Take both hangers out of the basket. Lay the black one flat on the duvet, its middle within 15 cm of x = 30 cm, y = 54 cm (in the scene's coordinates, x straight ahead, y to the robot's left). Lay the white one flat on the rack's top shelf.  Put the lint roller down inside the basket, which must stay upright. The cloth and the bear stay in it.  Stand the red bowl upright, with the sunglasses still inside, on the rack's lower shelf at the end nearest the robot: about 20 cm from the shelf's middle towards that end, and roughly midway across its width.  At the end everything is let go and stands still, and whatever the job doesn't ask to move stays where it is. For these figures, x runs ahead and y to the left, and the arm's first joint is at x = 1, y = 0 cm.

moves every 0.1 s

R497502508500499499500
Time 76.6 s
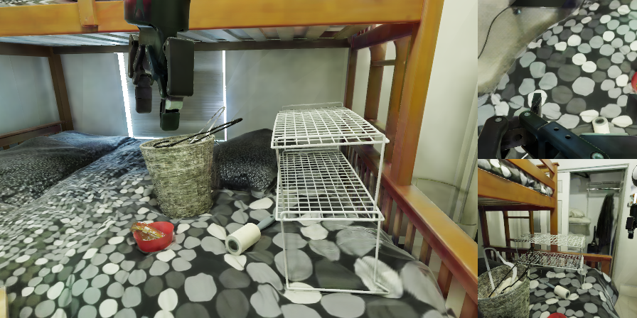C518 R476519348487599503441490580089e375450301

R494503516500498497500
R486508538500495494494
R479511556500493491494
R471514571499492488491
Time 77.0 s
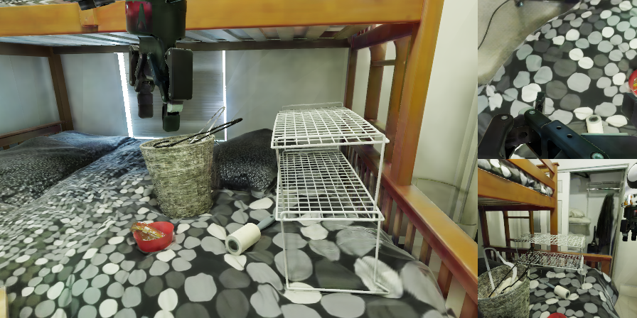C518 R474522359492600501436494576082e374450302

R466515577500492486500
R464516578500492486491
R465516577500492486495
R466516576501492486491
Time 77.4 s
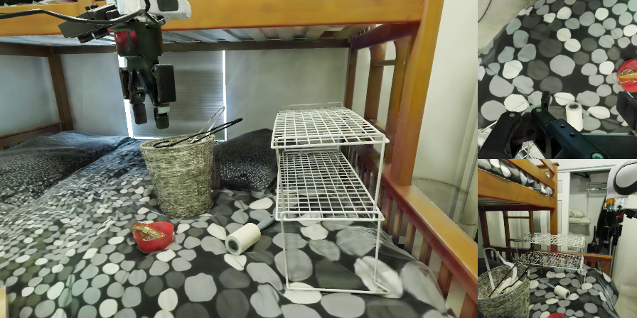C518 R465526381504600500428503570073e372450302

R469516575500492486495
R471517575500492486490
R474518576499491486495
R475519578498491486491
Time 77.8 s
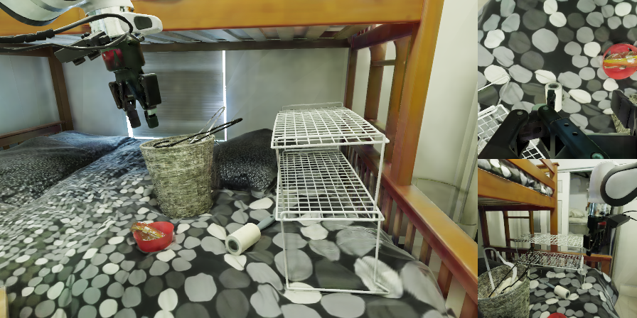C518 R453532407520598502422515561063e373449308

R476518580498491486500
R477516583498491486491
R477515586499491487495
R477515587499491487492
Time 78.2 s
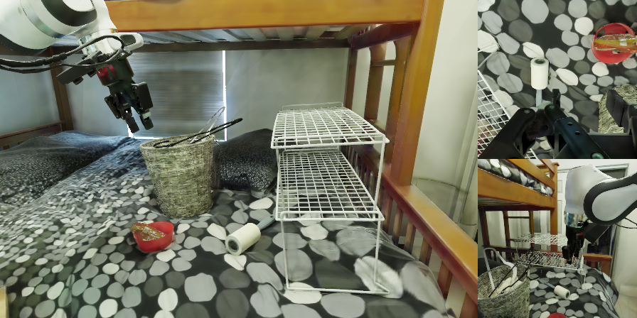C518 R444537429534594503419528552053e379448319

R477515589499492488495
R476516590500492488491
R475516592500492488495
R477516586500493490493
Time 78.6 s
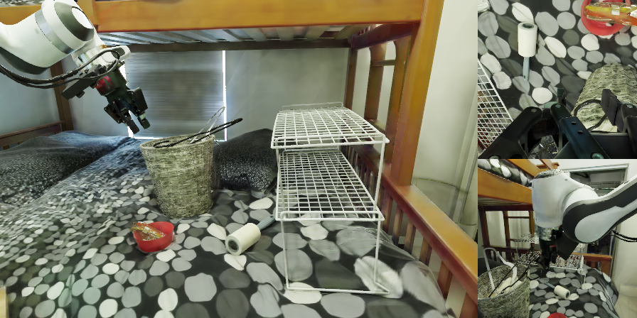C518 R435542453547588508419540542044e389449334

R480515579499494491500
R487510560499496493500
R493506545499498495500
R499501528499501497500
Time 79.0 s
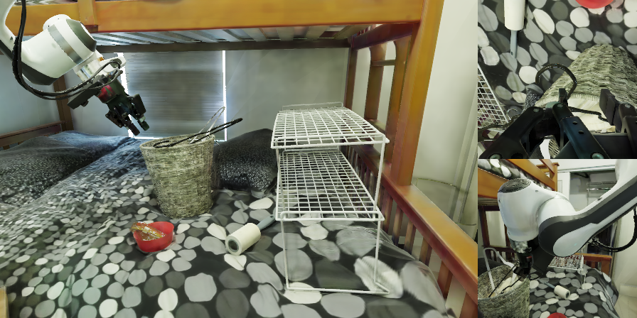C518 R430547469552585511418545536041e398454348

R501496516499502497500
R502494509499502498500
R501493505500502498500
R501494503500502498500
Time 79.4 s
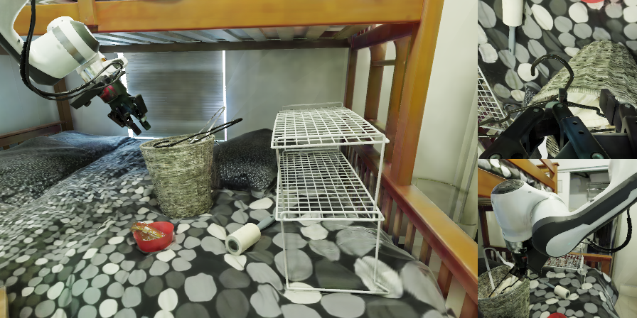C518 R430547472552585510419545537041e400456351

R501495502500502498500
R501496502
R500498502
hold
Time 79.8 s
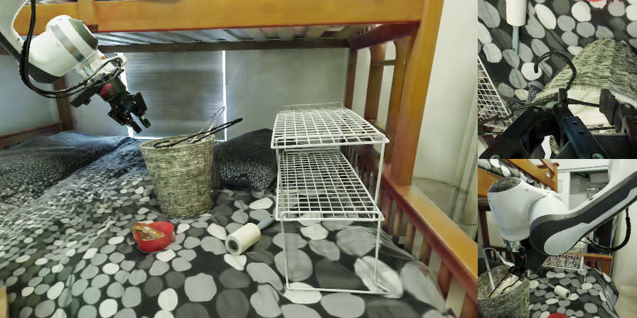C518 R430546472553584509420547538041e400456351

hold
hold
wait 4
R503504500
R505508500
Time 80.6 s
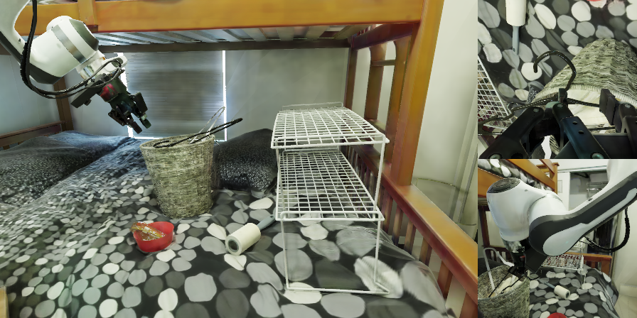C518 R430546473554584509420547538041e400456352

R513520501
R519531502
R524538503
R525541505
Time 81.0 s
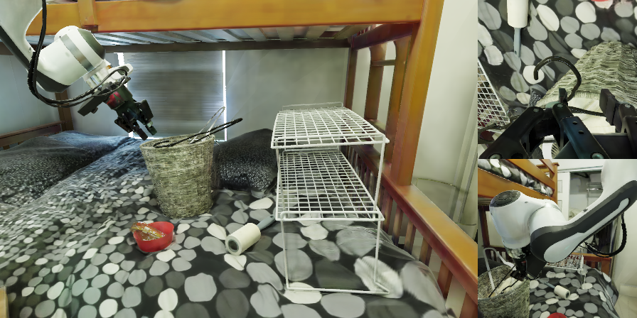C518 R435553473555583508421548538041e403458354

R521536504
R516529504
R510517503
R505509502
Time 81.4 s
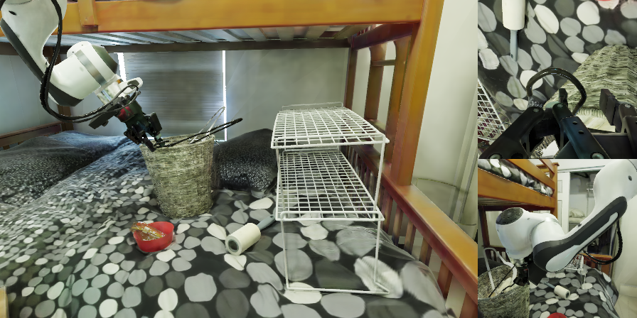C518 R440561474554584507421548538041e406461358

R503503502
R502501502
R503501502
R503501502
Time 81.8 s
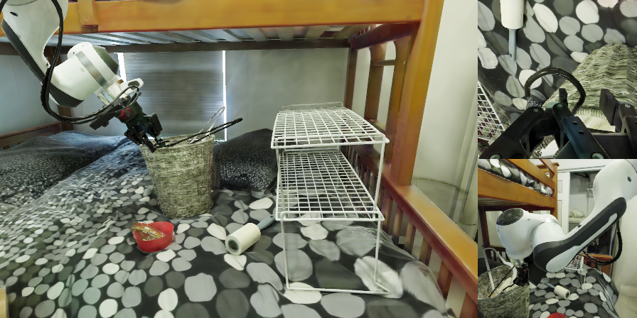C518 R440562474554584508421547538041e406461358

R503502500501499500460
R502502499501499500460
R501502498500499500462
R500502497500499500472
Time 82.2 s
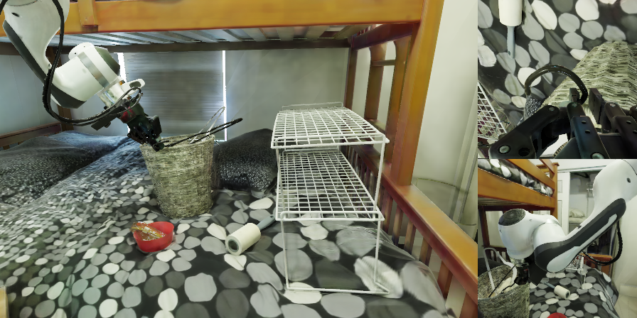C518 R441562475554584509420547538018e407461358

R500501497500500500482
R500500497500500500490
R499493497499500500491
R499486497499500500491
R499465497
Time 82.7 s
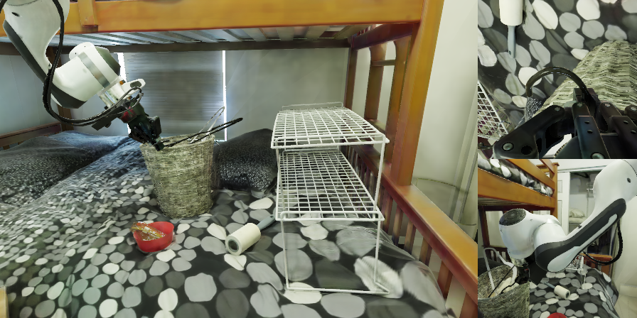C518 R441562475554584510420547538009e407461358

R498446497
R497431497
R497423496
R497436496
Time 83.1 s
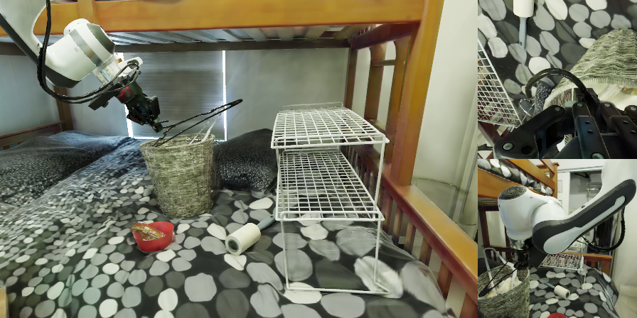C518 R442544475555583511421547539009e403457353

R496453496497499501491
R496475497496499501491
R497489497496499502491
R497496498496500502491
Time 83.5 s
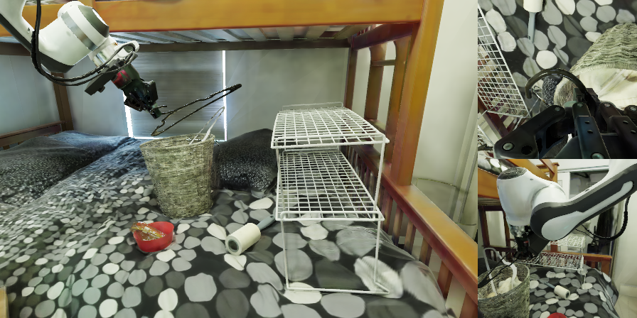C518 R441536475556582512421548539009e400455350

R497496498496500502491
R497496499496500502491
R497496499496500502491
R497496499497500503491
R497496500497500503491
R497496501497499502491
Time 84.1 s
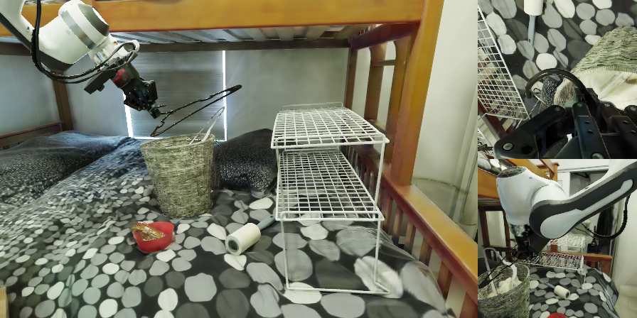C518 R441535474555583510421548539009e400455350

R498497501
R499500502
R500503502
R501503502
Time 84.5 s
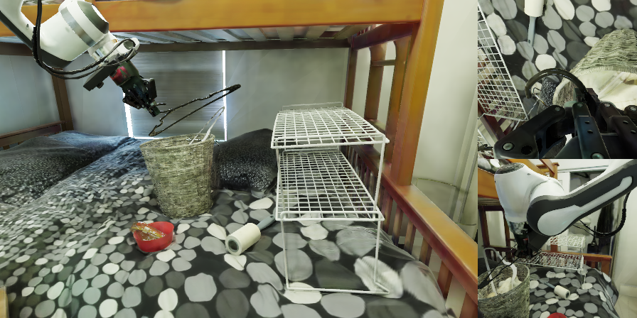C518 R441534474554583509420548537009e400455350

R501503501
hold
hold
hold
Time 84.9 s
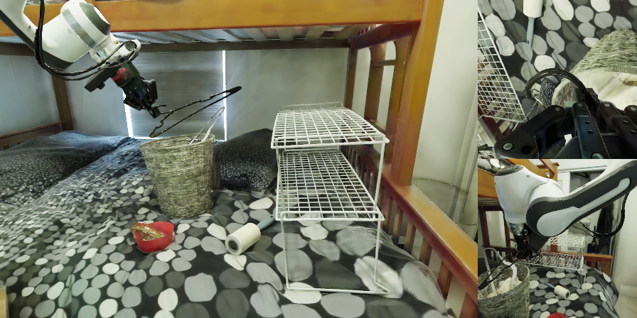C518 R441535474554584509420547537009e401456350

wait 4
R497495499500497501491
R494491499500493502491
R484484498499483506491
R477478497499475508491
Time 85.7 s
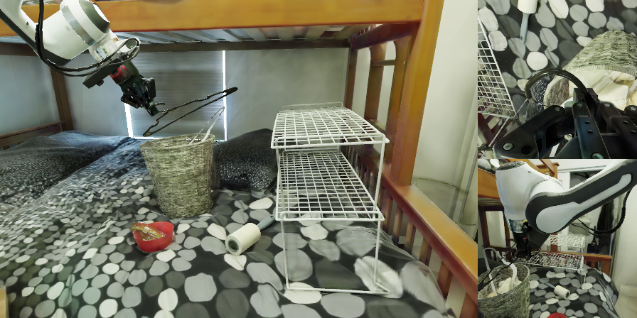C518 R438533476549586513415544528009e400455349

R466490492499468510491
R458505486499466509491
R450526481499465509491
R446540478499465509491
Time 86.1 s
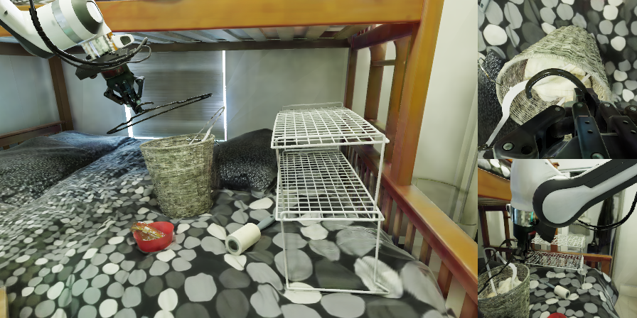C518 R424534476530592525405532495009e396452342

R445546477499465509491
R446547478500465509491
R448546479500465509491
R449546480500465509491
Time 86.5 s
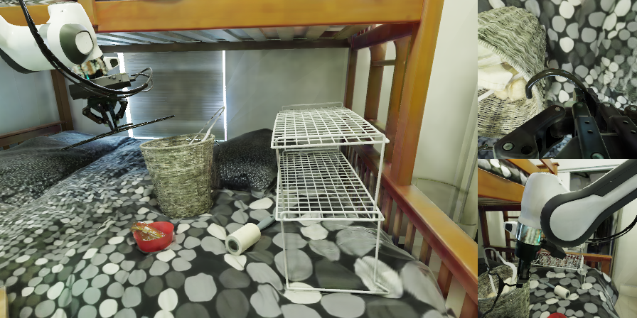C518 R406549471507595530411519459009e393451340

R453548482500467509491
R456551484501468509491
R464558487501469509491
R470565489501470509491
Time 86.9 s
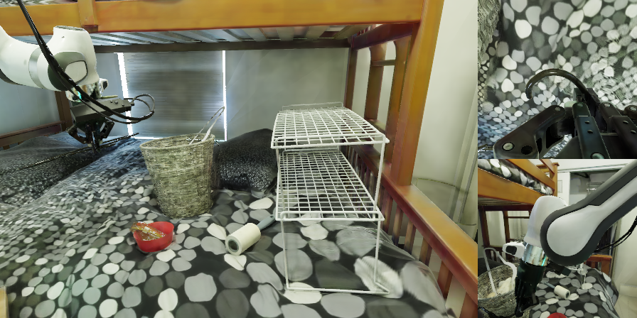C518 R393561467489596528426511434009e394451341

R480574492500472509491
R487579494500474509491
R496585495500476509491
R501589496500477509491
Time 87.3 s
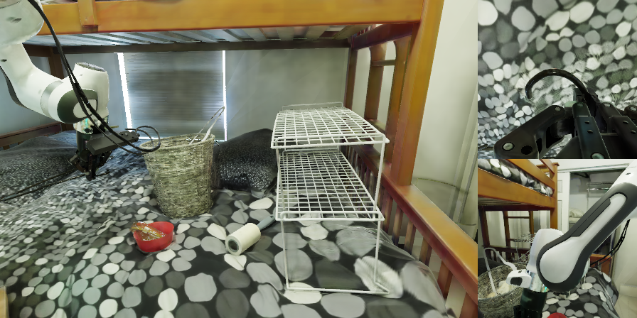C518 R387583462474595520448503415009e403457352

R504590498501478509491
R506589501501479509491
R507578503501483507491
R507569505501487505491
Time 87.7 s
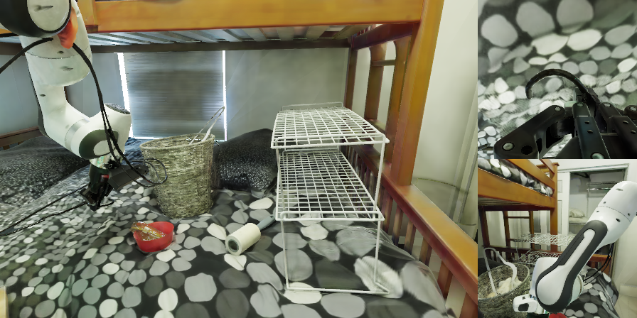C518 R388609459461591510470498405009e419472365

R505552507501492503491
R504538507501496501491
R503524506
R504515505502499497491
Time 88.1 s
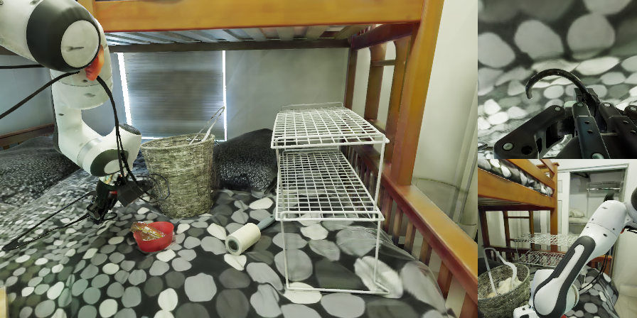C518 R388620460456589509475497403009e425481371

R504510503501500497491
R505508502501500496491
R504507501501500497527
R504508500501500497527
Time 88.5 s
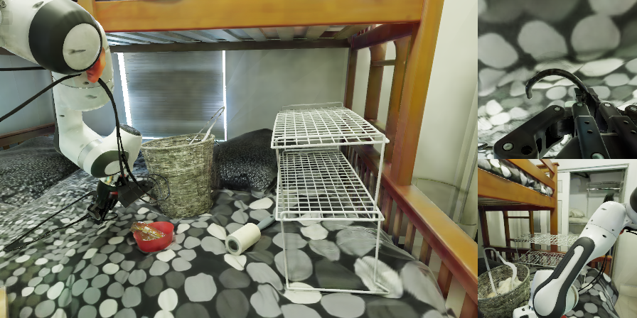C518 R388620461456589509475497403014e426482371

R504508500501500497526
R504508500500500497516
R503508499500500497507
R502506499
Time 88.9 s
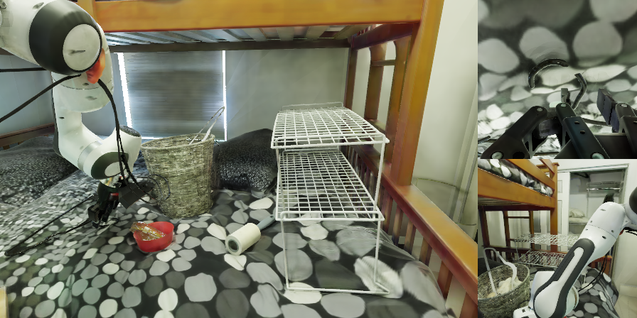C518 R388622461458590509475499403036e425482372

R501503500
hold
hold
hold
hold
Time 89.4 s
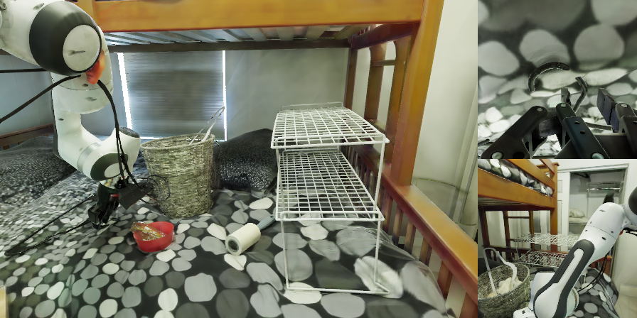C518 R389623461459591510475499403036e425482372

R500483500
R500468500
R511445497500501500500
R522426492501502500500
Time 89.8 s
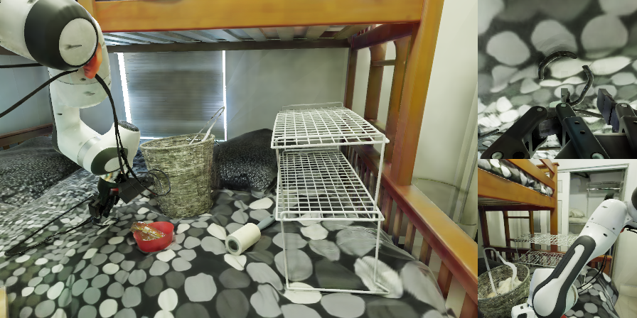C518 R390616464459591512474501403036e424479369

R538416484501503500500
R550415476501504499500
R555419470501504499500
R554423469502503499500
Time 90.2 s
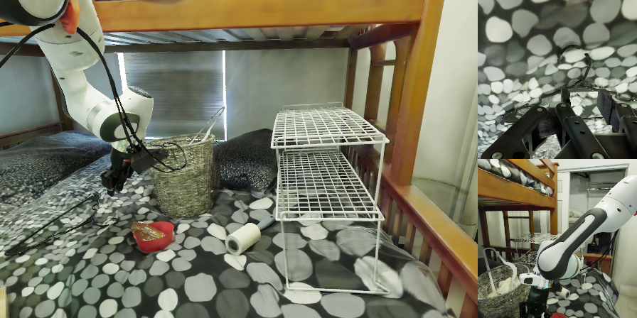C518 R406592463461590517467504406036e422466356

R552425469503502499500
R550426471503502499500
R549427472503502499500
R548427475504502499500
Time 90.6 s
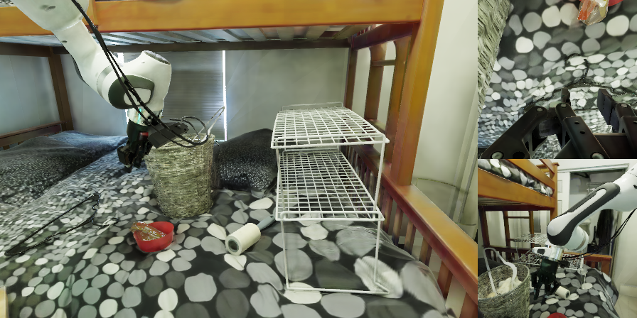C518 R422574459464590522462507408036e415457345

R549432482506504499500
R550437489507505499500
R553450498510508499500
R555460506512511499500
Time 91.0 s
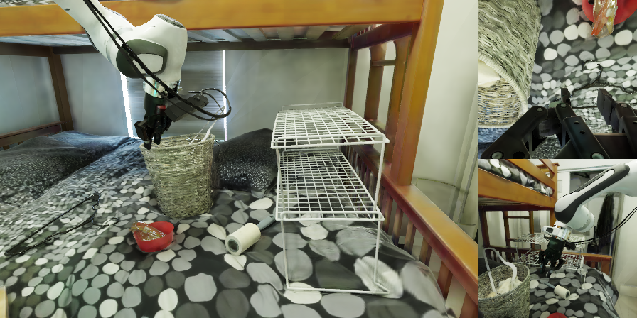C518 R442553458470590533453516413036e408453338

R559475517516515498500
R564486527519518497500
R567498537522522496500
R569508544523524496500
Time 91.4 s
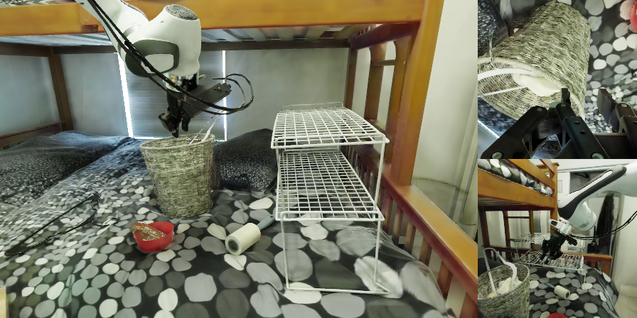C518 R462547466486583554437534431036e411454338

R565515544523523496505
R561518544521521497505
R545515537517516498500
R533511530513511499500
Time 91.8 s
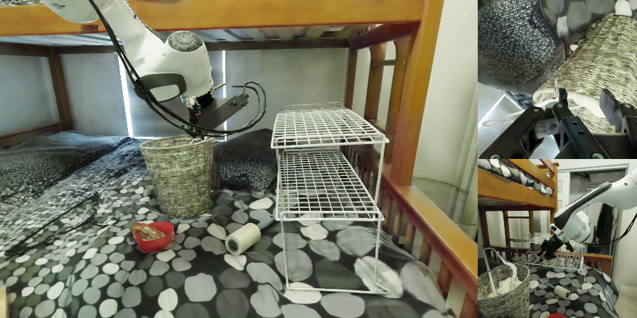C518 R480551476504572570425549454041e422459342

R519505521509505500500
R510501514506502500500
R505498509504500500500
R502497505
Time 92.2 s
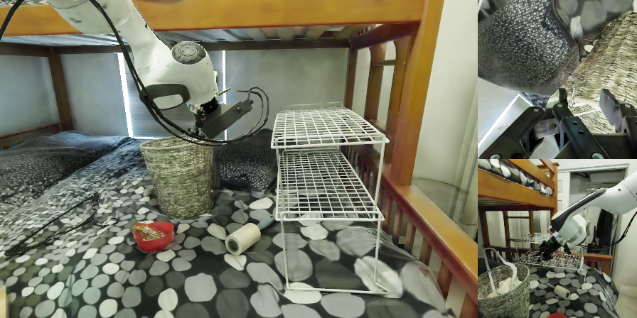C518 R483552479507568573423550460041e427463344

R500498504
R500499503
hold
hold
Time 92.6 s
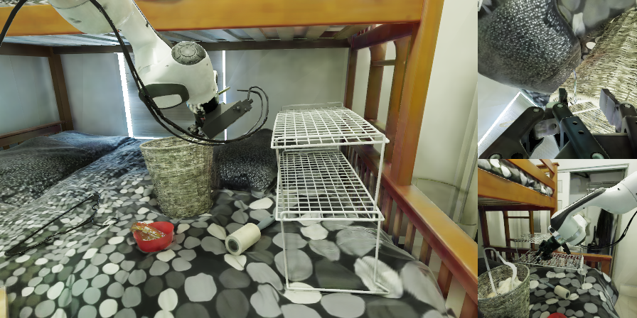C518 R483551480506567574424551460041e427463345

R502501500
hold
hold
hold
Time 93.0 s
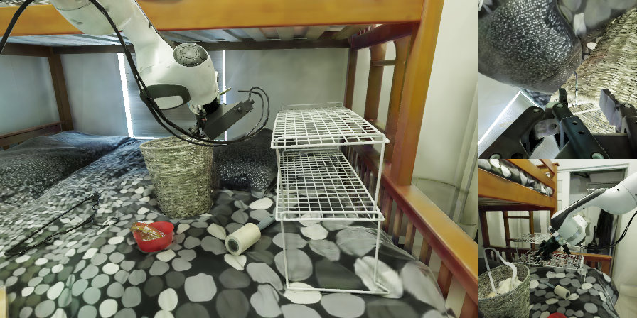C518 R484552480506567574424551460041e428464345

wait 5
R500502501
R500505504
R500511511
R501517519
R502521524
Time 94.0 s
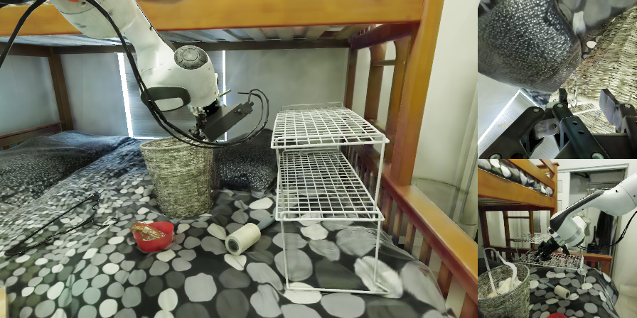C518 R483554482505567574424551460041e430465346

R504524527
R505523526
R505520524
R505517521
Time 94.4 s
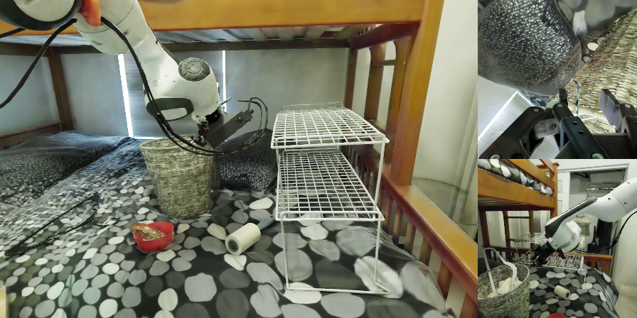C518 R483560488505567574425552459041e433470351

R505514519
R505509514
R504506510
R503503507
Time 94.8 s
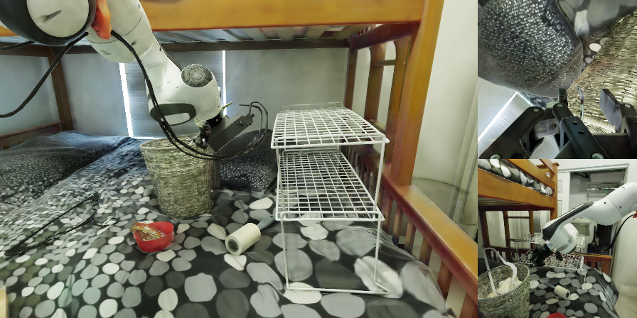C518 R484563491505566575425552459041e435473354

R503502505
R502502504
R501502504
R500502504499502500460
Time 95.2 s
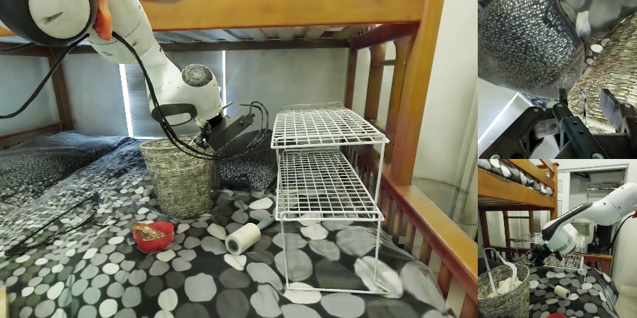C518 R484563492506567574424552460039e434474355

R500502503499501500460
R500501502499501500462
R501501500500500500473
R501500500500500500483
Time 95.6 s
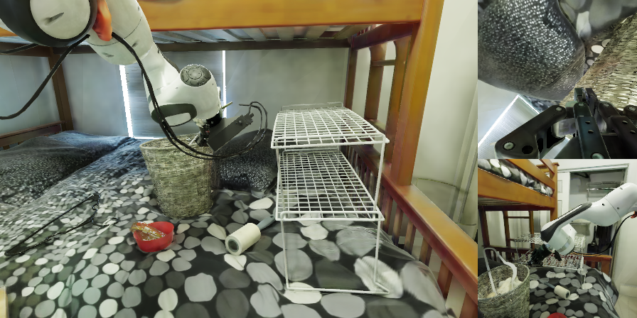C518 R484563493507567574424551460007e434474356

R501501499500500500493
R501500499500499500495
R502498498499499500495
R504493497499499499495
R506489495498499499495
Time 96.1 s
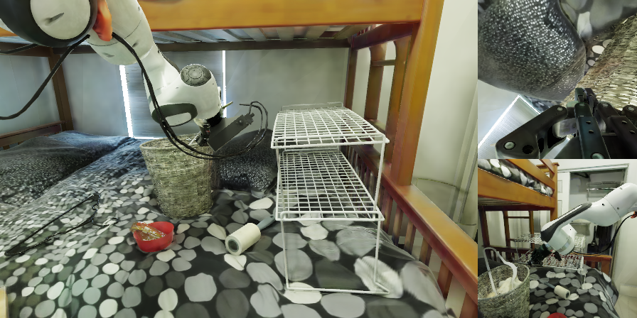C518 R485563493507567574424552460006e434474356

R508485493497499498495
R509481491496499498495
R511476490497500498495
R512473490
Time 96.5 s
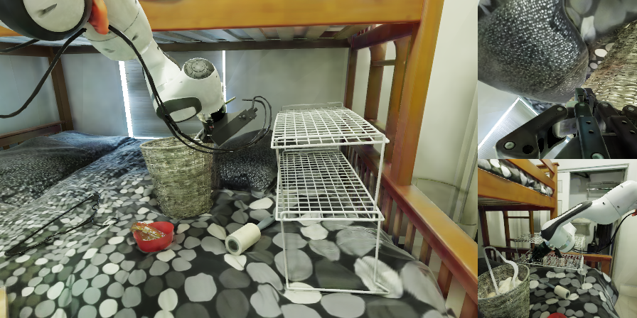C518 R488560493508568573425552459006e432473356

R517468492500503500495
R520465493502504501495
R526462496504506502495
R529461499505507502495
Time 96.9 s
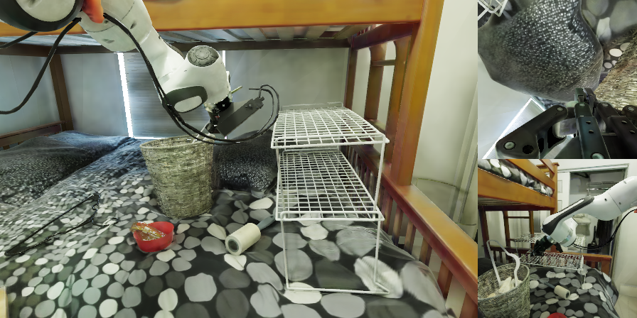C518 R494552492512567574424554463005e431471355

R532461502506507503495
R534460504507507504495
R534459507508507504495
R535459509508507505495
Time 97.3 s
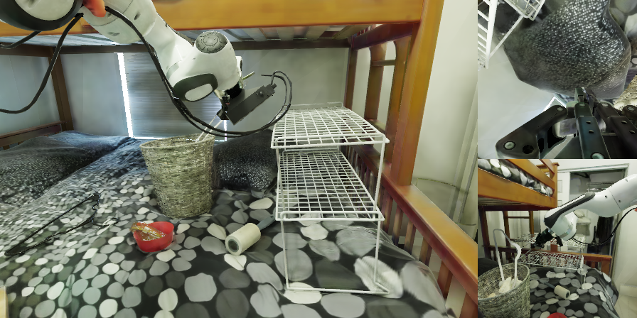C518 R505541493518562577421556474005e431471355

R522456508507505505495
R510452506505503504495
R496449503503501504495
R486447500502499503495
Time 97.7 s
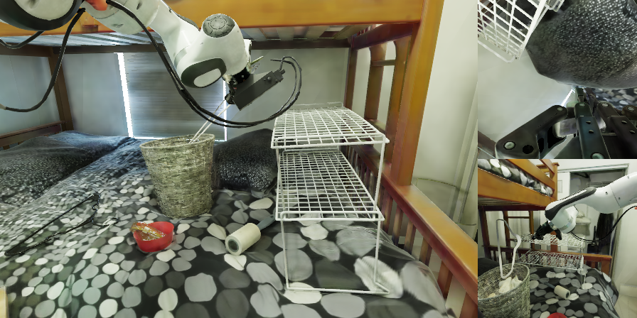C518 R511526495521557580418555483005e431471355

R484455496
R485466493
R489481492
R492492492497499502495
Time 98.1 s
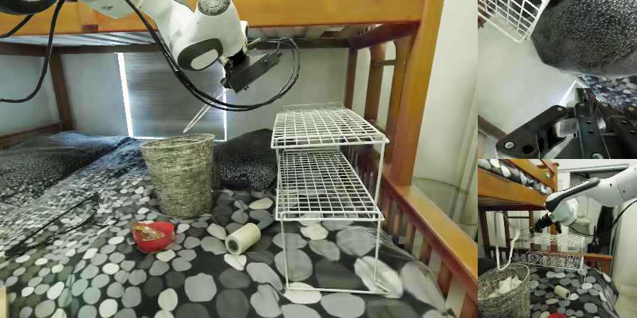C518 R509515496520555581418555483005e428468353

R493499493497499502495
R493500494498499502495
R493499494
R493499494
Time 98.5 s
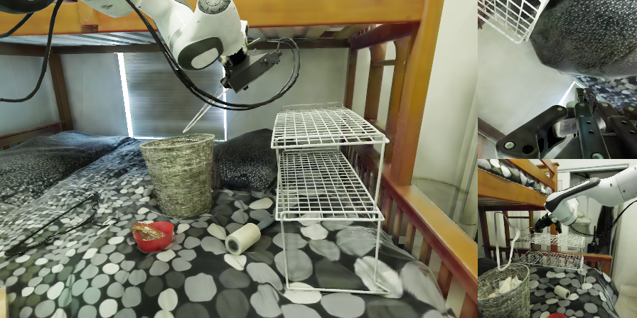C518 R508516495520556581418554482005e427467353

R494499494
R495498494
R496499495
R497500496
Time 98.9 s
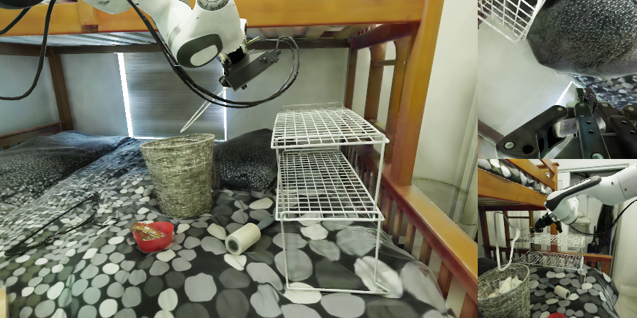C518 R507515495519557580418554481005e427466352

R499501497
R500501498
hold
hold
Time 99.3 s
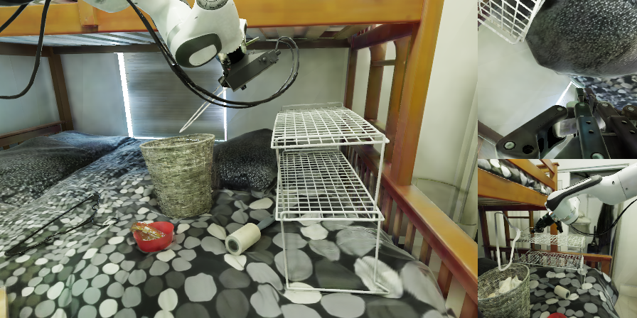C518 R507515494519557580417553482005e426466352

hold
R500499502
R500499502
R500499502
R500499502
R500499502
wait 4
R503501501499503501495
R504501500499506504495
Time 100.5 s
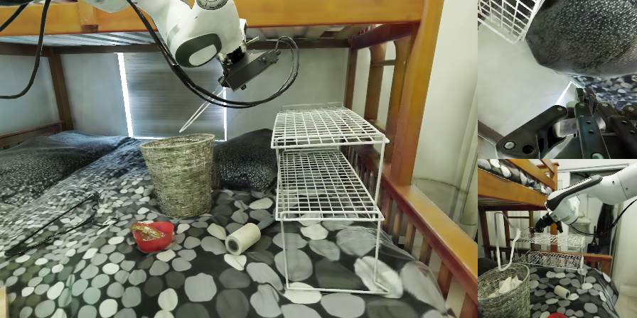C518 R507515494519557580417553482005e426466352

R508502499498515510495
R511503497496523515495
R512502497495529519495
R512501497495532522495
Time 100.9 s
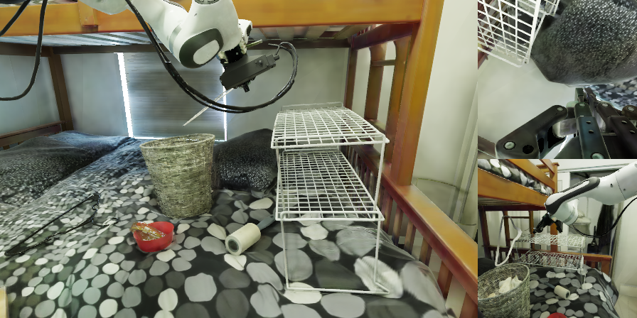C518 R510517492525563573408539498005e423466355

R513500497495534523495
R515500496495535523495
R517501496496536520495
R518504498498536518495
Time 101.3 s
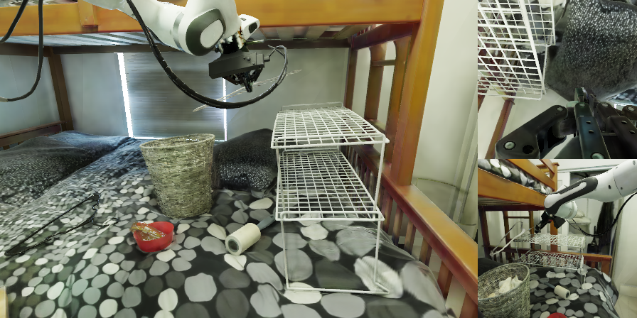C518 R513517488531574560405517528005e420467358

R517508500500537515495
R517511501501537513495
R516512500502537509495
R515512499503538506495
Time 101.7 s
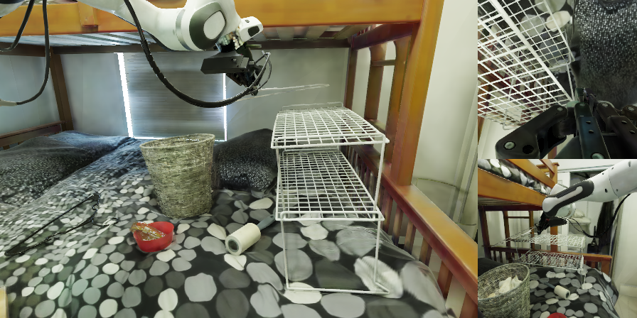C518 R517520485538579548419503559005e417468362

R513512497505539503495
R511512496507539500495
R509513494508539497495
R508515492509539494495
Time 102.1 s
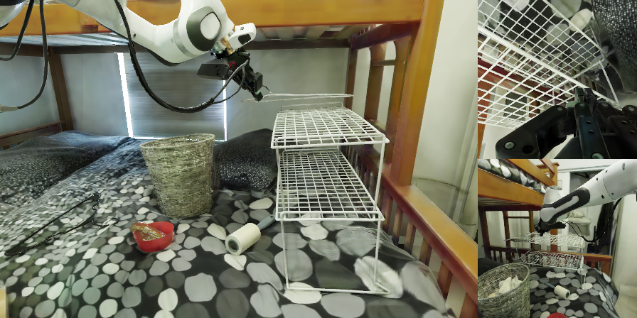C518 R520524482552579534448497585005e413470367

R506516490509540491495
R506516489510540489495
R505515489510540488495
R504514488510539487495
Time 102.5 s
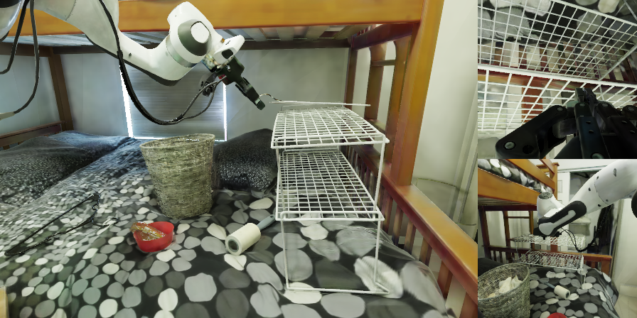C518 R522531476566573516486492599005e406473373

R504512489509537487495
R505511491508535487495
R505509496507529487495
R506508500505524487495
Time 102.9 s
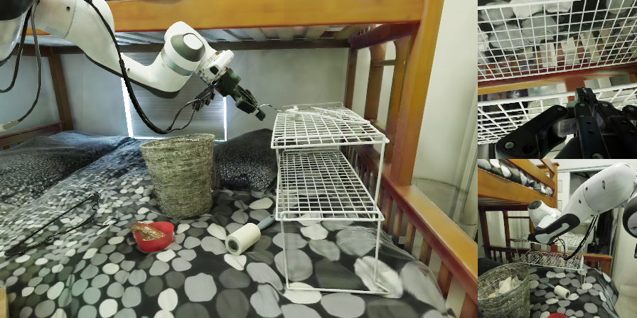C518 R522538470572569497519485597005e401479380

R505508505504516489495
R504509507502510490495
R502508509501506492495
R501507509501503493495
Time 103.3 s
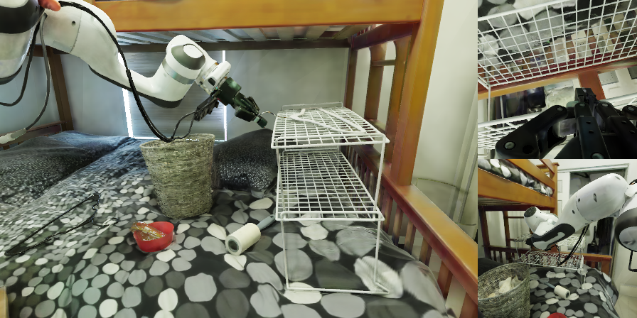C518 R524542470575566490528482594005e400485384

R500504508500502494495
R499503507500501495495
R499502507500501495495
R499501506500501496495
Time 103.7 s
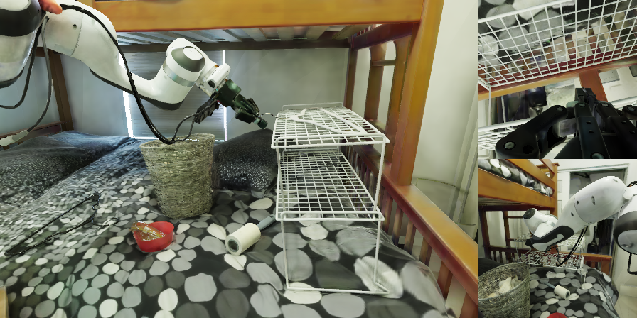C518 R524543470575565490529481594005e400486384

R498501506500501496530
R498501506500501496530
R498501506500500496529
R498499507500500496519
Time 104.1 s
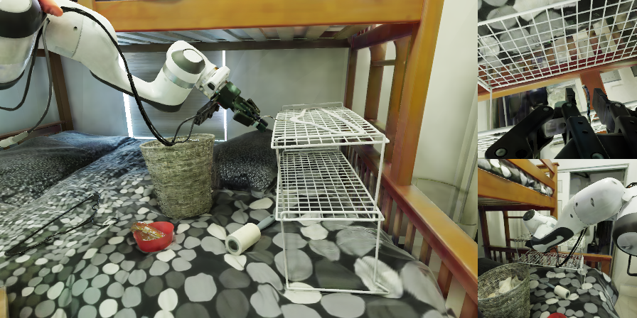C518 R524545470576564489530481594031e400487385

R499496507500500496509
R500495505500499497500
R501495503
R502497501
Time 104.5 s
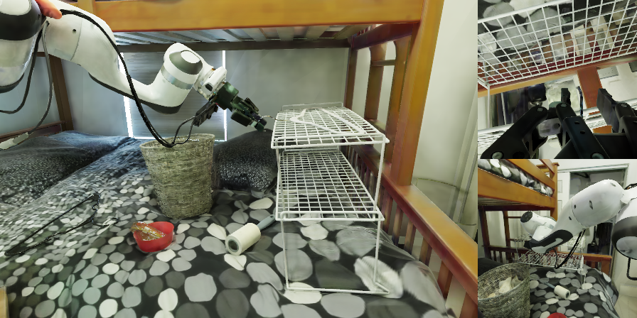C518 R523544472578562489529480594035e399488386

R502498500
hold
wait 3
R487497502
R474492504
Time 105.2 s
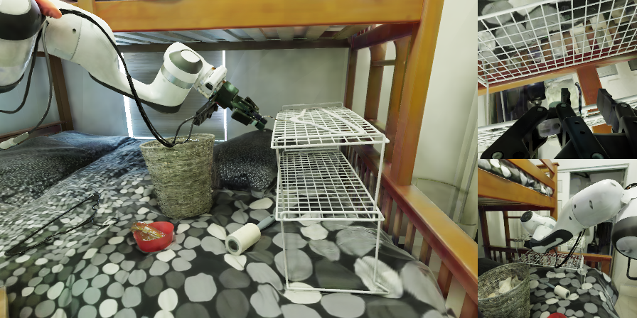C518 R523543472578561489528480594035e398487385

R455494501498495503500
R440496496496491506500
R435510482493483512511
R437523471490475517511
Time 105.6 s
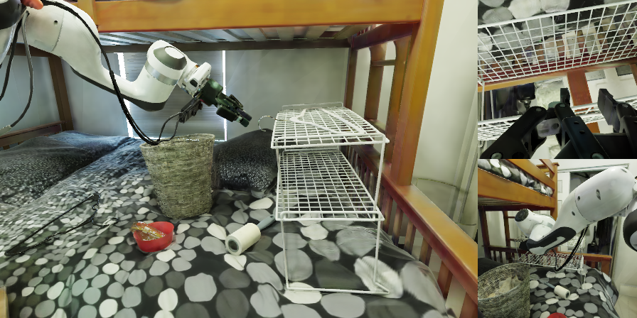C518 R512541476579561493521483596037e392483384

R442535462487470521515
R444541457485467523506
R446547458485465524512
R448548460486464524507
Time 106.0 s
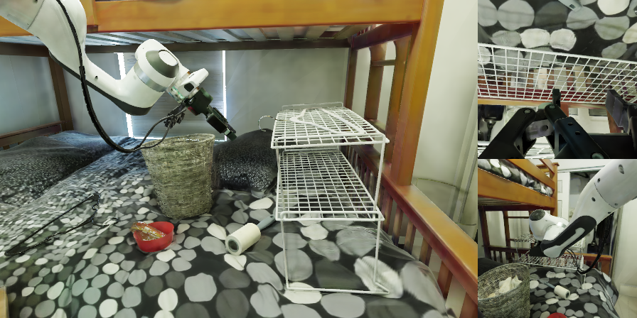C518 R501551467569572504496499600053e390470373

R458552462487464523513
R469554463487465522507
R484559464488466521513
R495563466488466520507
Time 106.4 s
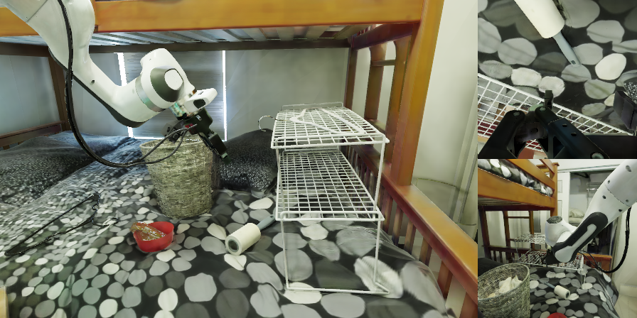C518 R494570456548587512459510591071e400464364

R508569467489467519513
R517572469489467518507
R522571473491470516512
R523568479492472514506
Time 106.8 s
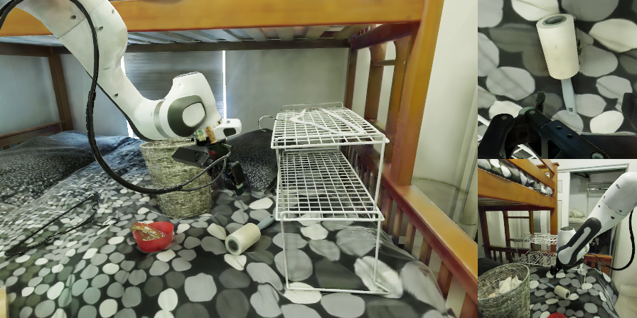C518 R500591444527595512432510573085e414468364

R518552490494479510506
R511538498496484508500
R503521505498490506500
R496510508499493505500
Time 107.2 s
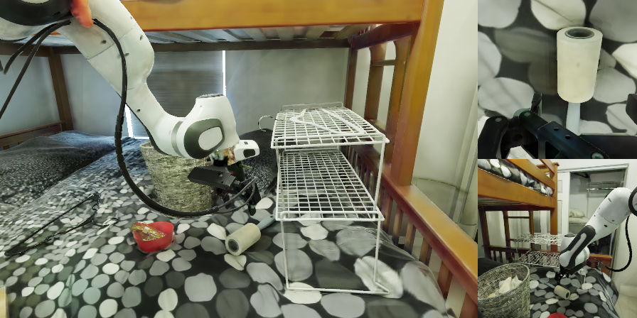C518 R505602441521597511422510562088e424474366

R494503507499496504500
R493500505500497503500
R494500503500498503500
R494501502500498503500
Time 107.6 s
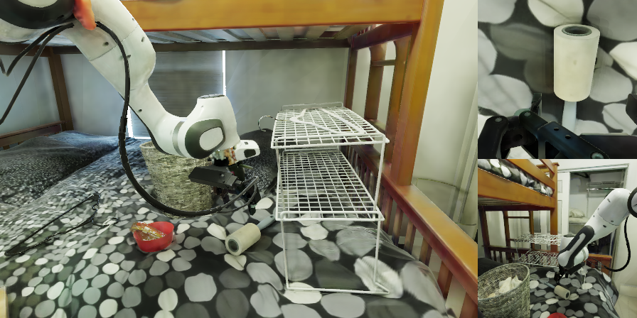C518 R505603442519597511421509560088e424475366

R495501501499498503500
R497501501
hold
hold
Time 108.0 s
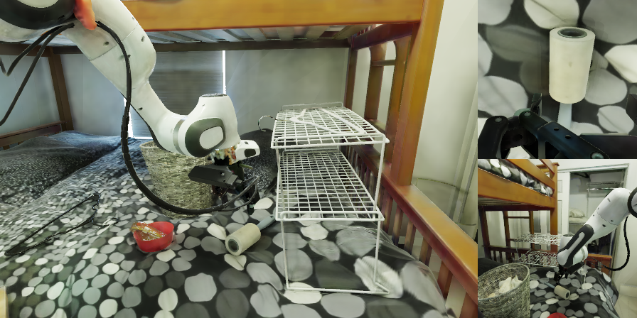C518 R504603443517598511419507559088e424475366

hold
hold
R502507501
R504513501
R508529503
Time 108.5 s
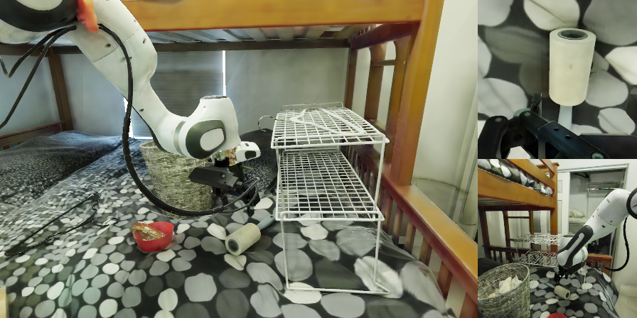C518 R504605442516598510419507559088e425477367

R512542504
R515548506
R516549508
R515541509
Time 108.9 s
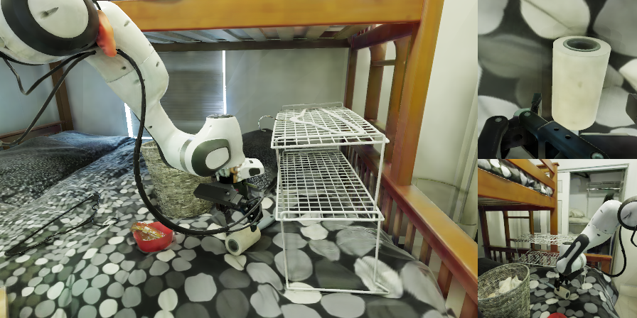C518 R506618442515598509419507559088e429484371

R512532510502500498500
R510518510502500498500
R508508509502500497500
R506502507502500497500
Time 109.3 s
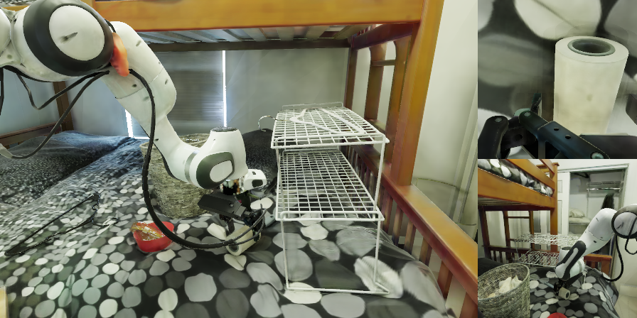C518 R508625443515598509420507559088e432490373

R505499506502500498500
R503499504502500498500
R503499504502500498500
R503500503502500498460
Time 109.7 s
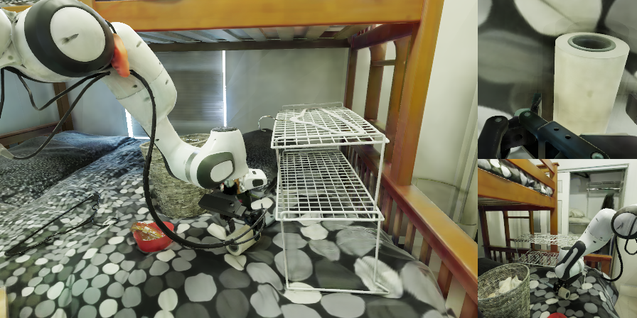C518 R508625444515598510420507559087e432491373

R503500503502500498460
R502501502502500498460
R501501501501500499460
R500501500500500499460
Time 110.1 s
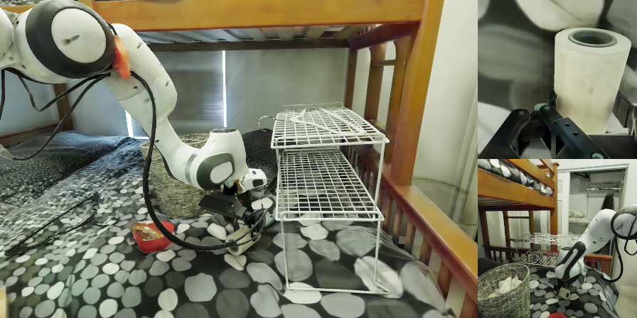C518 R509625445517598511420507559061e432491373

R500501499500500500460
R500494499500500500460
R500488499500500500460
R494471500
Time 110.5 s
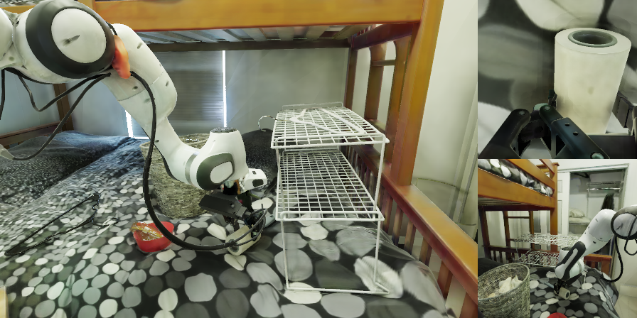C518 R509625445517598511420507559061e432491373

R489454501
R478436501
R465426499
R462435494497500501490
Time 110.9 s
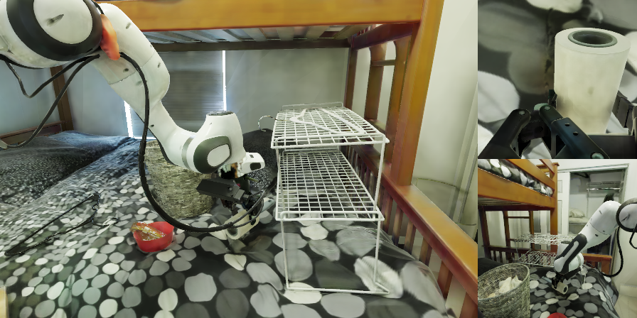C518 R507611450518597515419506558061e429484371

R465447488496501501490
R475467484496502501490
R484482481496503501490
R490491482496503501490
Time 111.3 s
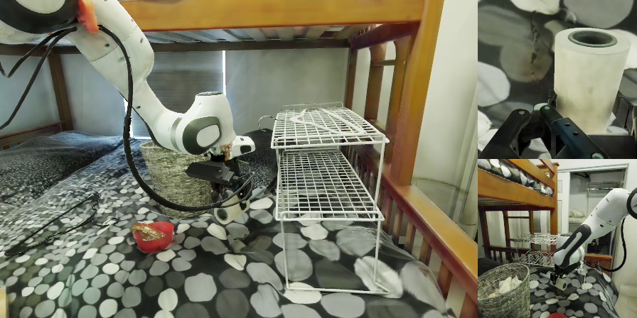C518 R501602450517597515418505557061e424476367

R493494484496503500490
R494493486496503500490
R494492488496503500490
R494491490497502500490
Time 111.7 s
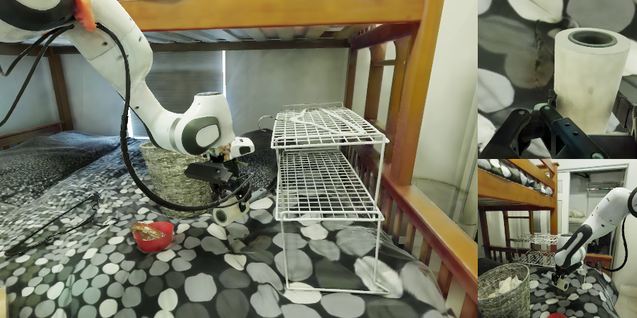C518 R500602447517598513419507558061e423475367

R495492494
R496495496
R498499498
hold
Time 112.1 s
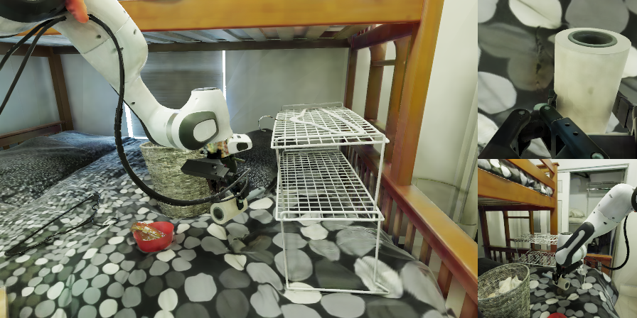C518 R499600446517598511420507559061e421473366

R501503501
R502502502
R502502502
R502502502
R502502502
R502502502
R502502502
R502502502
R499494507
R495487511502500500490
R486466523504501500490
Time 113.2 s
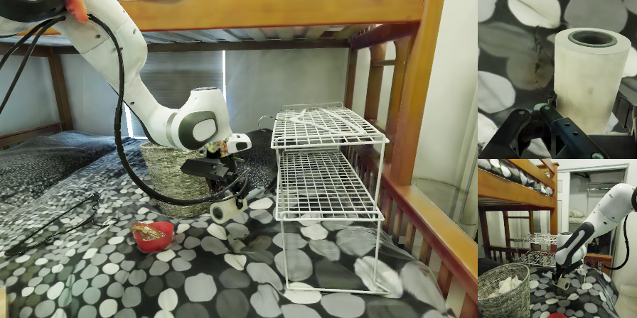C518 R498599447517598512419507559061e420472366

R476448533505501500490
R467431540506501500490
R462421542507501501490
R461418540507502501490
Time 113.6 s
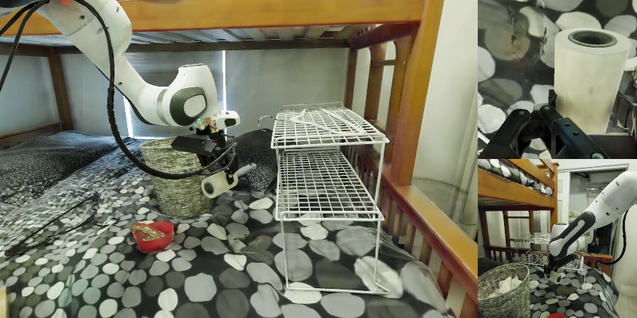C518 R491585458518597517420505559061e416469364

R462420538507502501490
R463423537506502501490
R463425538506502501490
R463426539506502501490
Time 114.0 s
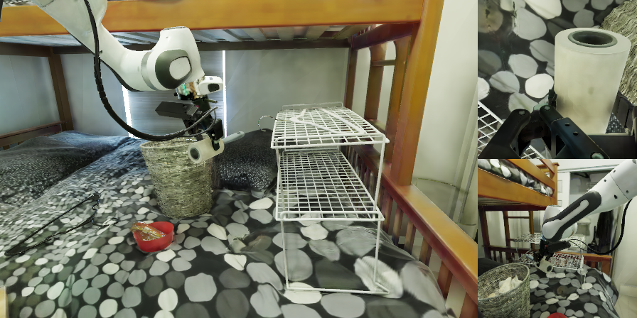C518 R479558473519595525421500561061e409462359

R464427541507501501490
R462436541507501501490
R461445541508501501490
R457464540509502501490
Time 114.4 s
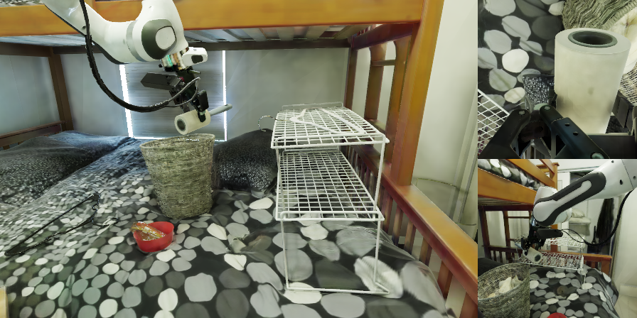C518 R468539485519592533421494561061e405460357

R453479540510502501490
R449501540513502500490
R446517541515502500490
R443536540517503500490
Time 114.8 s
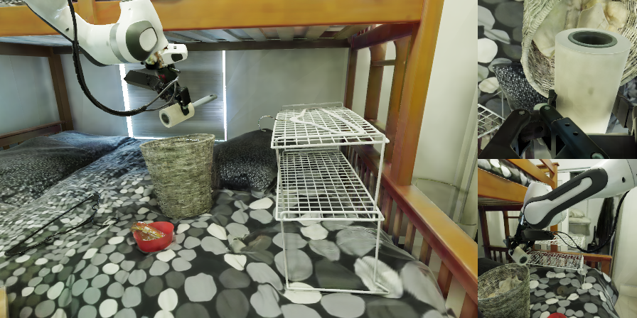C518 R454536496519588542422488562061e402460358

R441550539517503500490
R448556538516502500490
R456557537514502500490
R476555538510502500490
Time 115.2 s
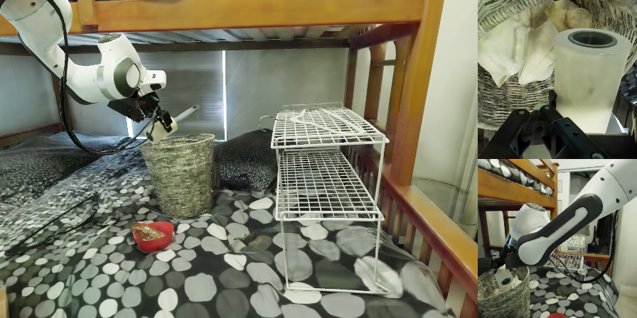C518 R435555508520581556424477560061e398466367

R491553539507502499490
R503546539505501499490
R509540540504501499490
R509530535503501499490
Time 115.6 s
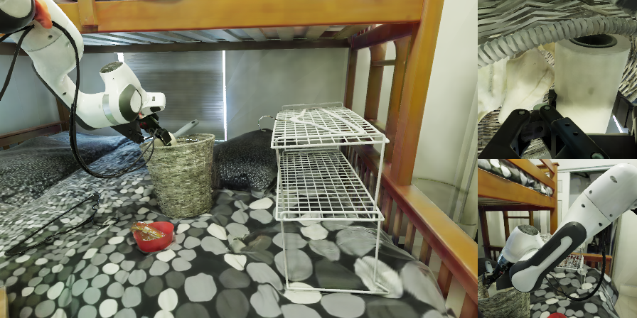C518 R433570516521579557424476560061e397475377

R509523531503501500490
R507513524503501500490
R507506518504501500490
R506501514503501500490
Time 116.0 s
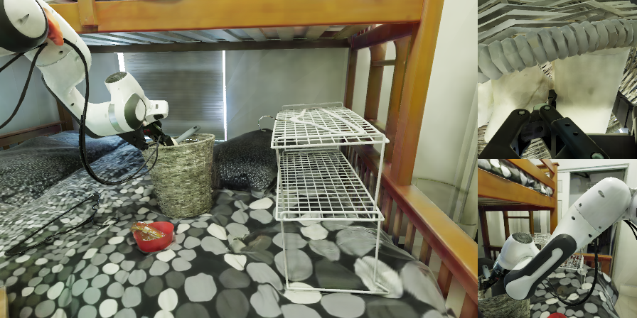C518 R434576520521579557424477560061e397481382

R505499510503501501490
R505498508503501501517
R505499507502501501517
R505499507502501501517
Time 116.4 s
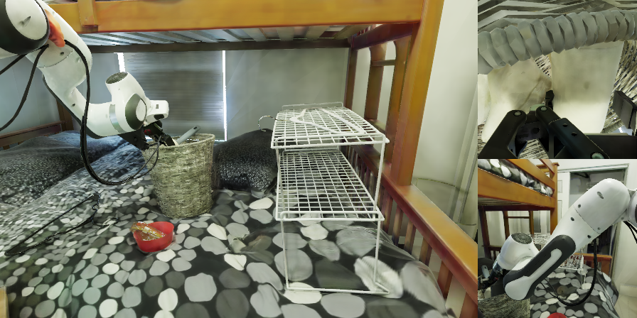C518 R434575522522579558424476560071e397482382

R504500507502501501512
R504502505
R502503504
R500503503
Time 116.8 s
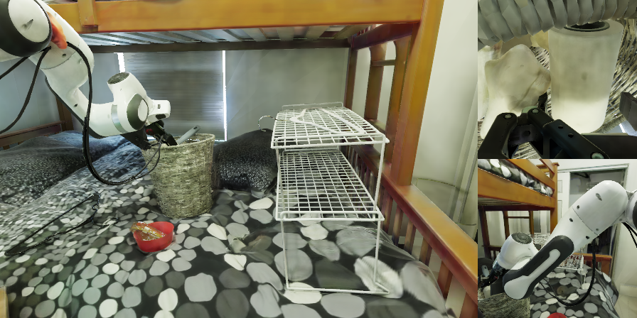C518 R435575523522578559424475561078e398483383

R499502501
R498502500
R498501499
hold
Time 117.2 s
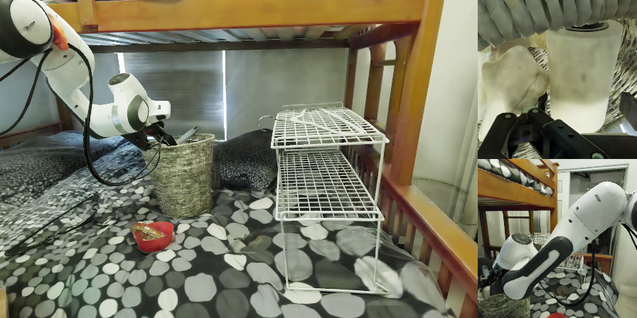C518 R435576523522578559425475561078e398483383

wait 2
R498495495
R497490491
R494477481
R490464470
R491450457498496499500
R492441447496493498500
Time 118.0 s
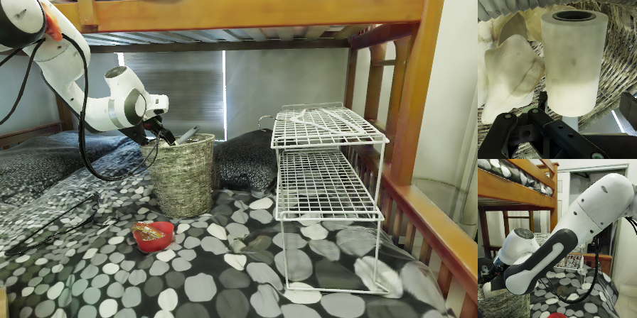C518 R434570522521577561425473560078e397480380

R504436437492485495490
R515435429488477494490
R525435425486472492483
R529434424485469491492
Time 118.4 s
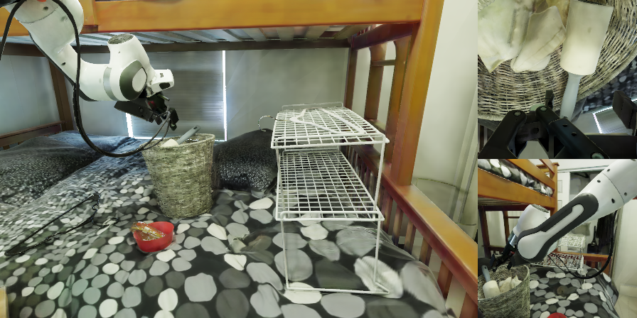C518 R439551510514579559415480548066e403466366

R526442426485468491486
R520450429486468491493
R515468434489471493489
R513482438492474494495
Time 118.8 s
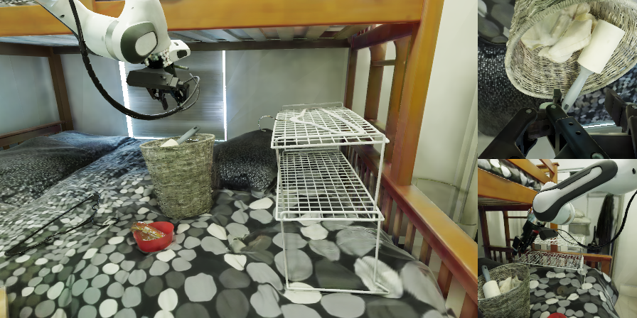C518 R451533491503585552402492520049e405456350

R511504441495478495491
R509519443497481496495
R505540444501486497494
R502553445503489499500
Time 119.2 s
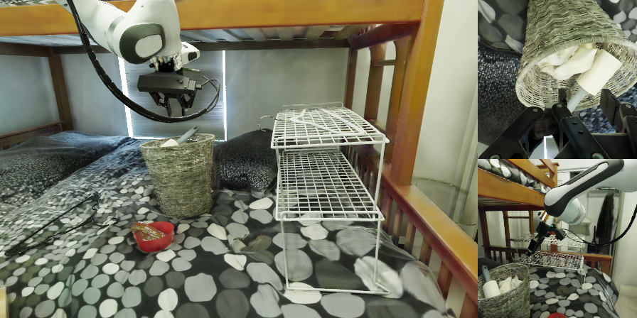C518 R455536480497586551400494504042e404454344

R501565447506492499500
R501571447508494499500
R502574448509496499495
R503575449509496499495
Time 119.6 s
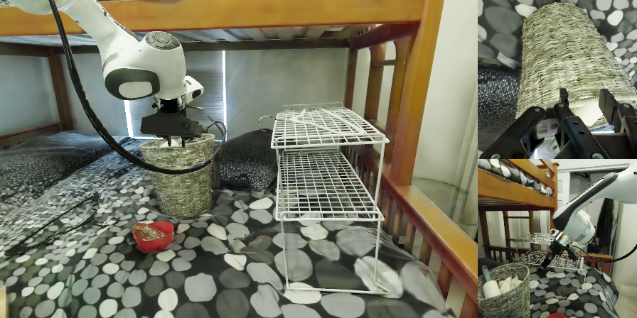C518 R456560466490580560401490497037e406454343

R505576452509496499494
R506576455509496499500
R508576457509496499500
R507577459509496499500
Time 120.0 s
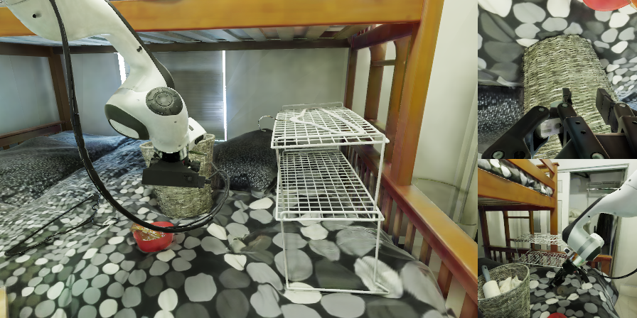C518 R458583453488573567401489494033e413457346

R505570464509495500500
R504563468509495500500
R504546476507496500500
R503531483505497500500
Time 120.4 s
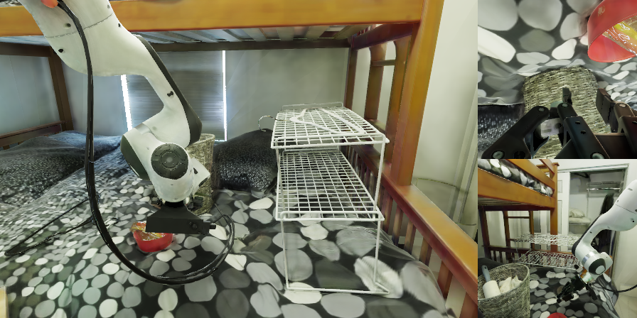C518 R459602444485568572401488491033e424464350

R501515490503497499500
R500503496503498498500
R501497499502498498500
R501496499
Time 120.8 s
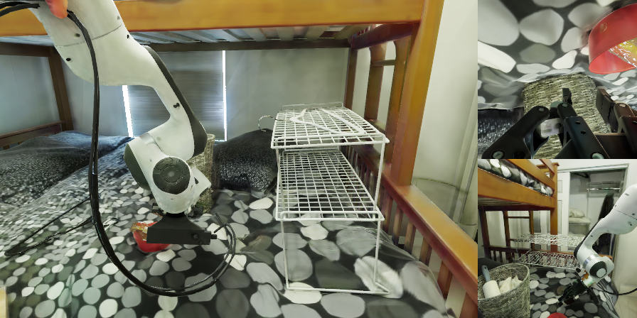C518 R459605443484566573401488489033e427466351

R501497498
R500497497
R500498497
R500498496
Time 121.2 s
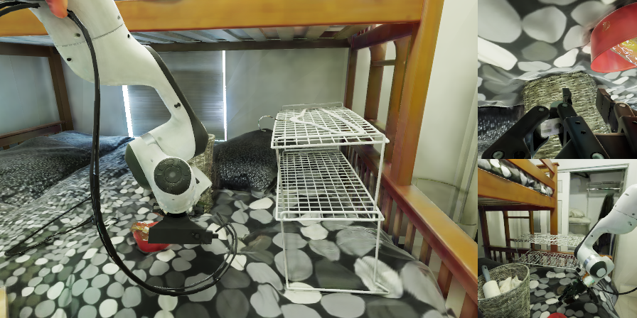C518 R460605443484566574401489489033e427466351

R498498497
R497498498
R496498498
R497498498
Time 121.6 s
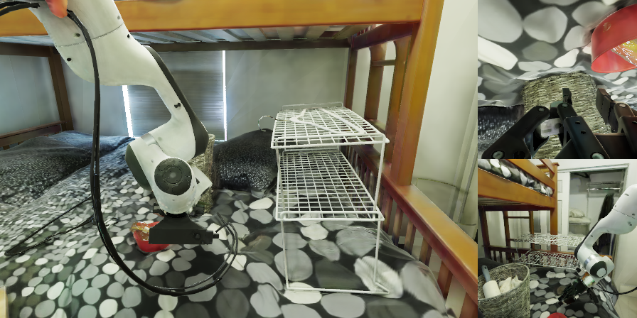C518 R460605443484566574401490488033e427466351

R498498497
R499498497
R500499498
hold
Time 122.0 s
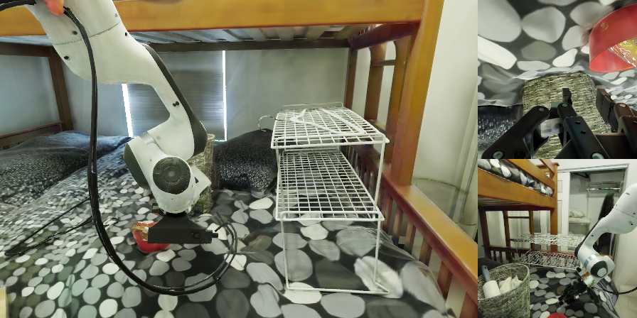C518 R459604442484566574401490488033e426465351

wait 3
R498504501
R497507503
R493516506
R490524510
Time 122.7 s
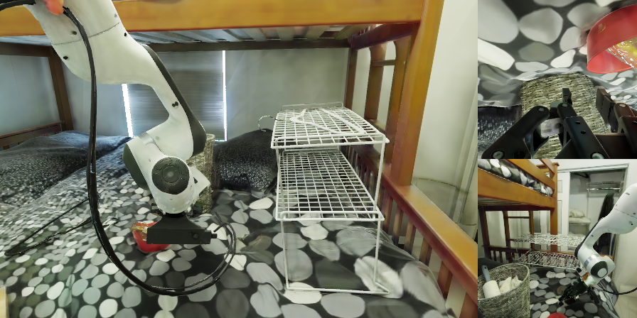C518 R458605442484566573401489488033e426466351

R489530512
R490535514500500499500
R494534515
R497533516
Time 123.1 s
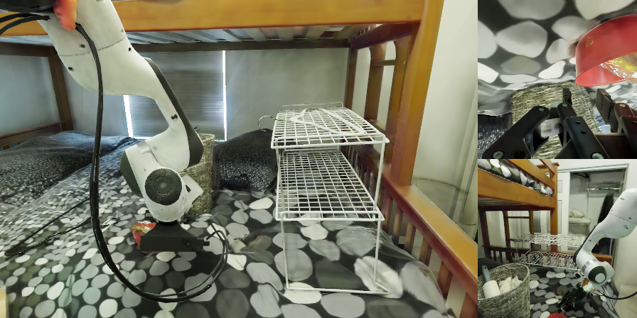C518 R453611444483566573402489487033e428469355

R500530515
R501528514e507521522
R504522511e503516519
R504517510
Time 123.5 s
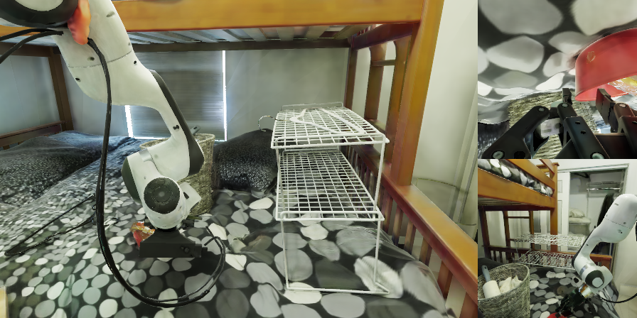C518 R451617445483566573401489487033e429472358

R504512509
R505510508
R506509507
R506510507
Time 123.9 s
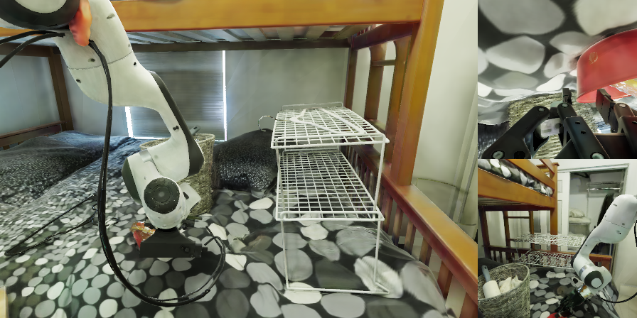C518 R452617446483566573401489487033e428472359

R504510506501501499467e498508511
R502508504500501499467e496506511
R500506503500500499470
R498502502500500500480
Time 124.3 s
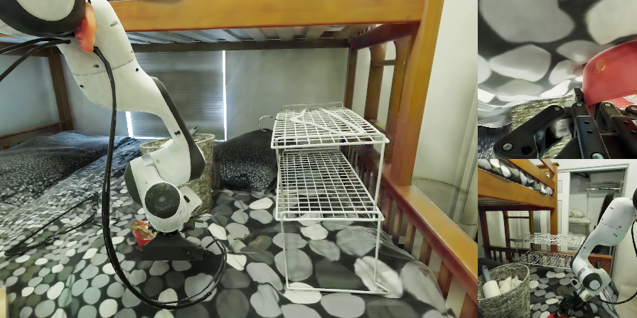C518 R452620448485566574401490488009e428475362

R500499501500500500490
R501499499500500500493
R502495498500500500493
R501492498500500500493e490493500
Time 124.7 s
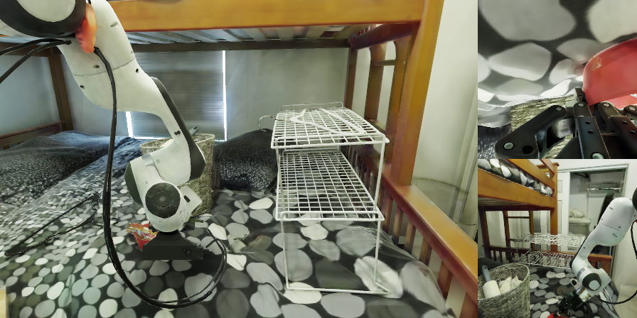C518 R453620448485566574401491488007e428475363

R500481498e485486496
R499471498
R497456498
R495445497
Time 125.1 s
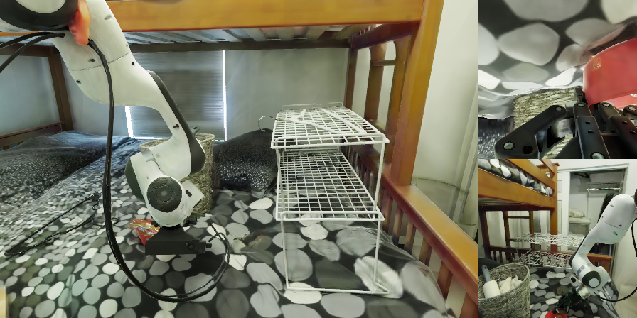C518 R454615450485565575401492487007e425472362

R493449493
R492457489498501502493
R490471487497501502493
R490483487496500502493
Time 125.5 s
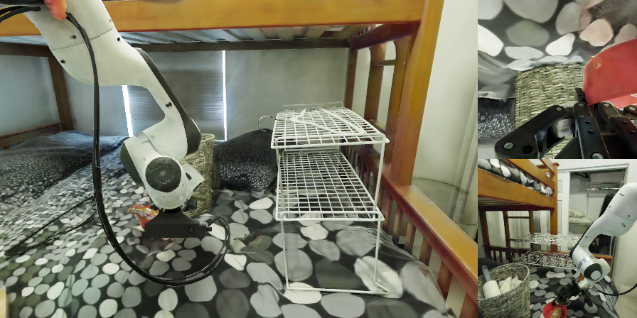C518 R455604451486564576401493488007e421467358

R490491488496500502493
R492494489496500502493
R492495490496500502493
R493494490496500502493
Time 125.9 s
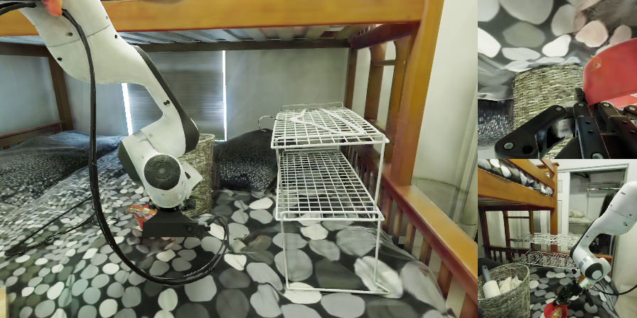C518 R454604449485565575401491487007e420465357

R494493493
R495493495
R497495498
R498498499
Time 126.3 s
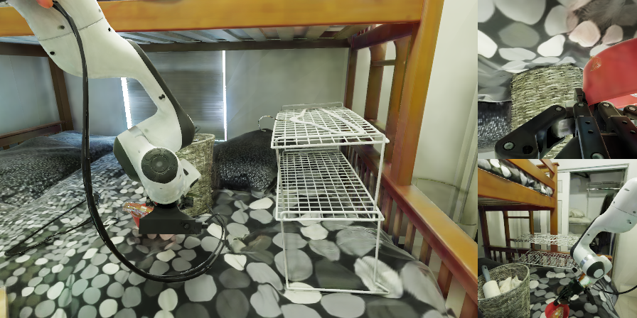C518 R453602448485566573401490488007e418464355

hold
R500503501
R501503501
R502503501
R502502501
R502502501
R502502501
R502502501
R502502501
R506499494501502500493
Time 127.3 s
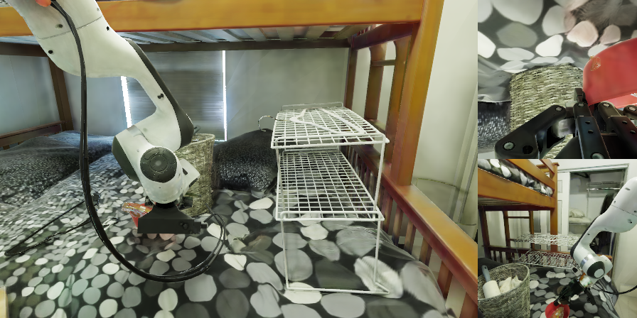C518 R452602447484566573401490488007e418463354

R509495486501503499493
R519484466502508499493
R525473448502511499493
R533462433503514498493
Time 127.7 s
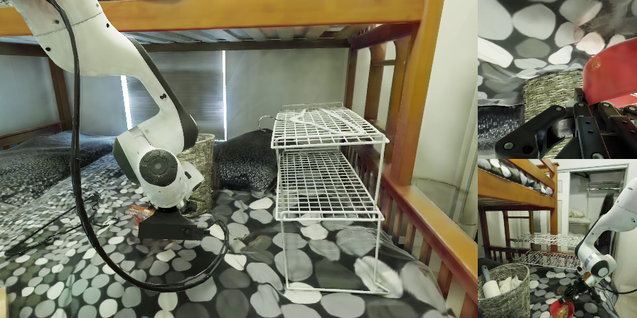C518 R457602441488567573401490493007e419462352

R536453426505515497493
R539450428506515498493
R541451432506515498493
R547456440506513499493
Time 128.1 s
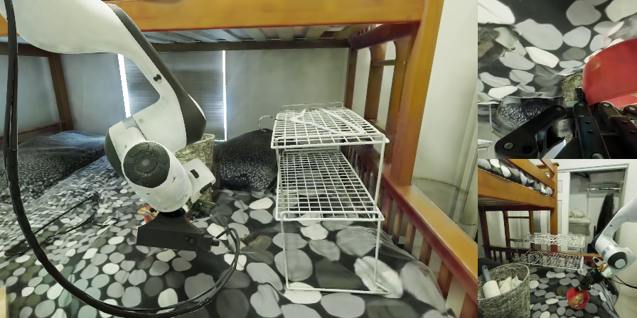C518 R474591417504567574401493511007e414454338

R552461447506513499493
R560466454506512500493
R565471459506512500493
R571474462505511500493
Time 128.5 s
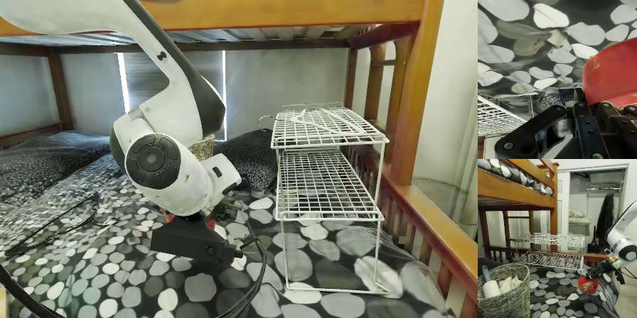C518 R493583401515565575403495524007e413452331

R576475465505511500493
R579477466505511500493
R581481467504511500493
R582484467504511500493
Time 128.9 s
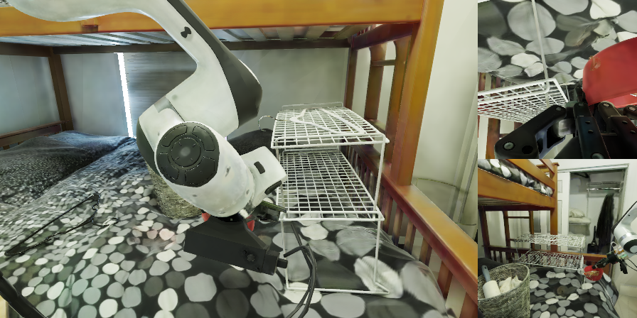C518 R516575389526563574407495536007e417453329

R583486467504511500493
R584486467504510500493
R585486467504510500493
R582487475504509500493
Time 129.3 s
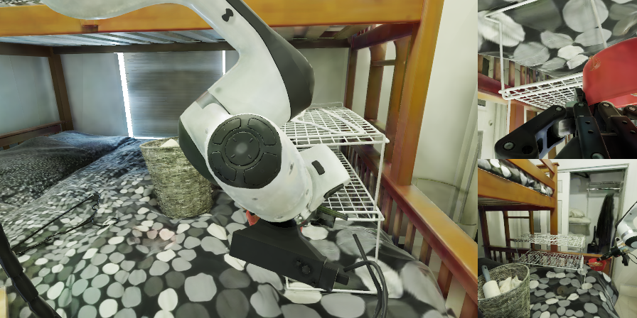C518 R539570377535561571412495548007e425457329

R578489483503508500493
R567492502503506500493
R558495518502504500493
R545499539502502500493
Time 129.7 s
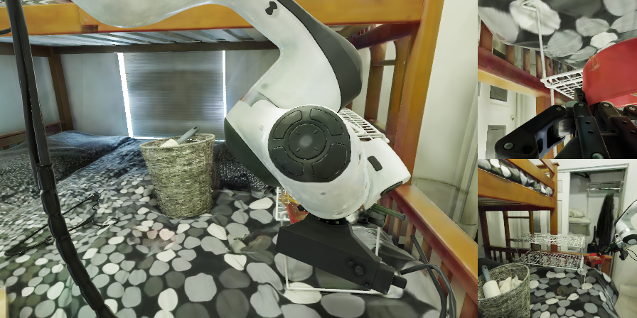C518 R557567375541559569416495554007e433463332

R537501554
R531503565
R529503570
R529503570
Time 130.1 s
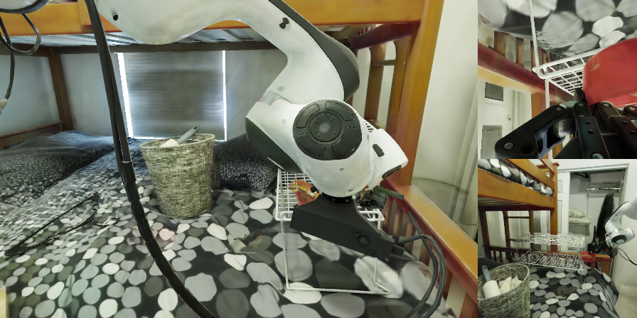C518 R564567392540560570416494553007e439469338

R530502569
R529504563
R528506559
R523512544
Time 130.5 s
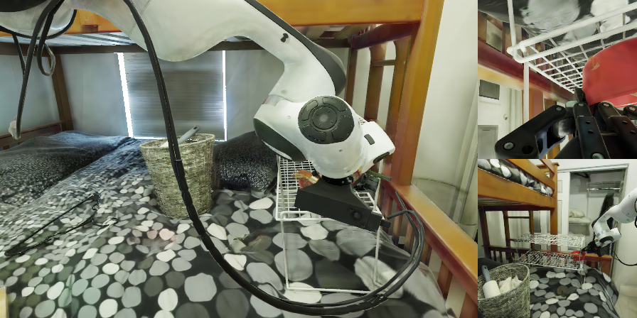C518 R568568409540559570416494554007e442475345

R518517532
R514519521
R512517515
R510511511
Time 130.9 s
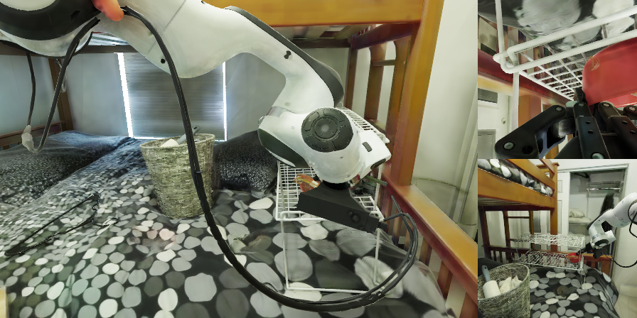C518 R571574416540560569416494554007e445481349

R509505510
R508501509
R506501508
R505501507501502499522
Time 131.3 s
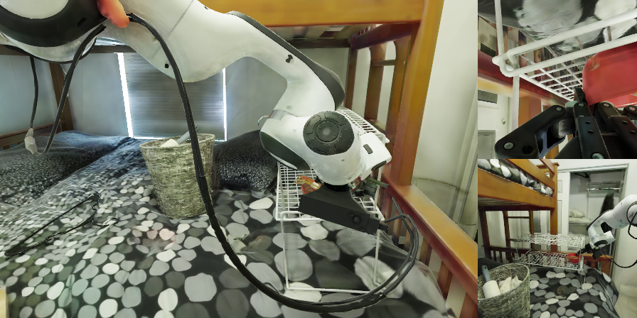C518 R572575417540560569416494554007e446483350

R505501507501502499522
R505501507501501499522
R505501507501501499512
R504500507
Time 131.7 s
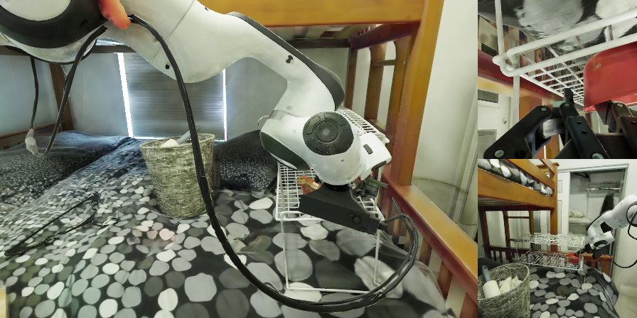C518 R572575417541560569416494554030e447483350

R503501506
R502501504
R502501502
hold
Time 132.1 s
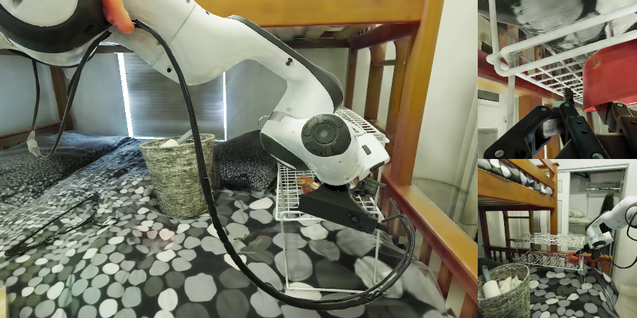C518 R573575419541559569417494555030e447484351

R501499498
R500499497
R500499498
hold
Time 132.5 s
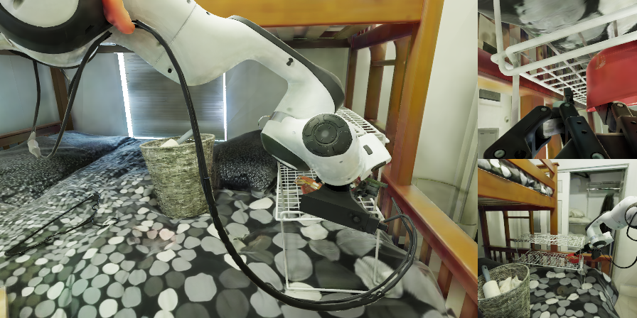C518 R573575418542559569417494555030e447484351

hold
R498500501
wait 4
R498496497
R496493494
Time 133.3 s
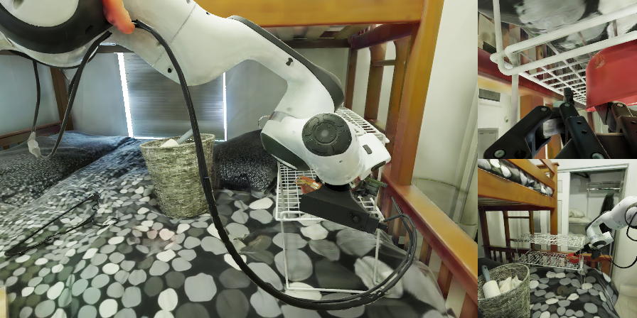C518 R573575418542559569417494555030e447484351

R493483488
R488474483
R483469461
R477467441
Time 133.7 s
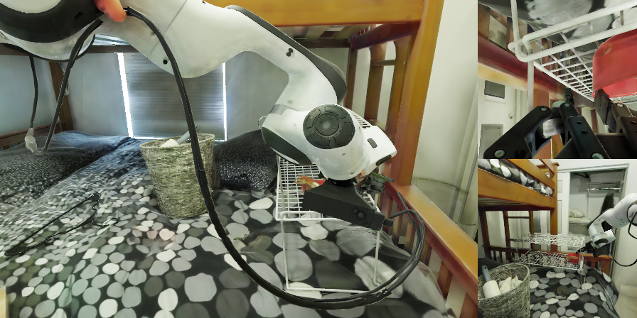C518 R574570413544559568418496557030e445481349

R472469421501498502500
R469470410501497503500
R467473413501497503500
R466476421501496502500
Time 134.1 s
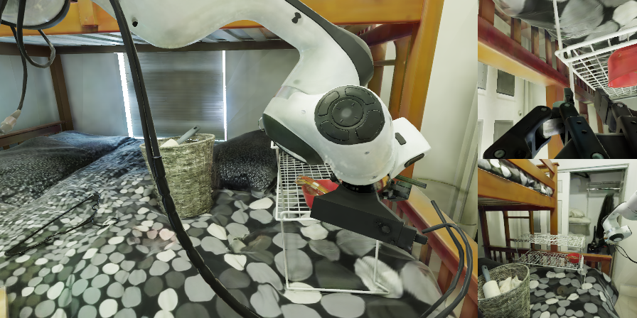C518 R573562387545559568418496557030e441471339

R467482444501496502500
R470487464500496502500
R475493484500496502500
R479497496500496502500
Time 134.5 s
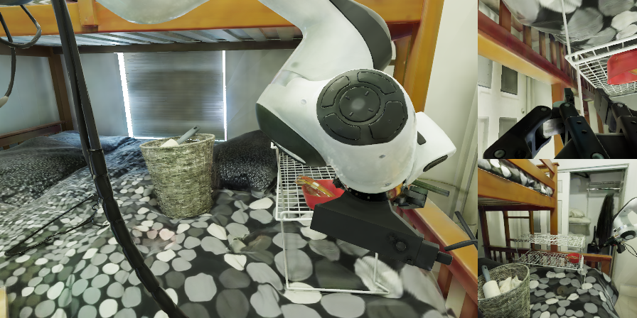C518 R569558374544558568418495557030e437465333

R483499501500496502500
R485500501500497502500
R486499501500497501500
R487498501500497501500
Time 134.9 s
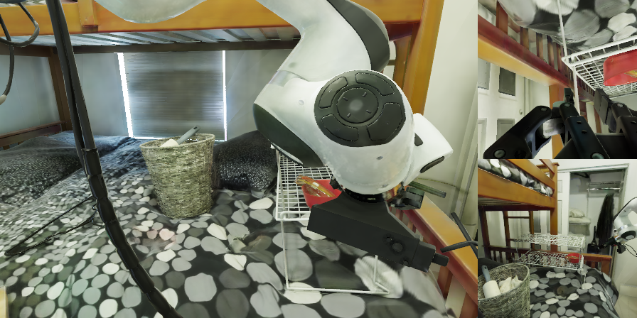C518 R567559374543559569417494556030e436465333

R489497501
R492497500
R495497500
R498499499
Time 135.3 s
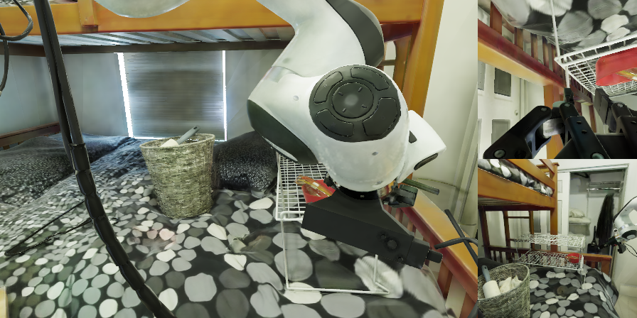C518 R565558375541559570416494555030e435464332

hold
R502501499
R502502500
R502501500
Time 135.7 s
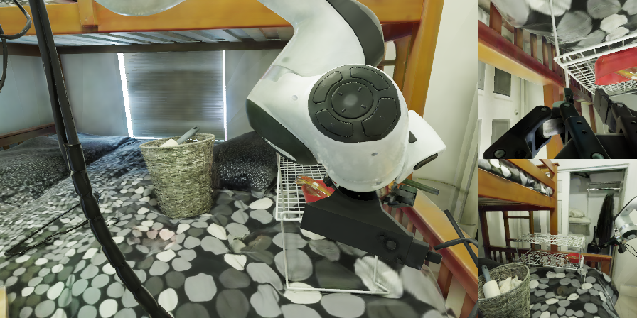C518 R564558374541559570416494555030e434463332

R502501501
R502501500
R502501500
R502501500
R502501500
R502501500
R502501500
R502501500
R502501500
R502501500
R502501500
R502501500
R502501500
R502501500
R502500500
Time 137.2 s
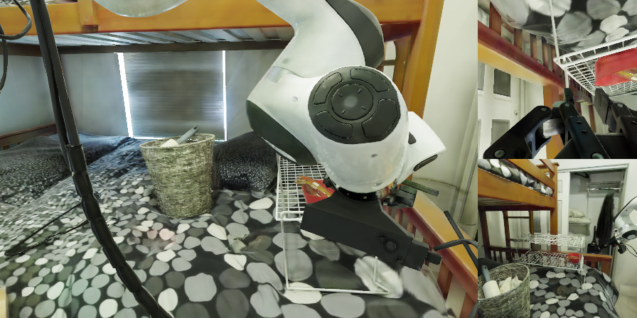C518 R564558374541559570416494554030e435463332

done
